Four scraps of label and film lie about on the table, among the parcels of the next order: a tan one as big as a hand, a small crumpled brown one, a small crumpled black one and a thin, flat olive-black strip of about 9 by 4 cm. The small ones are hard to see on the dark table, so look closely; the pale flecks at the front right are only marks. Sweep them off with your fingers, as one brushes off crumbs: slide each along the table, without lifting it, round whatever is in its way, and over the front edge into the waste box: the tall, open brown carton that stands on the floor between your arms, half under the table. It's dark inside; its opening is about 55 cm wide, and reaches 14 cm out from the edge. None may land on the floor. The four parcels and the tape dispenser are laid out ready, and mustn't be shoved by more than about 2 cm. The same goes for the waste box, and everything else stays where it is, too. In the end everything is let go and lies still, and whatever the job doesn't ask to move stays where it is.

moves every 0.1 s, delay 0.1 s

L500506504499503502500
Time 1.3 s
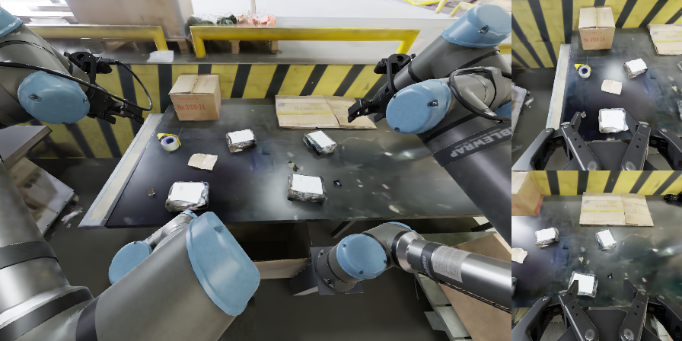C551 R593588375499588547600499505087 L399589368500588548600499501088

L500511507498506503500
L501526517496516508500
L502537524494522511500
L503553534492531515500
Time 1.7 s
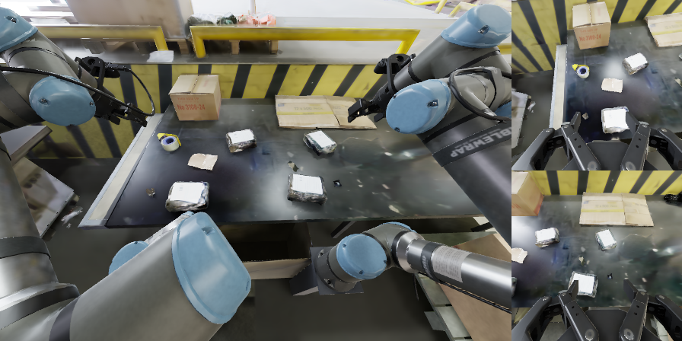C551 R593588375499588547600499505087 L399595371500589545599505488088

L503560538490535516500
L503565541490539515500
L503565541489539514500
L503565540490539512500
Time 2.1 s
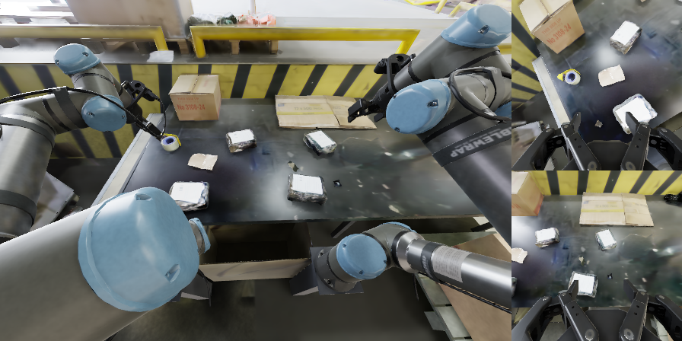C551 R593588375499588547600499505087 L400616385501594534582519446088

L503565540490539512500
L503565540490540510500
L503566540490540509500
L503566540490540508500
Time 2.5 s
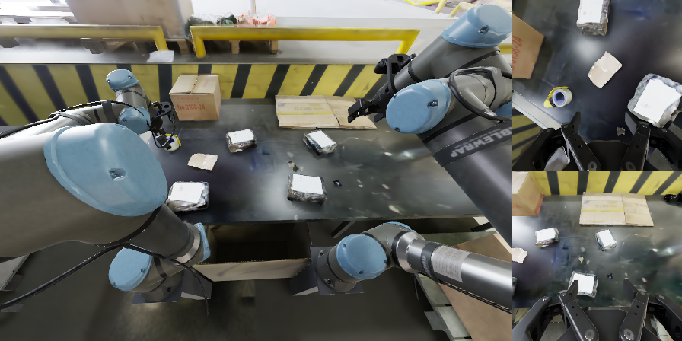C551 R593588375499588547600499505087 L401640400501598521542519411088

L503566540490540507500
L503566539490539505500
L502567538491538503500
L502561532492532502500
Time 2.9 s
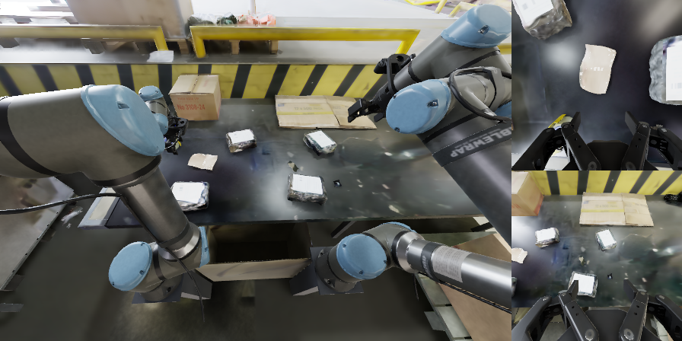C551 R593588375499588547600499505087 L402665414500600508492508401088

L502554527494527501500
L501538517496517501500
L500527510498510500500
L500511504499503500500
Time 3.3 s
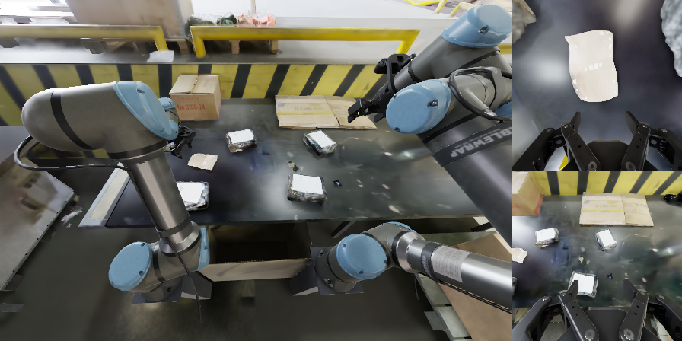C551 R593588375499588547600499505087 L403684423500600500461500408088

L501505502
hold
hold
hold
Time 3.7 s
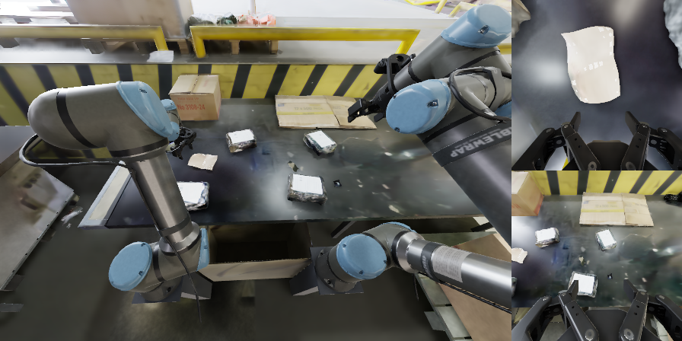C551 R593588375499588547600499505087 L403685424500600500460500408088

hold
L500503503
L500505506
L500512511500502500500
L501518513
L500518510
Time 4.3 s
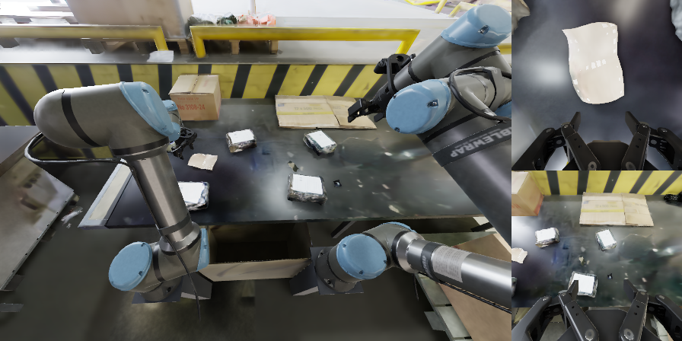C551 R593588375499588547600499505087 L403689427500600500459500409088

L500513505
L500506501
L500503501
hold
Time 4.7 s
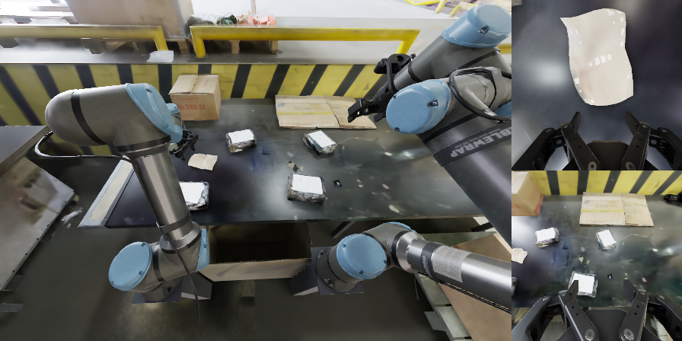C551 R593588375499588547600499505087 L403692428500600500459500409088

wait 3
L500501500
L500502500
L500503500
L500503499
L500503499
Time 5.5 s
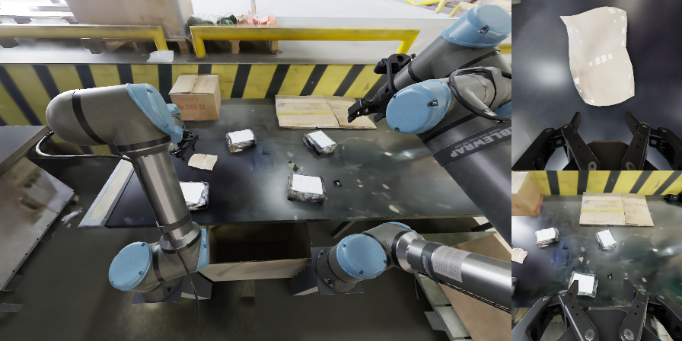C551 R593588375499588547600499505087 L403693428500600500459500409088

L500503499
L500504499
L500504499
L500504499
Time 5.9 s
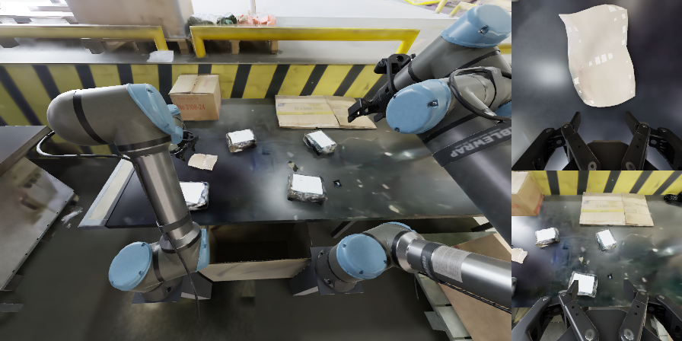C551 R593588375499588547600499505087 L403694428500600500459500409088

L500503499
L500503499
L500503499
L500504500
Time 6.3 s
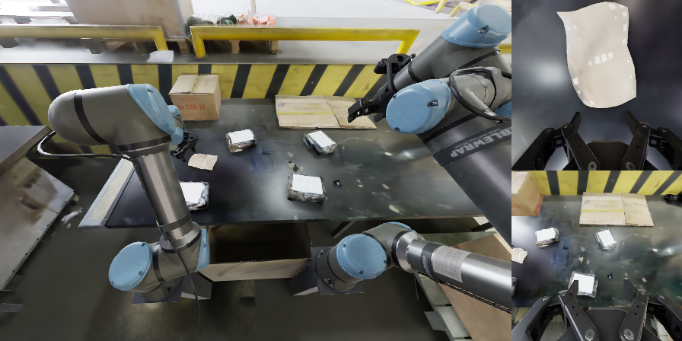C551 R593588375499588547600499505087 L403695428500600500459500409088

L500504499
L500503499
L500503499
L500503500
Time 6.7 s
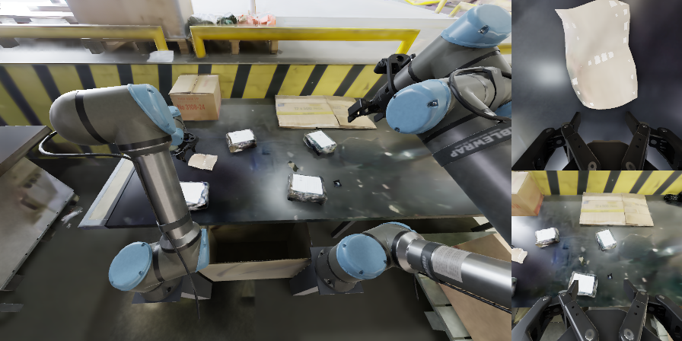C551 R593588375499588547600499505087 L403696428500600500459500409088

L500504500
L500503500
L500503500
L500503499
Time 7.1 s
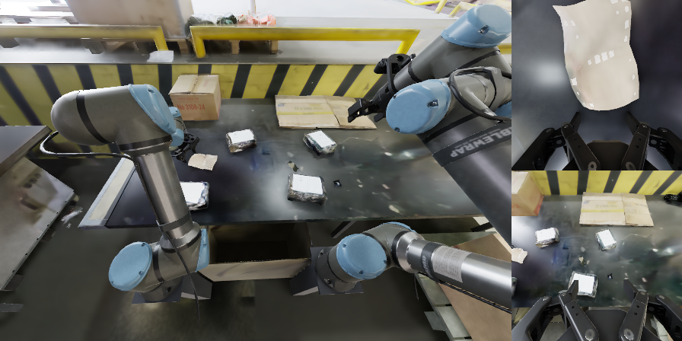C551 R593588375499588547600499505087 L403697428500600500459500409088

L500503499
L500503499
L500503500
L500500500
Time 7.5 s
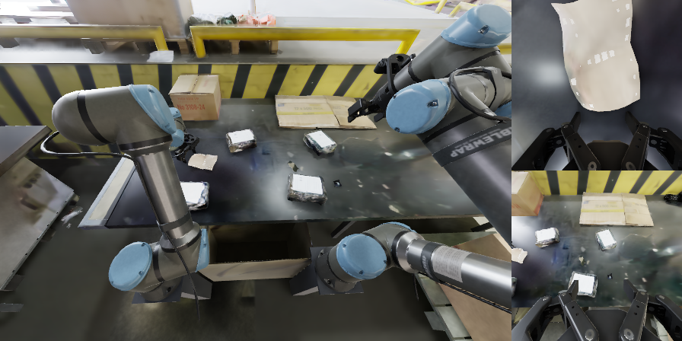C551 R593588375499588547600499505087 L403697428500600500459500409088

hold
L500499499
L500498500
hold
L500498500
L500497499
L500496499
L500497499
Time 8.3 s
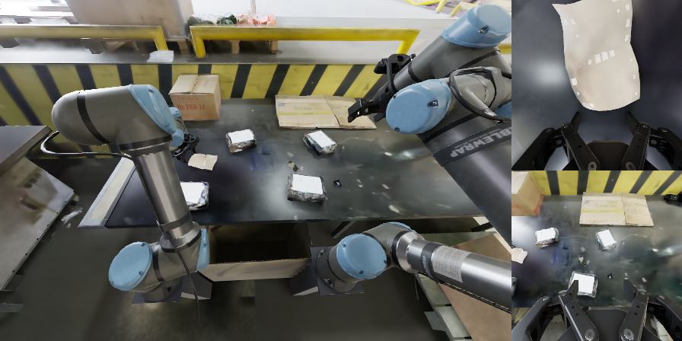C551 R593588375499588547600499505087 L403697428500600500459500409088

L500498499
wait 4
L503500498
L507500497
L516500494
L523500491
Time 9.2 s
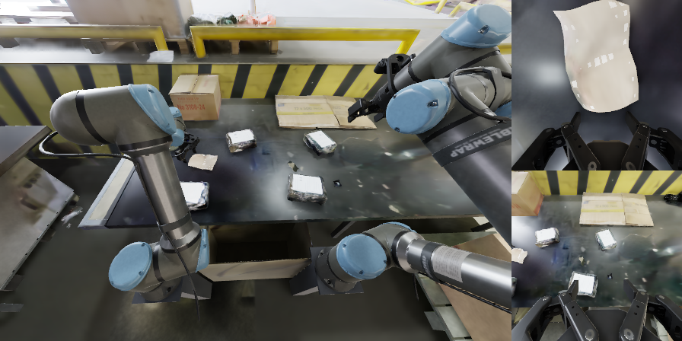C551 R593588375499588547600499505087 L405696427500600499459500409088

L531500487500502500500
L535499485
L541499483501503501500
L545499481501503501500
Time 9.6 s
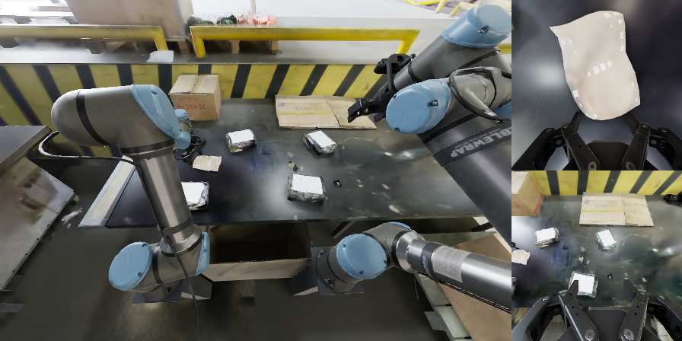C551 R593588375499588547600499505087 L416696422500600499457500410088

L549500480500507500500
L550500480500509500500
L551500478500511500500
L550499477500512500500
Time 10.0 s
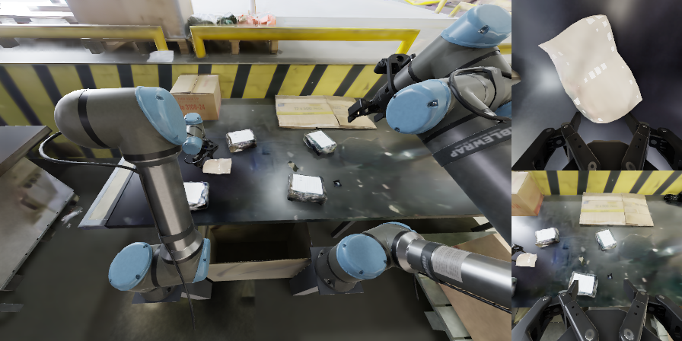C551 R593588375499588547600499505087 L434696415500600500449500414088

L549499476500513500500
L549499475500514500500
L548500472501514500500
L546499471500515500500
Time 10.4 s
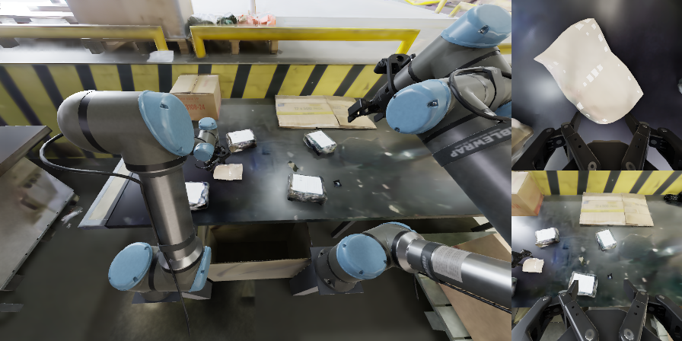C551 R593588375499588547600499505087 L452696406500600499436500423088

L544500469500516500500
L543499468500516500500
L541500464501515500500
L540499462501515500500
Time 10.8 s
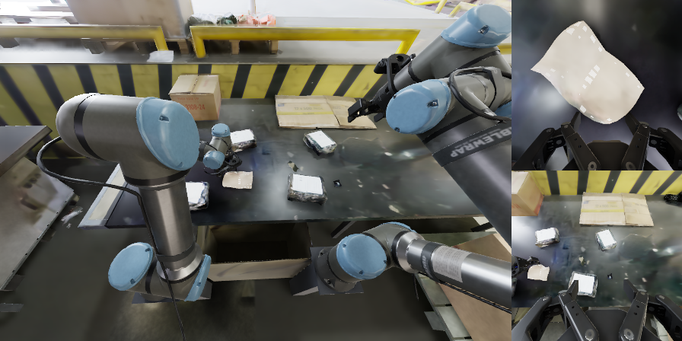C551 R593588375499588547600499505087 L468696394500600500422500437088

L537500460500514500500
L536500458500513500500
L533500456500512500500
L532499455500512500500
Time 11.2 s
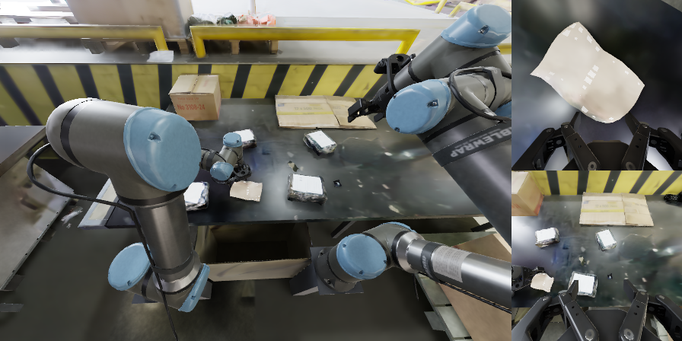C551 R593588375499588547600499505087 L483696377500600500412500453088

L529499454500511500500
L527499453500511500500
L524500454500510500500
L522500456500510500500
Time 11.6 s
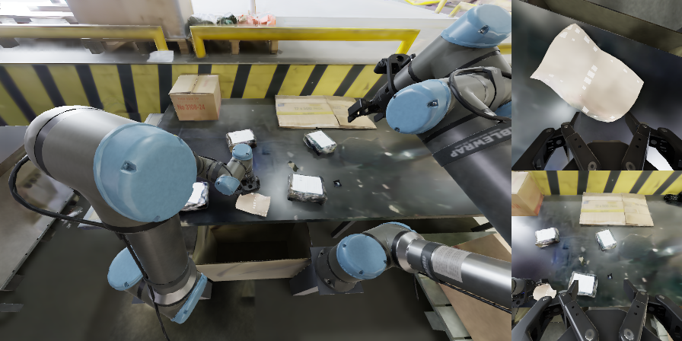C551 R593588375499588547600499505087 L493696360500600499406499466088

L518500460501508500500
L516499463501506500500
L512499467500504500500
L510500469
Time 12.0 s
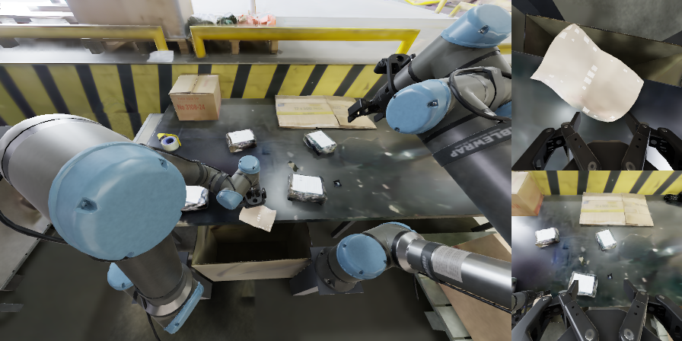C551 R593588375499588547600499505087 L499696347500600500403500474088

L507500473
L507500475
L505500482
L504500487
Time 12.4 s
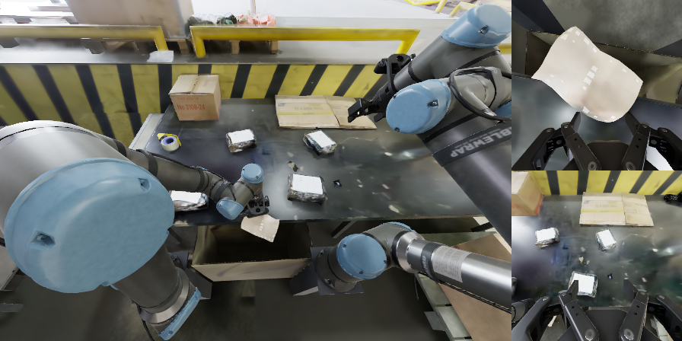C551 R593588375499588547600499505087 L502696336500600499403499475088

L502500494
L501500498
hold
hold
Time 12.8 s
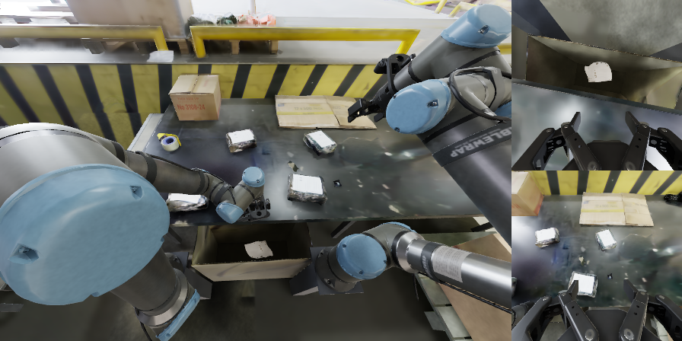C551 R593588375499588547600499505087 L502696335500600499403500475088

hold
hold
hold
hold
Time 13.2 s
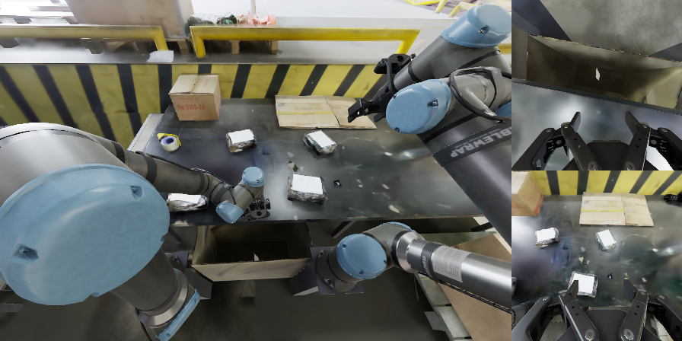C551 R593588375499588547600499505087 L502696335500600500403500475088

L499494500
L499488500
L492471501500496500500
L486460503501492500500
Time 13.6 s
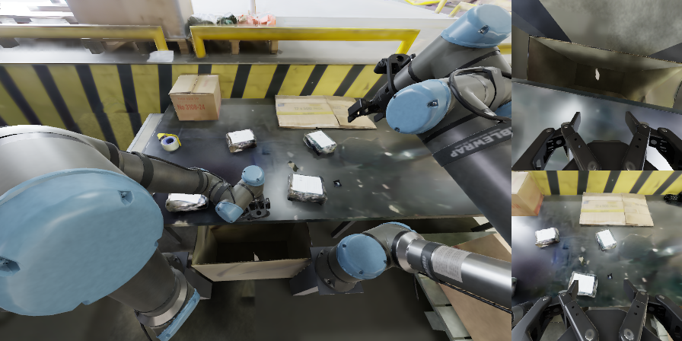C551 R593588375499588547600499505087 L501692334499600499403499475088

L468451506501482499460
L455452508501476500460
L440458509500469500460
L436464509500467500460
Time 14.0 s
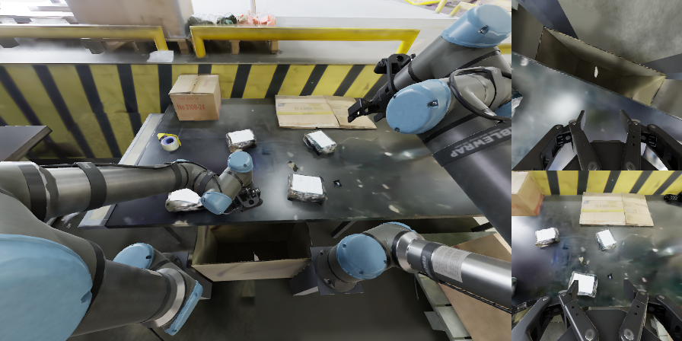C551 R593588375499588547600499505087 L489677337500600500411500453064

L431473510500464499474
L431477510500464500485
L430483510500463500500
L429485510500463500500
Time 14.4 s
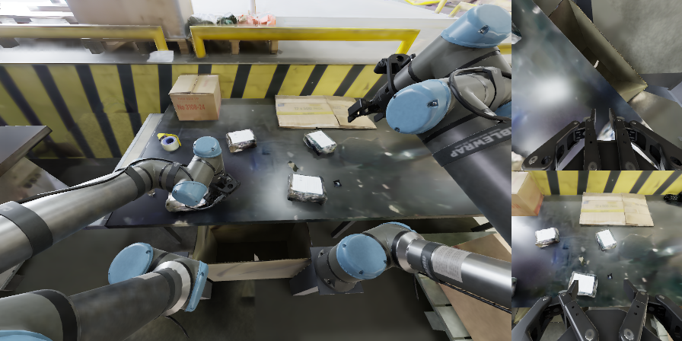C551 R593588375499588547600499505087 L464667340500600500440500420030

L428489510500462500500
L428491510500462500500
L429495510500463500500
L428497510500463500500
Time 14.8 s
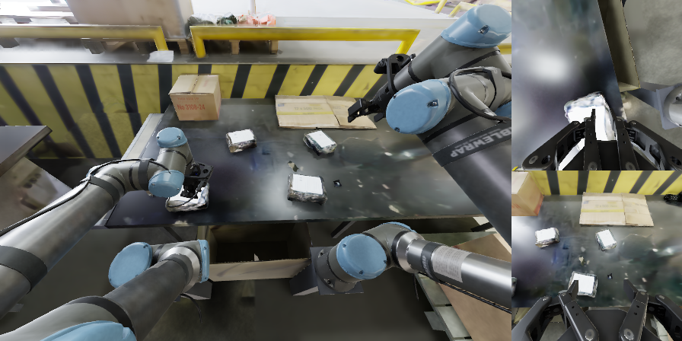C551 R593588375499588547600499505087 L438663344500600500484500401030

L428501510500463500500
L428502510500462500500
L428505511500462500500
L428507511500462500500
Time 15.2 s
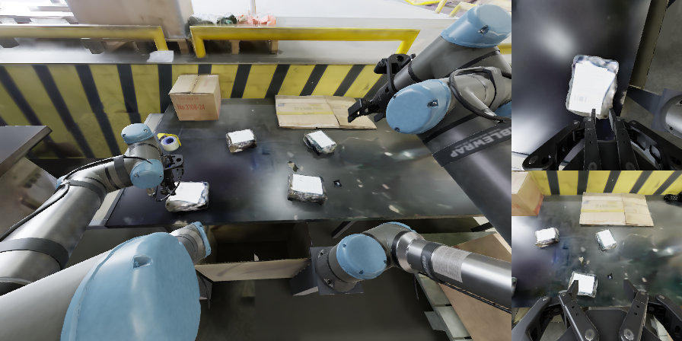C551 R593588375499588547600499505087 L408663348500600500537500407030

L428512511500463500500
L428515511500463500500
L431522511500465500500
L434527510500466500500
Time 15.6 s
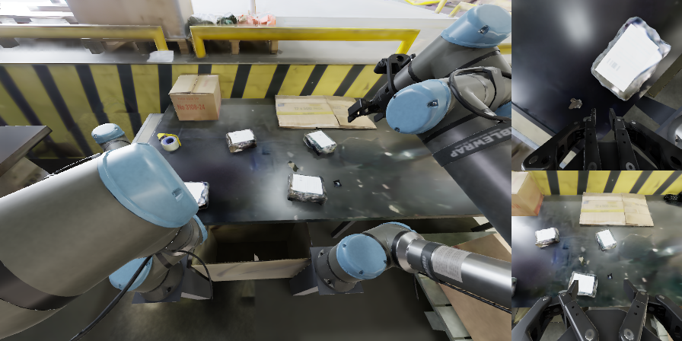C551 R593588375499588547600499505087 L385668352500600500571500430030

L449533508500474500500
L462535506500480500500
L481529503500490500500
L491522501500495500500
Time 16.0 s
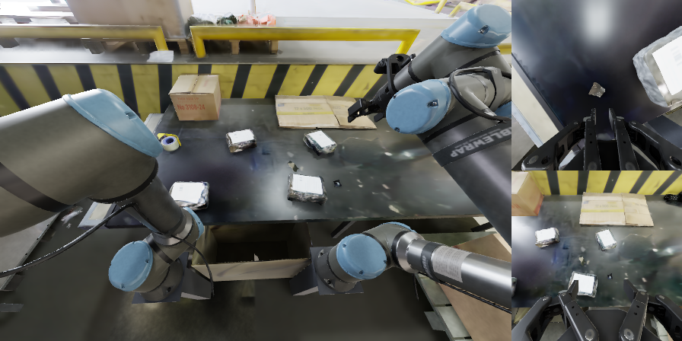C551 R593588375499588547600499505087 L366681355500600500591500457030

L498510500
L499504500
hold
hold
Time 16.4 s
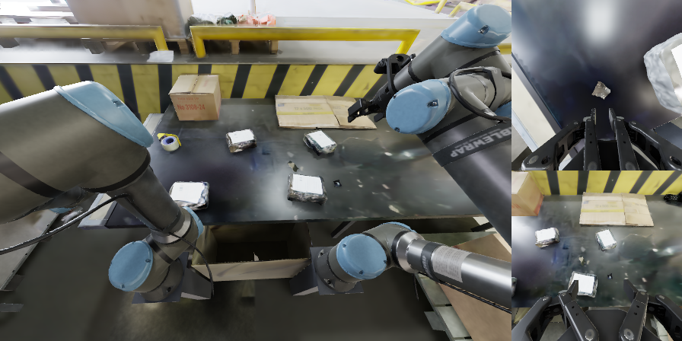C551 R593588375499588547600499505087 L366683354500600500591500458030

hold
L499504498
L498509497
L497518496
L497523497
L500523502
L503518507
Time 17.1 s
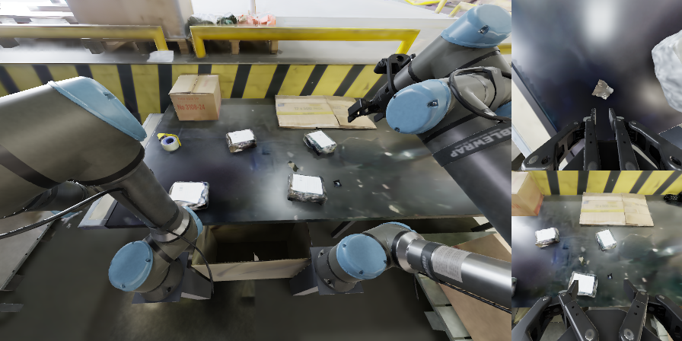C551 R593588375499588547600499505087 L365689353500600500591500458030

L509510517
L511504523
L515500534500502500500
L518500539500504500500
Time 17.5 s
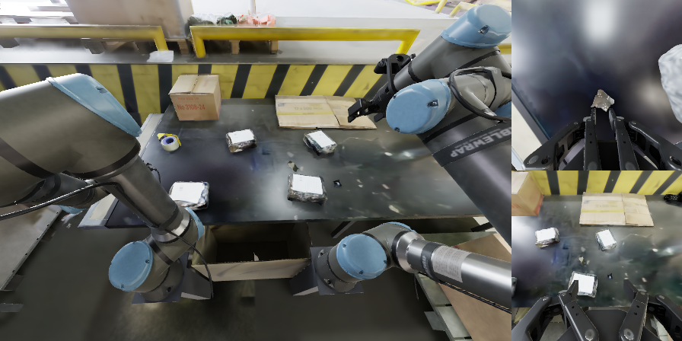C551 R593588375499588547600499505087 L368693361500600500591500458030

L523500548500511500500
L526501551500517500500
L528501551500526500500
L530501547500530500500
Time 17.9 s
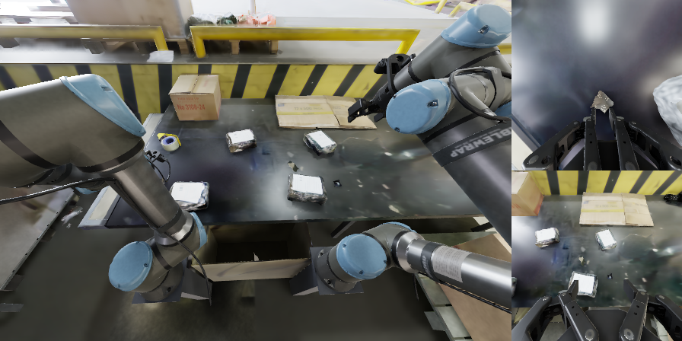C551 R593588375499588547600499505087 L376693377500600500583500445030

L533501542500533500500
L536501539500534500500
L541501534500534500500
L544500530500533500500
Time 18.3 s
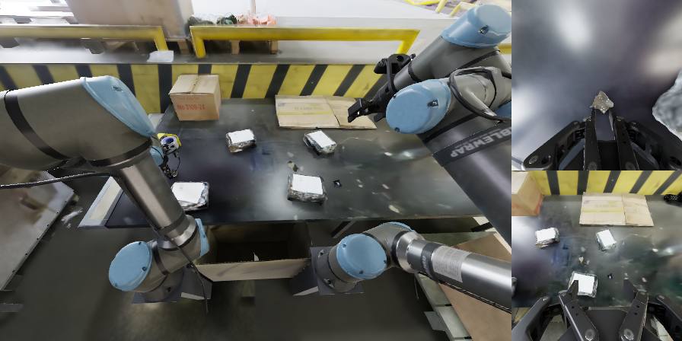C551 R593588375499588547600499505087 L387693392500600500554500416030

L550500525500530500500
L554500522499529500500
L558501516499527500500
L559501512500526500500
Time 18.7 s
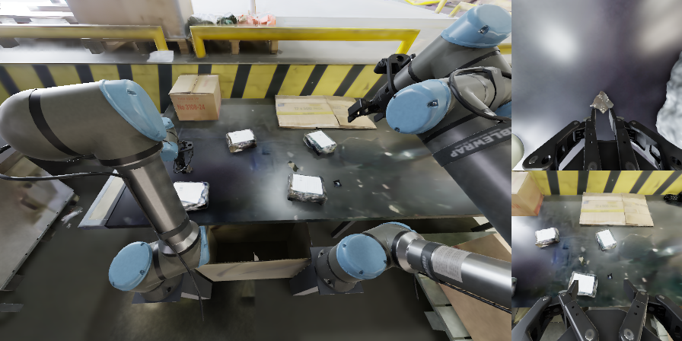C551 R593588375499588547600499505087 L408693402500600500514500401030

L559501506500525499500
L560500503500525499500
L560501497500525500500
L560501493500526500500
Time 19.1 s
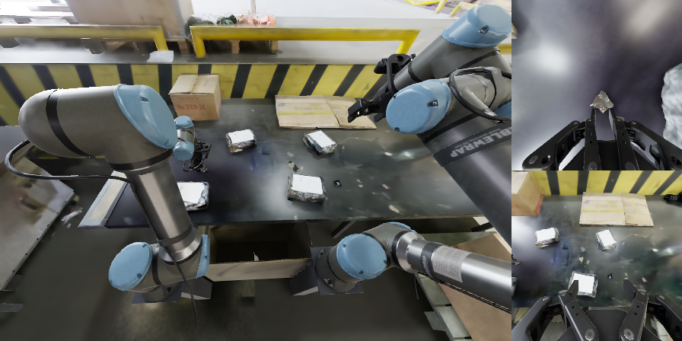C551 R593588375499588547600499505087 L427693404500600500486500401030

L557501489500528500500
L556500485500530500500
L553500479500531500500
L551499476500531500500
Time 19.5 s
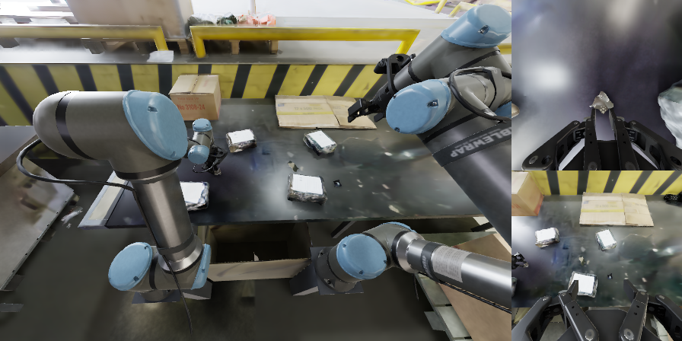C551 R593588375499588547600499505087 L448693399500600500452500412030

L547499469500530500500
L546499465500529500500
L543499458500525500500
L541499456500523500500
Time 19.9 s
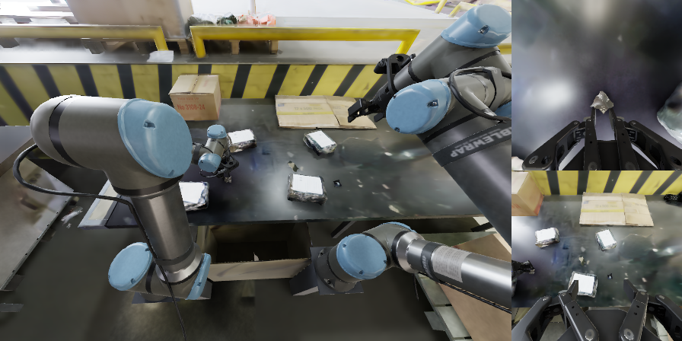C551 R593588375499588547600499505087 L465693388500600499423499436030

L537499451501519499500
L534499449501518499500
L530499446500515500500
L528499445500515500500
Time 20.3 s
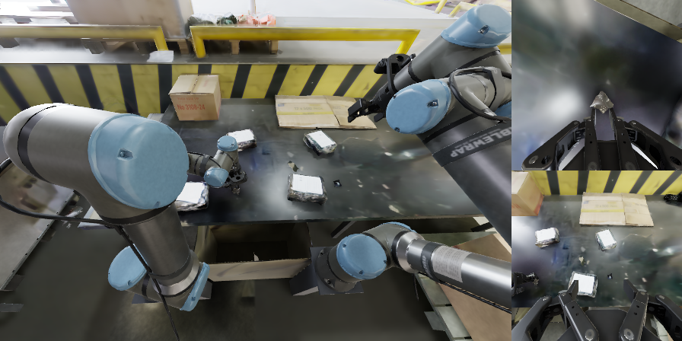C551 R593588375499588547600499505087 L478693370500600500410500456030

L524500444500513500500
L522500444500513500500
L519499449500512500500
L516499453500511500500
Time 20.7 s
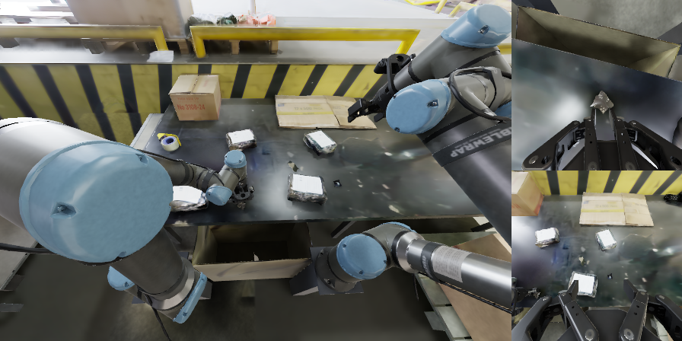C551 R593588375499588547600499505087 L486693350500600500404500472030

L512499459500510500500
L510500462500509500500
L507500467501507499500
L506500469501504499500
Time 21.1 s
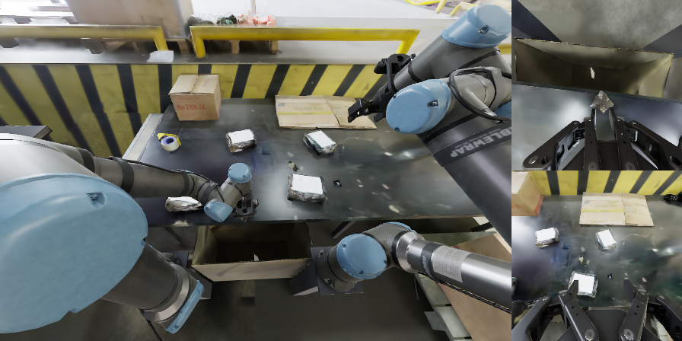C551 R593588375499588547600499505087 L491693335500600500401499484030

L504499477
L504499483
L501500492
L501500495
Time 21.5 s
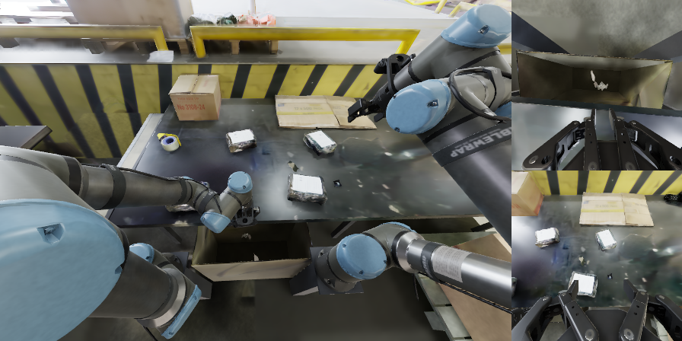C551 R593588375499588547600499505087 L492693327500600500401500486030

hold
hold
hold
hold
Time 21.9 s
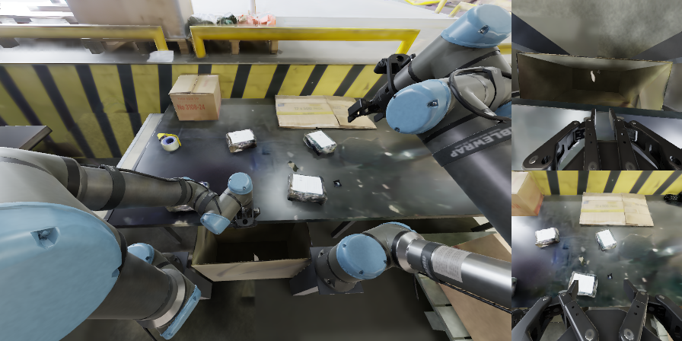C551 R593588375499588547600499505087 L492693326500600500401500486030

hold
L500500501
L500501502
L500501503
L500501504
L500500503
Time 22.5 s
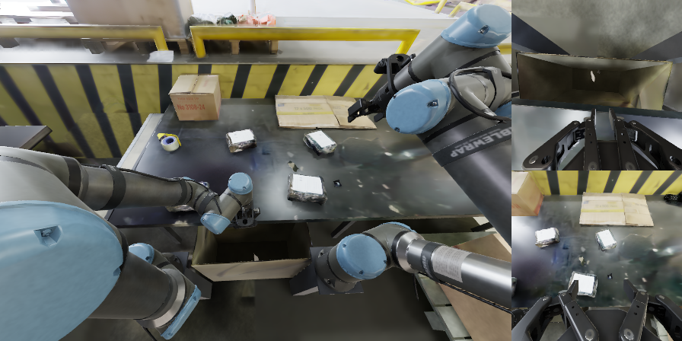C551 R593588375499588547600499505087 L492693327500600500401500486030

L500500503
L500500503
L500500504
L500500504
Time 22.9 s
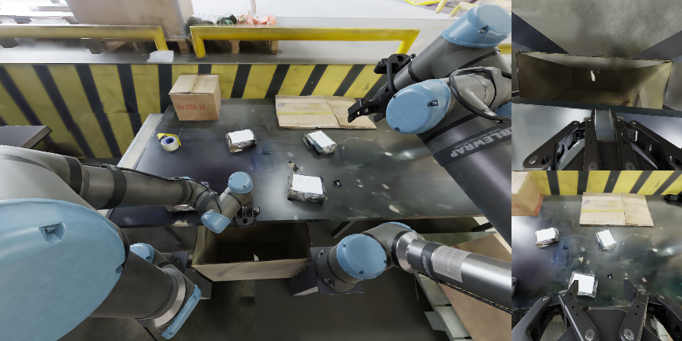C551 R593588375499588547600499505087 L492693327500600500401500486030

L500500503
L500501502
hold
hold
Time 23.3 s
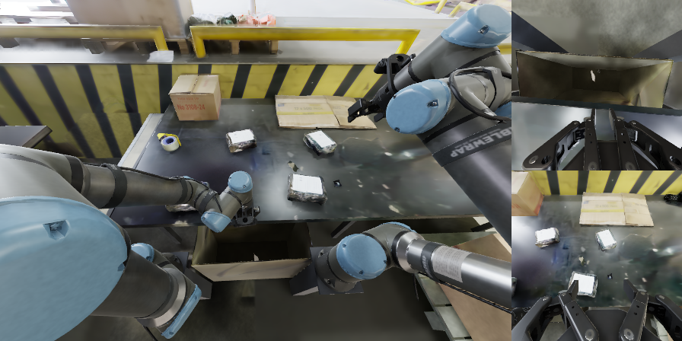C551 R593588375499588547600499505087 L492693328500600500401500486030

L500501501
hold
hold
L500501500
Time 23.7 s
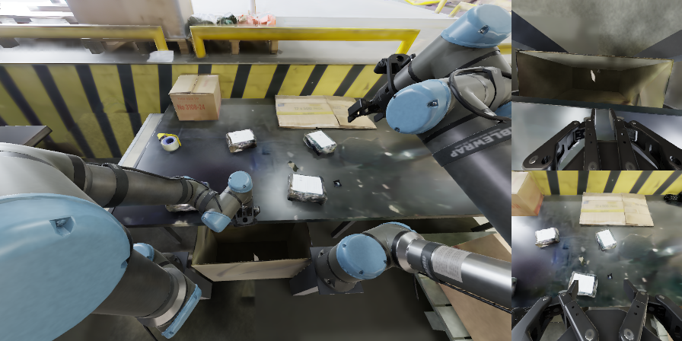C551 R593588375499588547600499505087 L492693328500600500401500486030

hold
hold
L500501499
L500502499
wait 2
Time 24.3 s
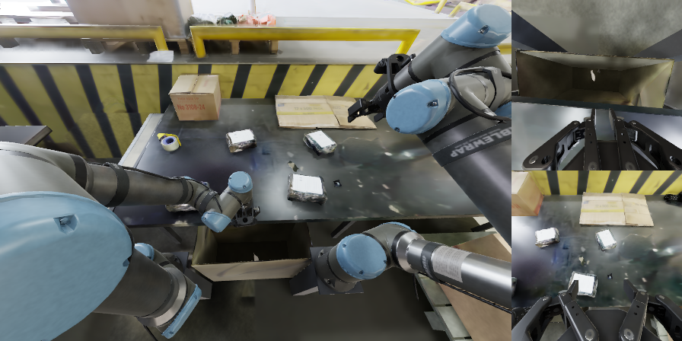C551 R593588375499588547600499505087 L492694328500600500401500486030

L500501500
hold
hold
L500501500
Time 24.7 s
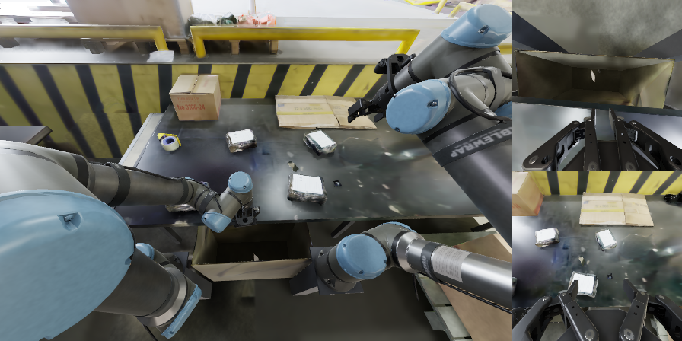C551 R593588375499588547600499505087 L492694328500600500401500486030

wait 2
L500501500
L500500500
hold
L500499500
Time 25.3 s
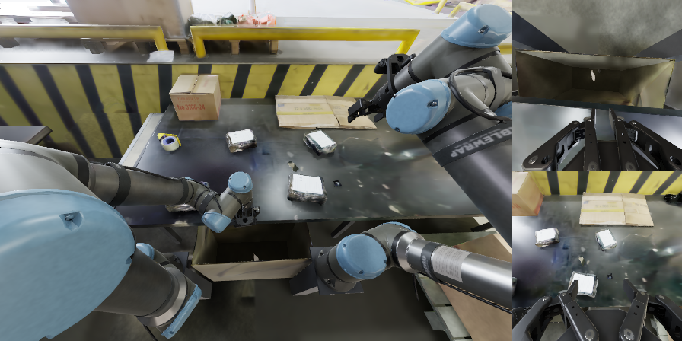C551 R593588375499588547600499505087 L492694328500600500401500486030

hold
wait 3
L502495503500501500500
L505489505500503499500
L515479517501508498500
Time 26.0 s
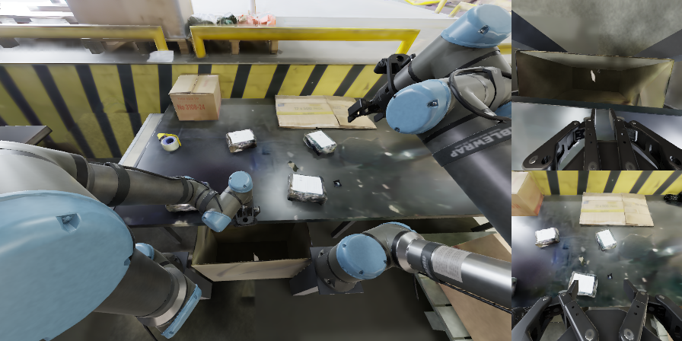C551 R593588375499588547600499505087 L492693329500600500401500487030

L524473527501512497500
L536467542502518497514
L542466547502522496514
L547467553503525495513
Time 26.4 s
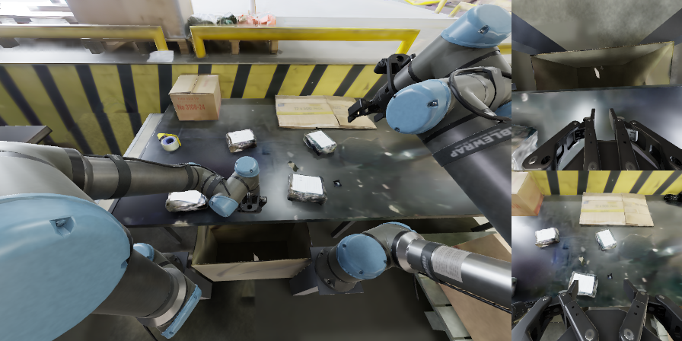C551 R593588375499588547600499505087 L502683340504600501400504504037

L548470554503526495500
L549474556504526496500
L549475557504526496500
L550479557505526496500
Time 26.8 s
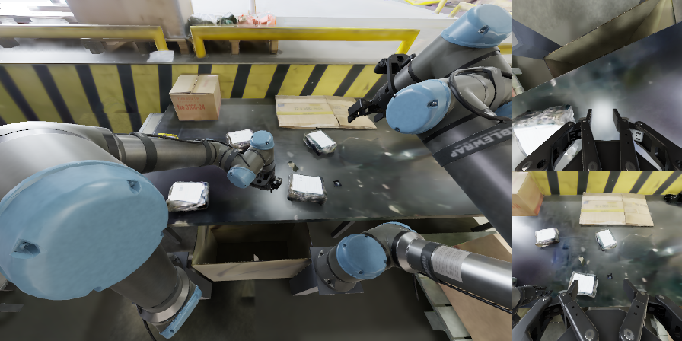C551 R593588375499588547600499505087 L522671363511599504409509540044

L551480557505527495500
L551485558506527496500
L552488558506527496500
L551495559506526496500
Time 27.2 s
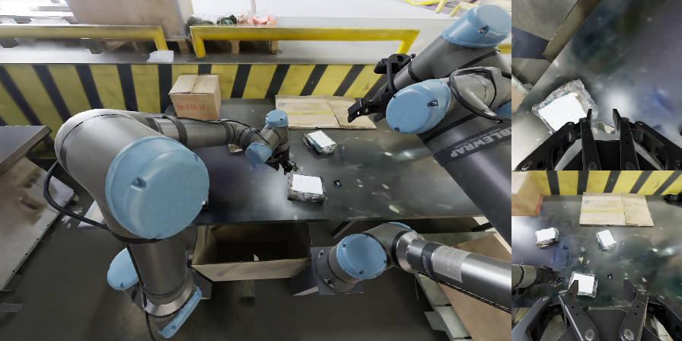C551 R593588375499588547600499505087 L538665381518598505425510566044

L552499559507527496500
L551510558507526496500
L550518558508526496500
L544537549507522497500
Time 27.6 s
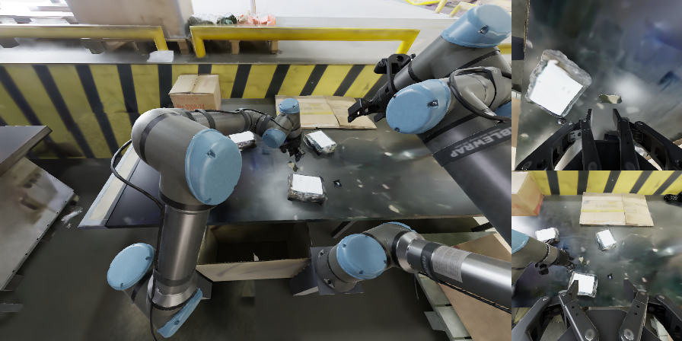C551 R593588375499588547600499505087 L557666403525597507452506588044

L537549542507519498500
L524555527504512499500
L515550516502508499500
L505537505
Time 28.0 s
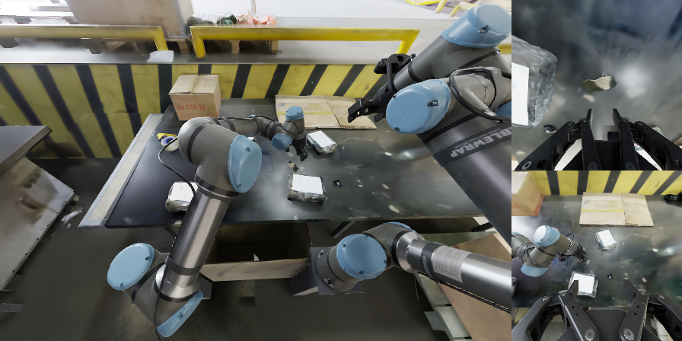C551 R593588375499588547600499505087 L570682417529595508472501596044

L502526503
L500512501
L499506500
L499501500
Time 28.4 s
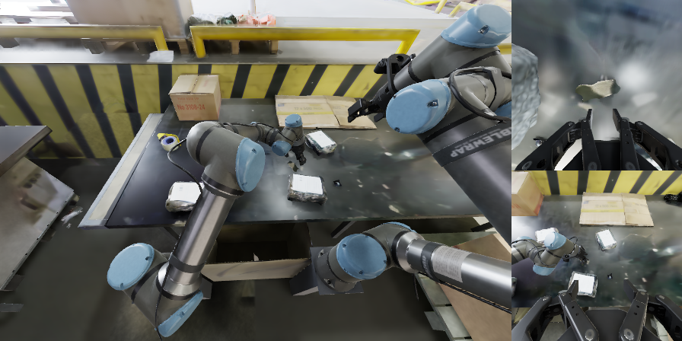C551 R593588375499588547600499505087 L571691418530595508474500597044

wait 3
L502501500
L505503498
L507505497
L508506496
L504504499
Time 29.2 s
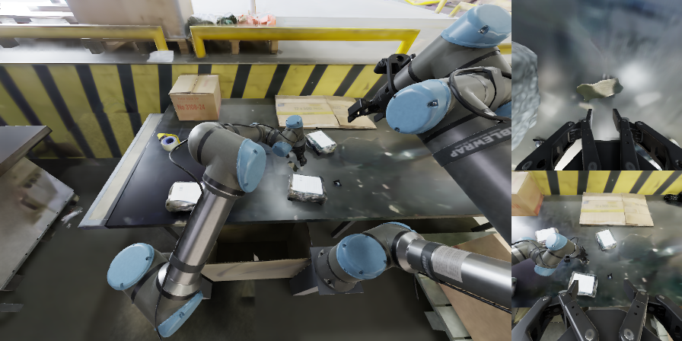C551 R593588375499588547600499505087 L572692417530595507474501597044

L502502499
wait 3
L501501500
L501502500
L501502500
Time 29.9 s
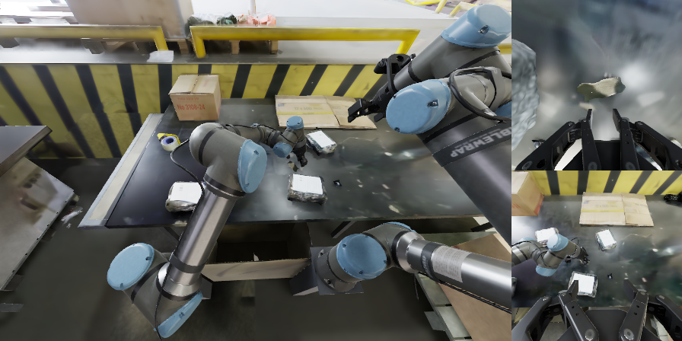C551 R593588375499588547600499505087 L573693417530595508474500597044

L500502500
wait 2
L500502500
L500503500
L500502500
L500501500
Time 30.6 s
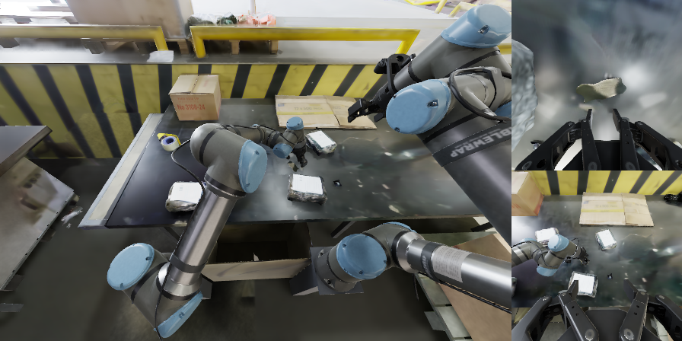C551 R593588375499588547600499505087 L573694417530595508474500597044

hold
L500502500
L500502500
L500502500
L500501500
L500502500
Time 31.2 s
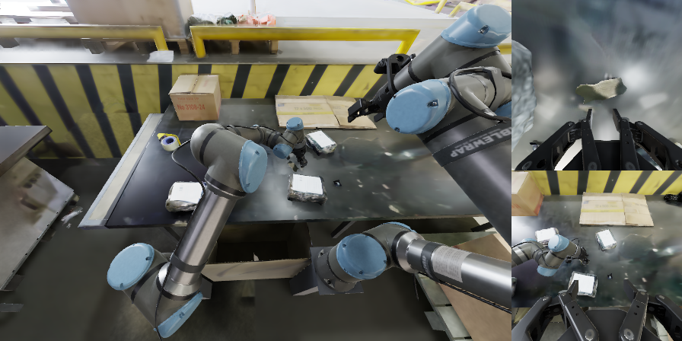C551 R593588375499588547600499505087 L573694417530595508474500597044

L500502499
L500500500
hold
L500499500
hold
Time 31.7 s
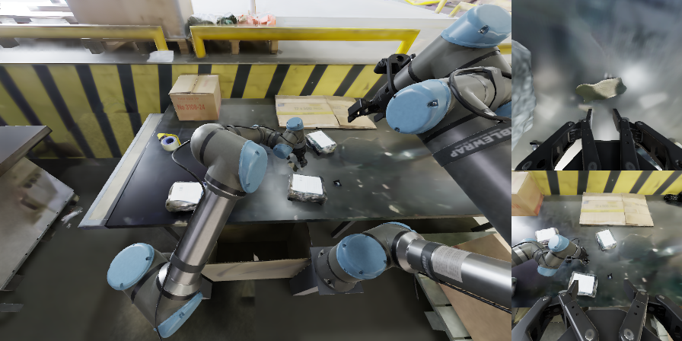C551 R593588375499588547600499505087 L573694417530595508474500597044

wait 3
L500499500
L499499499
L499499499
hold
hold
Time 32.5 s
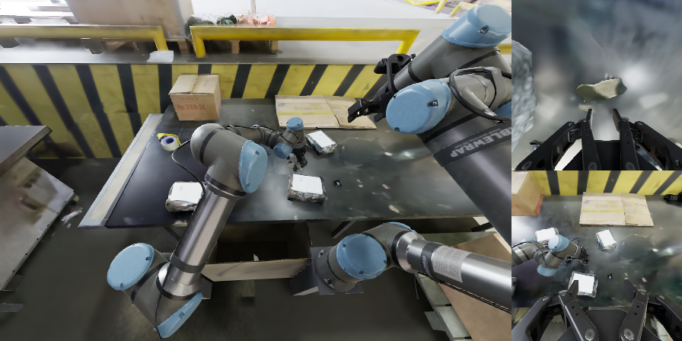C551 R593588375499588547600499505087 L573694417529595507474501597044

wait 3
L496499499
L492500498
L484500497
L478500496
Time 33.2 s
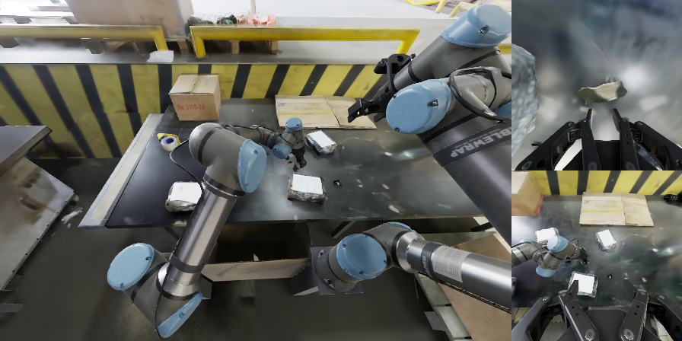C551 R593588375499588547600499505087 L570694416529595507474500597044

L471500493500503500500
L468500492500504500500
L463500492500502500500
L459500492500498499500
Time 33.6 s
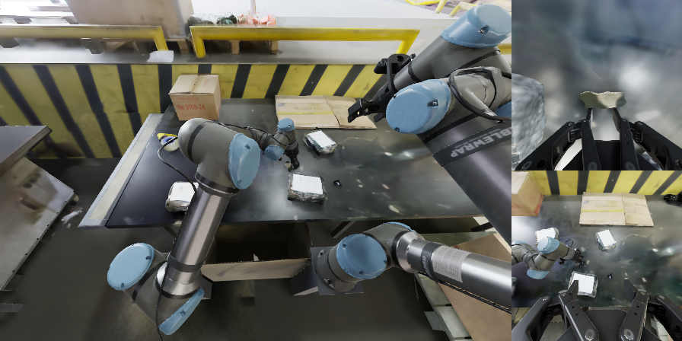C551 R593588375499588547600499505087 L561694413529595507477500597044

L453499491501488499500
L449499490501479500500
L447499486500469500500
L447500483500465500500
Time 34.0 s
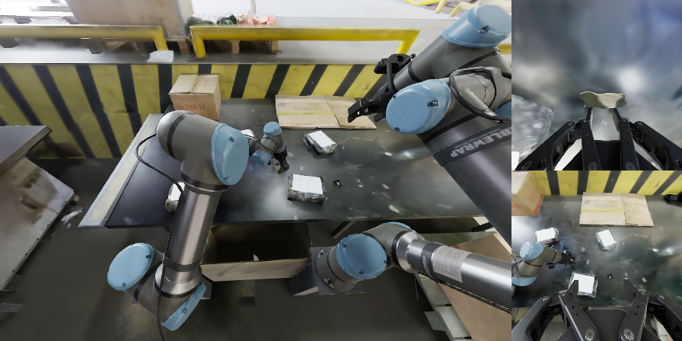C551 R593588375499588547600499505087 L543694409528595512460500592044

L450499476500463500500
L452499471500464500500
L457499463500467500500
L460499459500470500500
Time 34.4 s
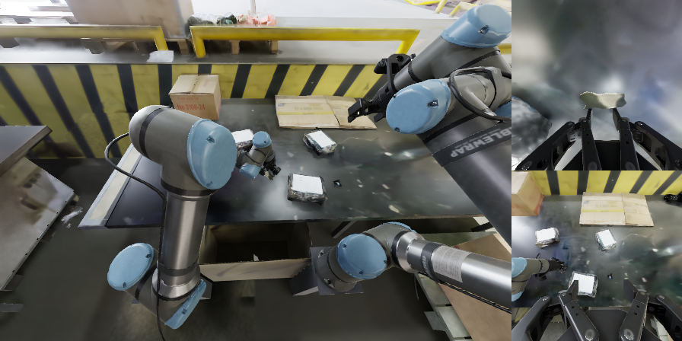C551 R593588375499588547600499505087 L523694398519595524421500561044

L466499453500474500500
L469499450500477500500
L474500446501480500500
L477499446501482500500
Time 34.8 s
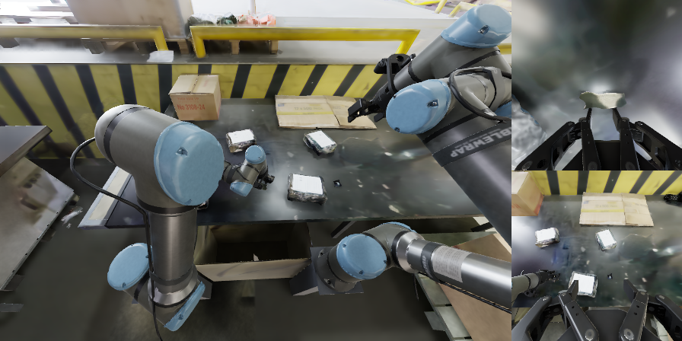C551 R593588375499588547600499505087 L512694382511595528407500537044

L481499444501485499500
L483499443500486499500
L487500441500488500500
L489500441500489500500
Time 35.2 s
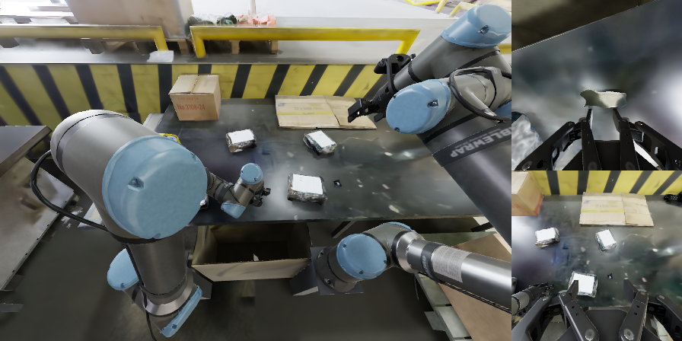C551 R593588375499588547600499505087 L505694362506595530402500518044

L492499441500491500500
L493499443500492500500
L496499448500493500500
L496500452500495500500
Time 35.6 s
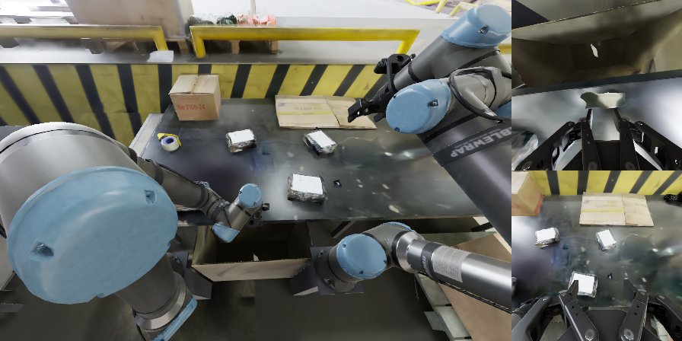C551 R593588375499588547600499505087 L502694338501595531400500505044

L498500460
L499500464
L500500475
L500500483
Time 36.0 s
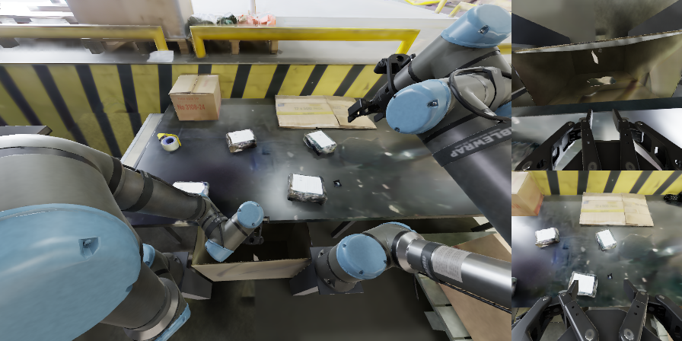C551 R593588375499588547600499505087 L501694326501595531400500503044

L500500493
L500500497
hold
hold
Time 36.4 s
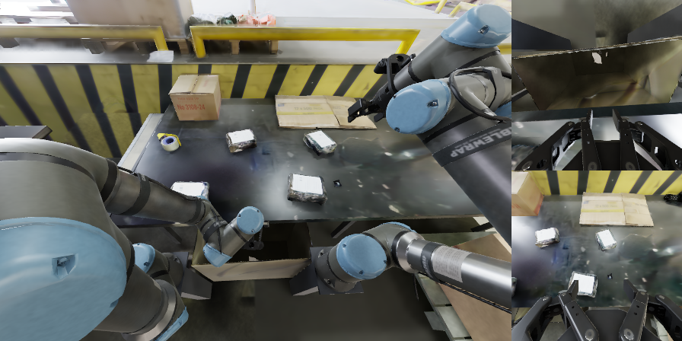C551 R593588375499588547600499505087 L501693323501595531400500503044

hold
hold
hold
hold
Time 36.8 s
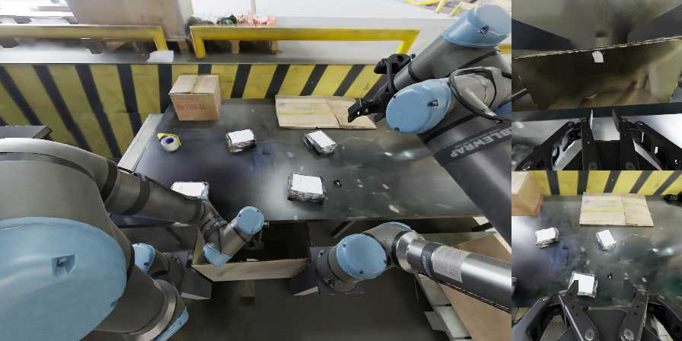C551 R593588375499588547600499505087 L501693323501595531400500503044

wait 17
R502507500499499500500 L497494501
R504514499498499499500 L493488503
R510533499495497498500 L480475509498500500500
R513546498493496497500 L468468514
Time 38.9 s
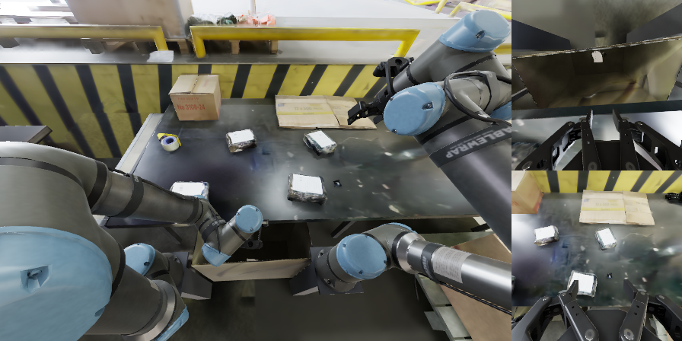C551 R594592375499589546600498506087 L499691323501595530400500503044

R519565498490494497460 L453458522496500500540
R521573497489493497460 L445456525495500500540
R524580497488492497460 L439453528494499500540
R523580497488492497464 L438455527495499499530
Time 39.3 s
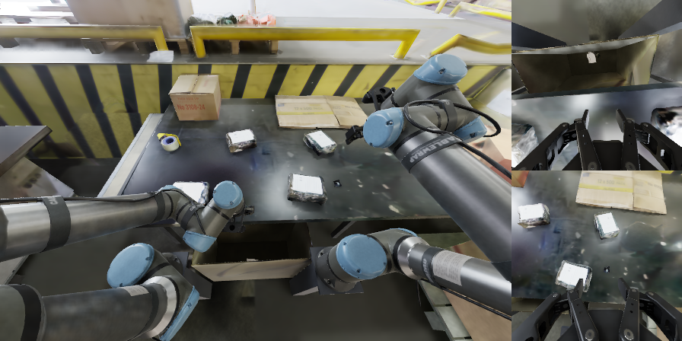C551 R602618374499594533599495516054 L479675332500597524400499503069

R522580497488492498480 L438455528495500499519
R522579497488492498488 L437456528495500500507
R522580497488492498500 L437456529495500500500
R522580497488492498500 L436456529495500500500
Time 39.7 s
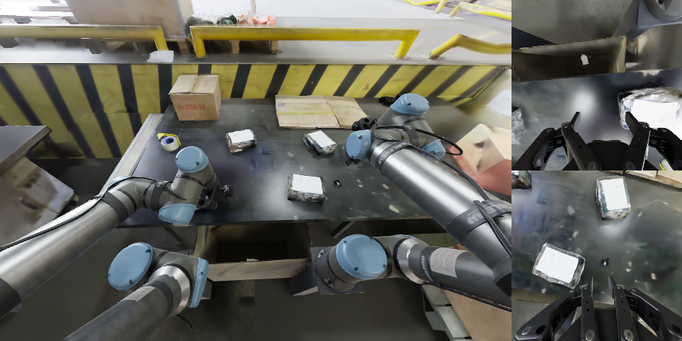C551 R609644373499598520597495525035 L459660340500598518400500502088

R521580496488492499500 L436457529495500500500
R521579496489493499500 L435457528495500500500
R517570497491494499500 L435459528495500500500
R514561498493495500500 L435459528495500500500
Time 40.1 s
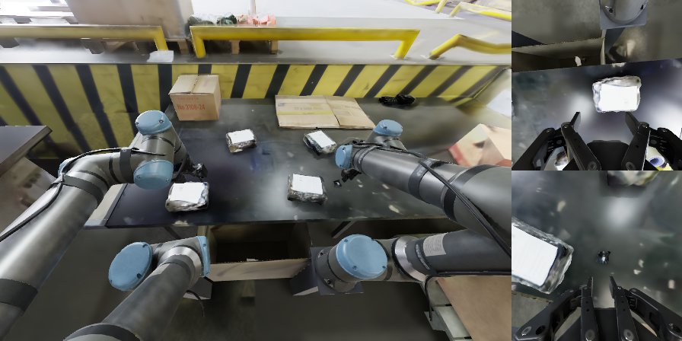C551 R617673372500600506594498535035 L436645351500599511400500502088

R509542498495497500500 L435459529495500500500
R505530498497498500500 L435459528494500500500
R501512499 L442465525495500500500
R501506499 L449469522495500500500
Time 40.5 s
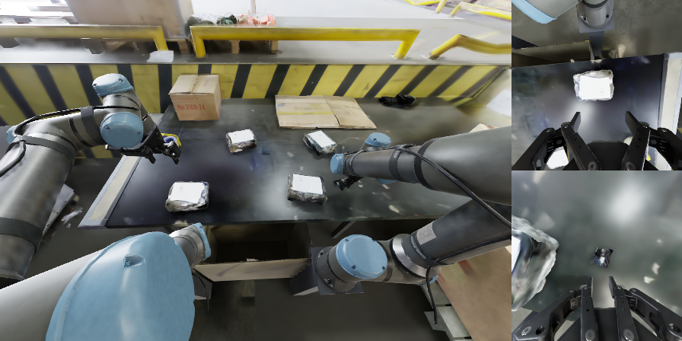C551 R620688371500600500592500538035 L412630361500600504400500503088

L465479515
L475485510
L490494504
L495497502
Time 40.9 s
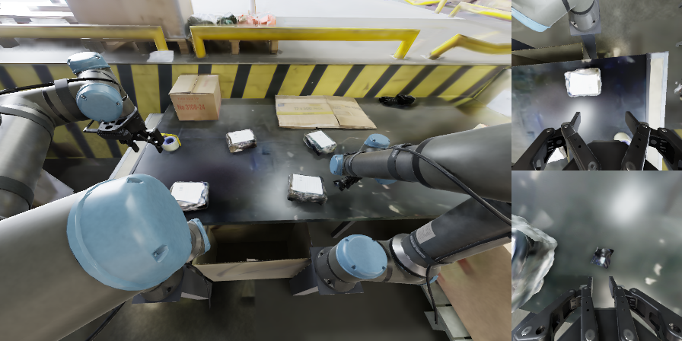C551 R620688371500600500592500539035 L400623366500600500400500503088

hold
hold
R503504499
R505508499
R505512498
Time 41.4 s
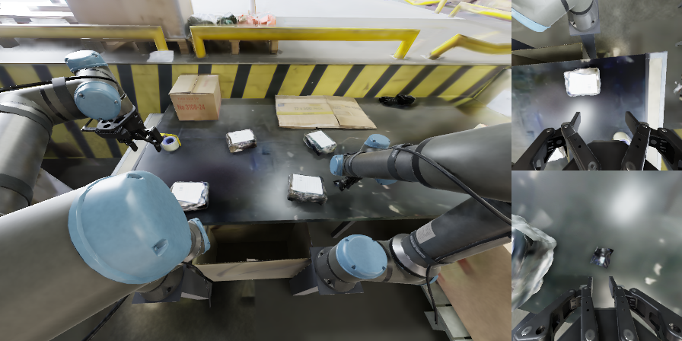C551 R621689371500600500592500539035 L399622366500600500400500503088

R504513499
R502509499
R501504500
hold
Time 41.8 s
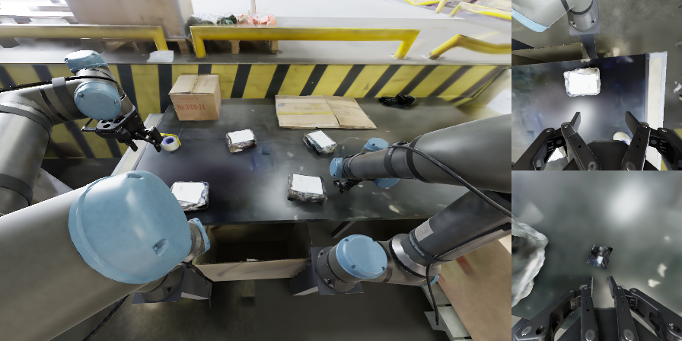C551 R622693371500600500592500539035 L399622366500600500400500503088

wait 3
R500501500
hold
hold
R500501500
hold
R500502500
hold
hold
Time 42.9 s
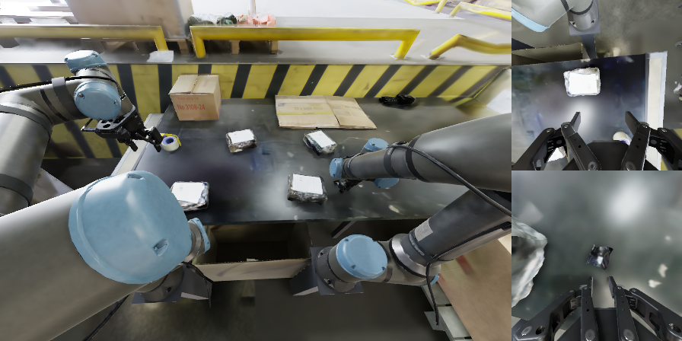C551 R622693371500600500592500539035 L399622366500600500400500503088

R500501499
hold
R500502500
hold
R500500500
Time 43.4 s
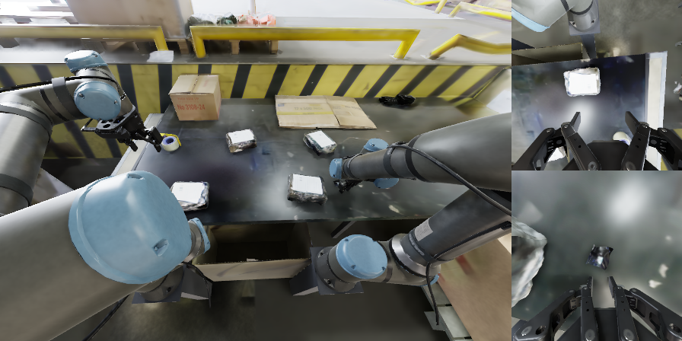C551 R622693371500600500592500539035 L399622366500600500400500503088

R500500500
hold
R500498500
hold
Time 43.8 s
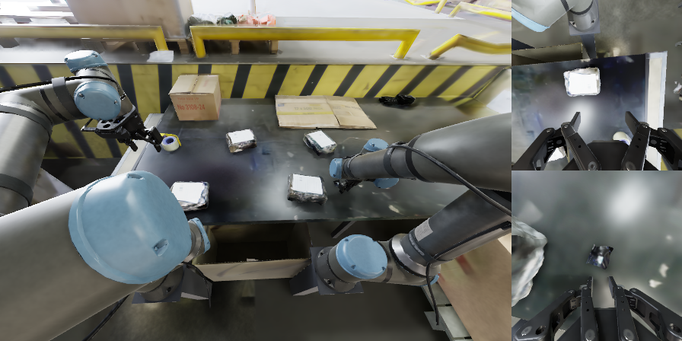C551 R622693370500600500592500539035 L399622366500600500400500503088

R500498501
R500498501
R500497501
R500498500
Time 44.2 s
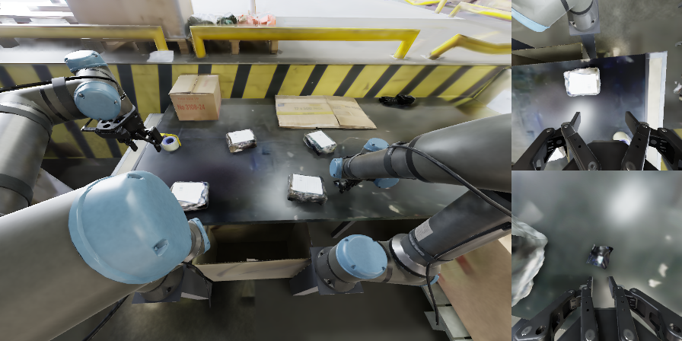C551 R622693370500600500592500539035 L399622366500600500400500503088

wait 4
R498500504
R497500508
R493500518
R490500524500499500500
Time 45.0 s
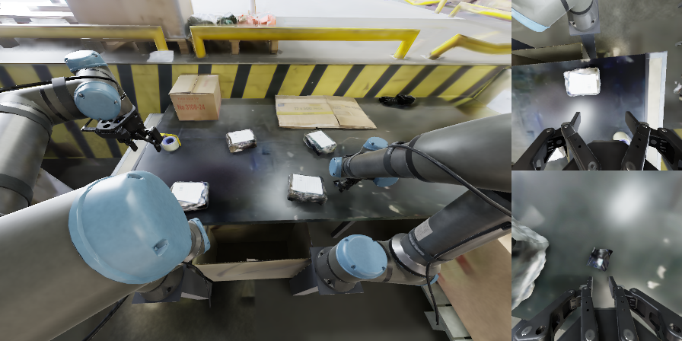C551 R621692373500600500592500539035 L399622366500600500400500503088

R486500533500495500500
R484501536500492500500
R482501541499482500500
R481501542499475500500
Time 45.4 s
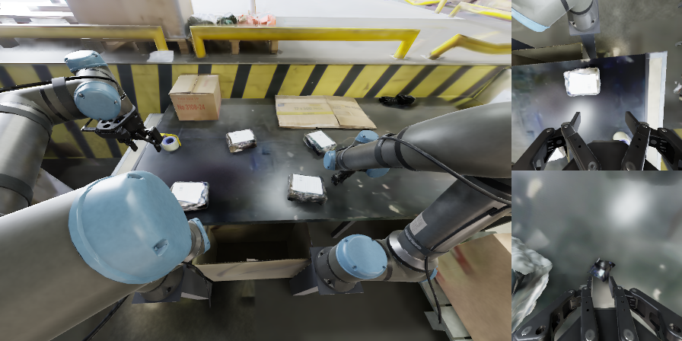C551 R616692384500600501589500545035 L399622366500600500400500503088

R478500542499468500500
R476501538500468500500
R469501536500468500500
R466501534500469500500
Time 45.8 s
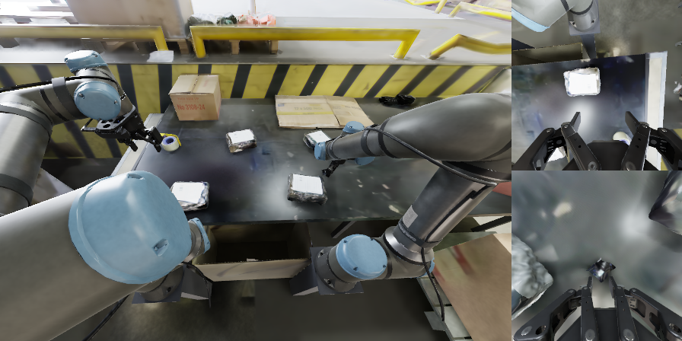C551 R608692399500600500566500575035 L399622366500600500400500503088

R459501531499471500500
R456501528500472500500
R451501523500474500500
R450501520500475500500
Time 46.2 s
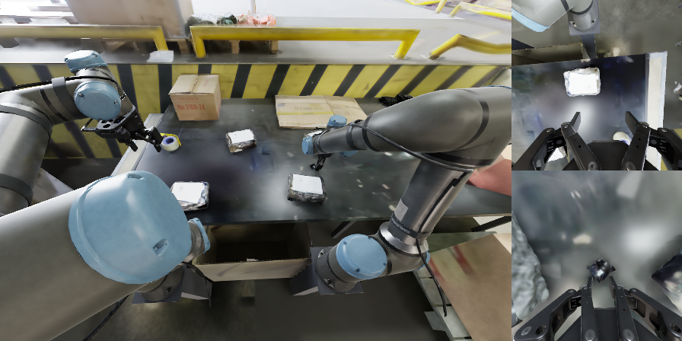C551 R593692410500600500534500594035 L399622366500600500400500503088

R447501516499477500500
R446501513499477500500
R446501508500476500500
R446501504500475500500
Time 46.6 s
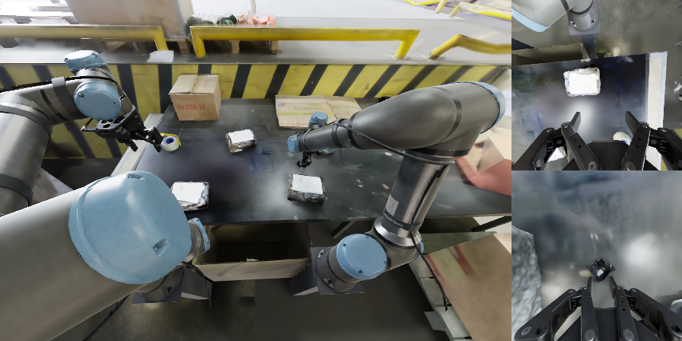C551 R574692416500600500504500600035 L399622366500600500400500503088

R447501499500473499500
R447501497500472499500
R451501492500470500500
R452501489500469500500
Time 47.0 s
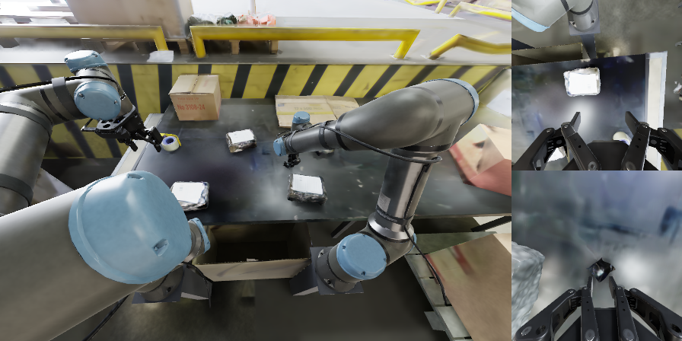C551 R552692416500600500466500594035 L399622366500600500400500503088

R456501484500467500500
R457501481500467500500
R462500476500467500500
R462500472500467500500
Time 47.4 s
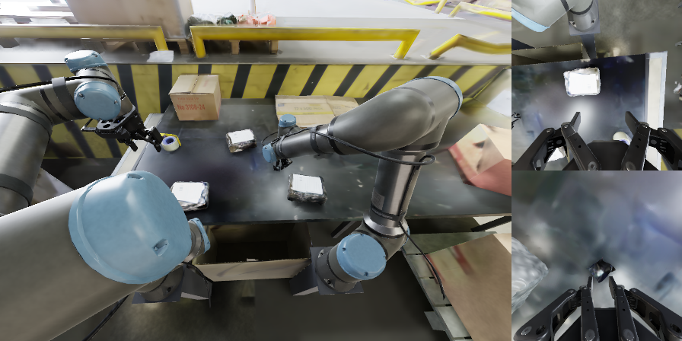C551 R538693410500600500434500575035 L399622366500600500400500503088

R465499465500469500500
R467500461500471500500
R471500455500475500500
R474500452500477500500
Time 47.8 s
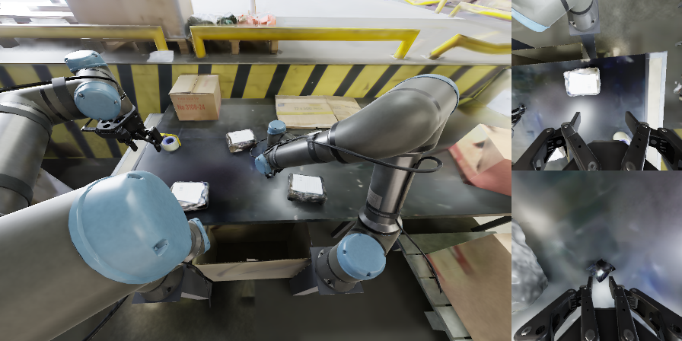C551 R525693397500600500410500545035 L399622366500600500400500503088

R478499449500481500500
R481499447500483500500
R484500445500486500500
R486500444500488500500
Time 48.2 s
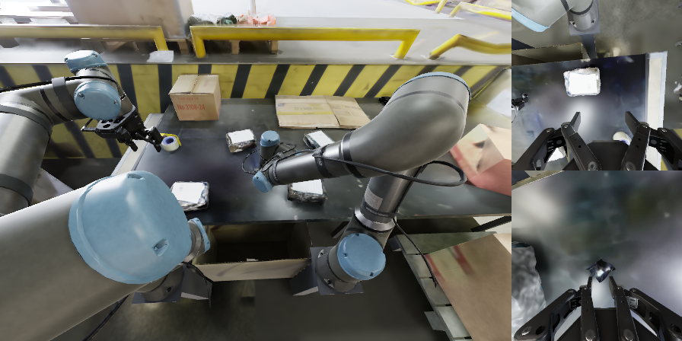C551 R517692378500600500402500521035 L399622366500600500400500503088

R489500444500490500500
R491500444500491500500
R493500445500492500500
R494500447500493500500
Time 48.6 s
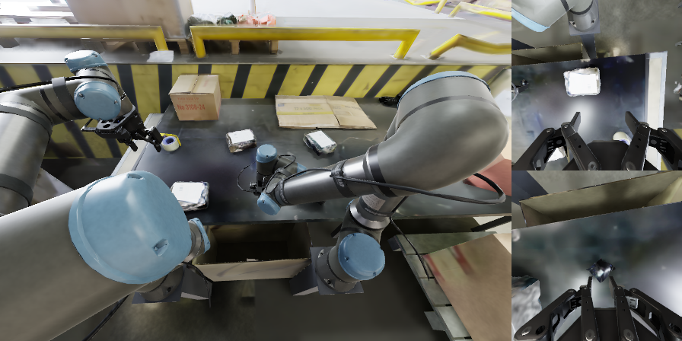C551 R514692358500600500400500509035 L399622366500600500400500503088

R496500452500495500500
R498500456500496500500
R499500462500496500500
R499500465500496500500
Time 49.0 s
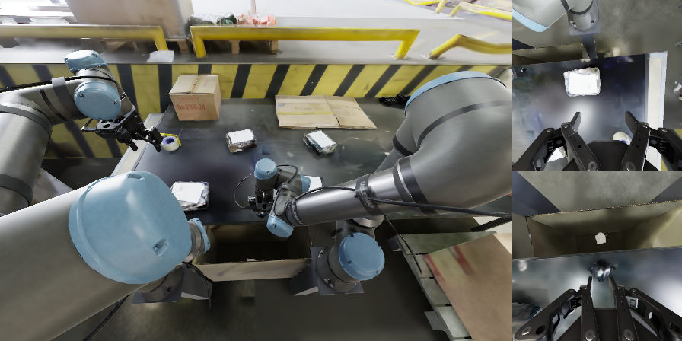C551 R512692340500600500400500502035 L399622366500600500400500503088

R499500470
R499500472
R500500479
R501500484
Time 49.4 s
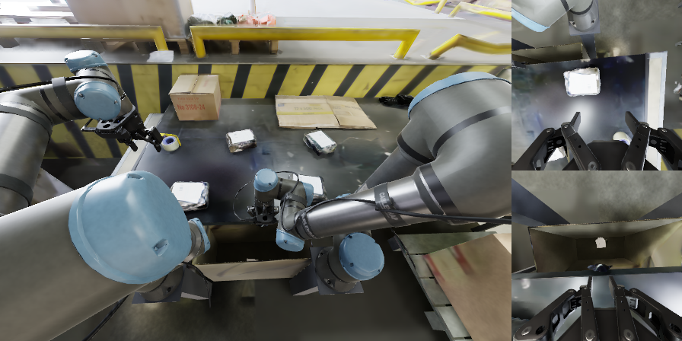C551 R512692329500600500400500499035 L399622366500600500400500503088

R501500493
R501500497
hold
hold
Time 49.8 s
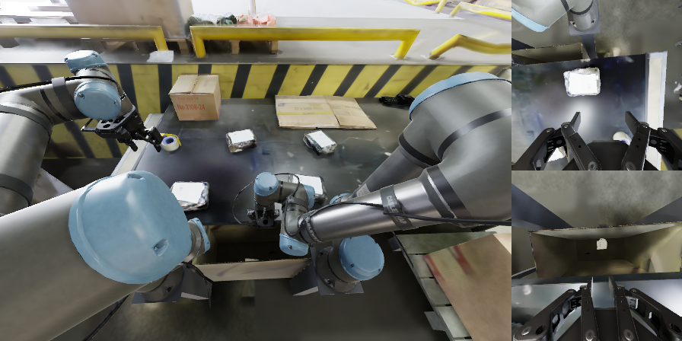C551 R512692327500600500400500499035 L399622366500600500400500503088

hold
hold
hold
hold
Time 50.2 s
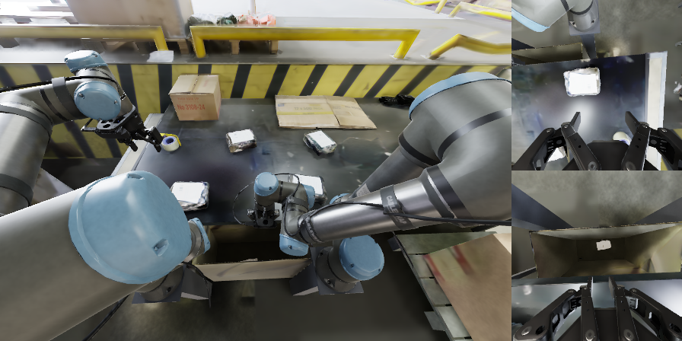C551 R512692327500600500400500499035 L399622366500600500400500503088

R503494501
R505488503
R517474510
R527466516
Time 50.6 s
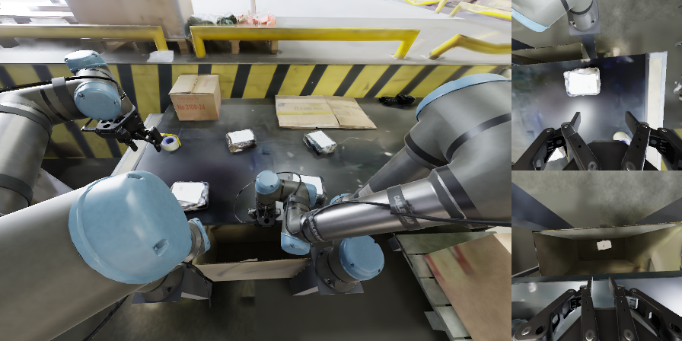C551 R514690327500600500400500499035 L399622366500600500400500503088

R542455525500500501540
R548451529500500500540
R554449532500500500540
R555450532500500500539
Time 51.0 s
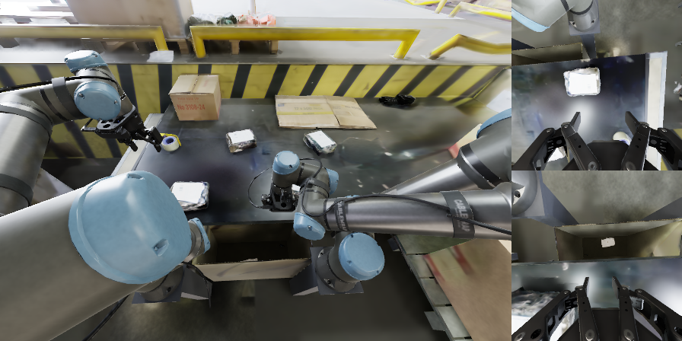C551 R529674336500600500400500499055 L399622366500600500400500503088

R557452534501500501526
R557452534501500501512
R558453534
R558453534
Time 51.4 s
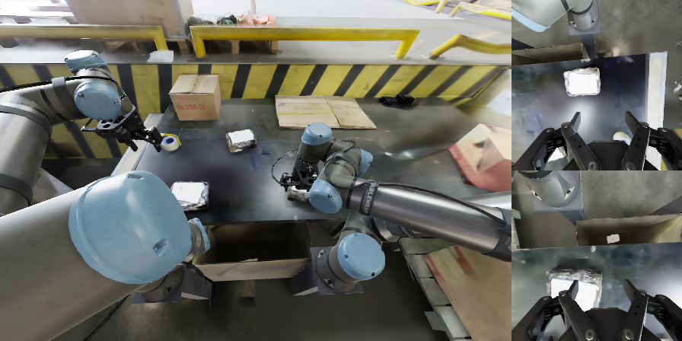C551 R550656348500600500400500499087 L399622366500600500400500503088

R558453534
R558454533
R559455534
R559456534
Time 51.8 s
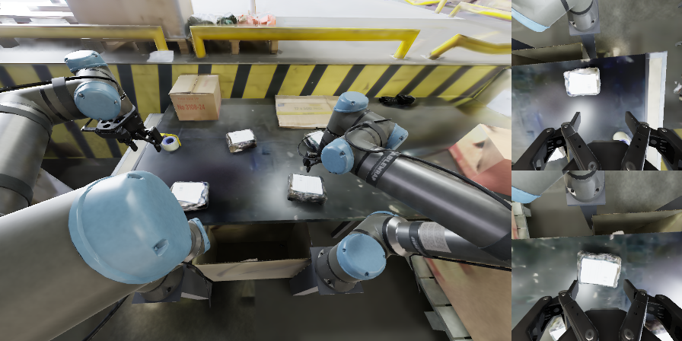C551 R571639361500600500400500499087 L399622366500600500400500503088

R552461530
R545466526
R531477518
R521484513
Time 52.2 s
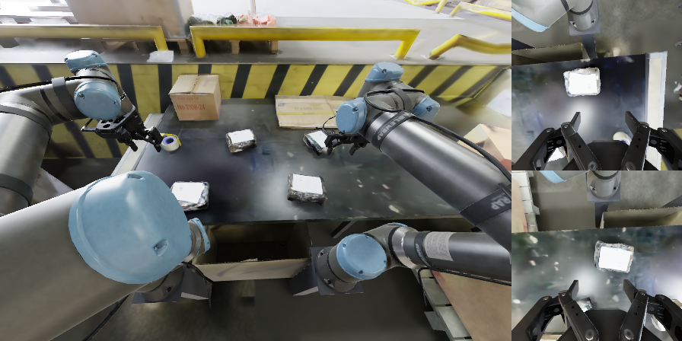C551 R591624372500600500400500499087 L399622366500600500400500503088

R509493505
R503497502
hold
hold
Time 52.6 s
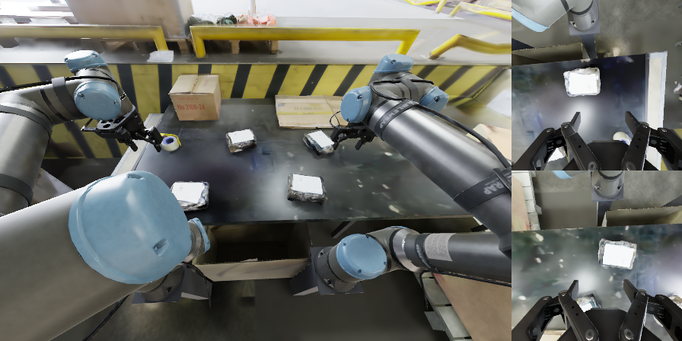C551 R593622373500600500400500499087 L399622366500600500400500503088

hold
hold
hold
hold
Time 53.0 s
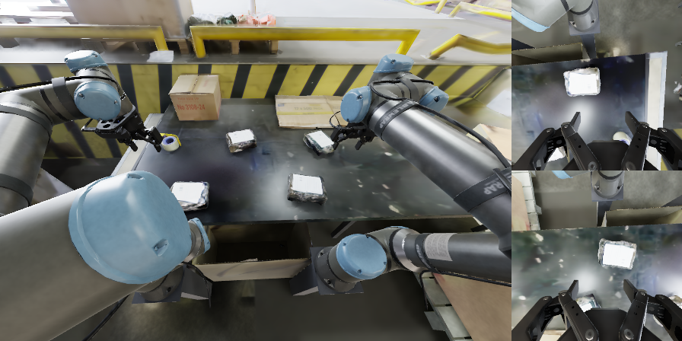C551 R593622373500600500400500499087 L399622366500600500400500503088

hold
hold
hold
hold
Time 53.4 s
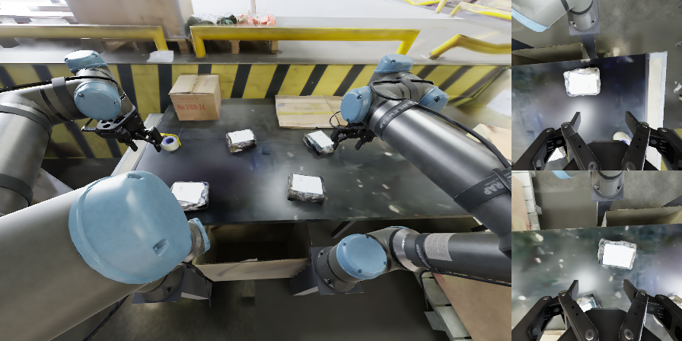C551 R593622373500600500400500499087 L399622366500600500400500503088

hold
hold
hold
hold
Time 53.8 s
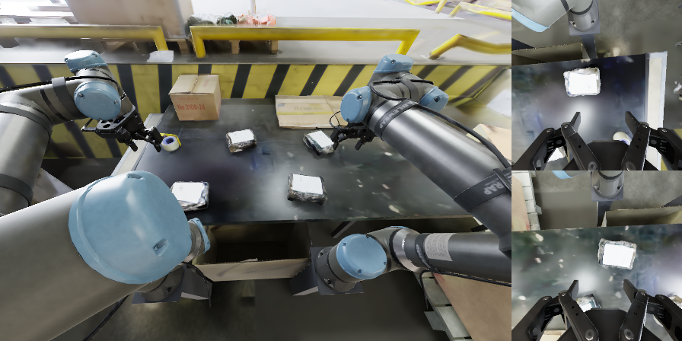C551 R593622373500600500400500499087 L399622366500600500400500503088

done
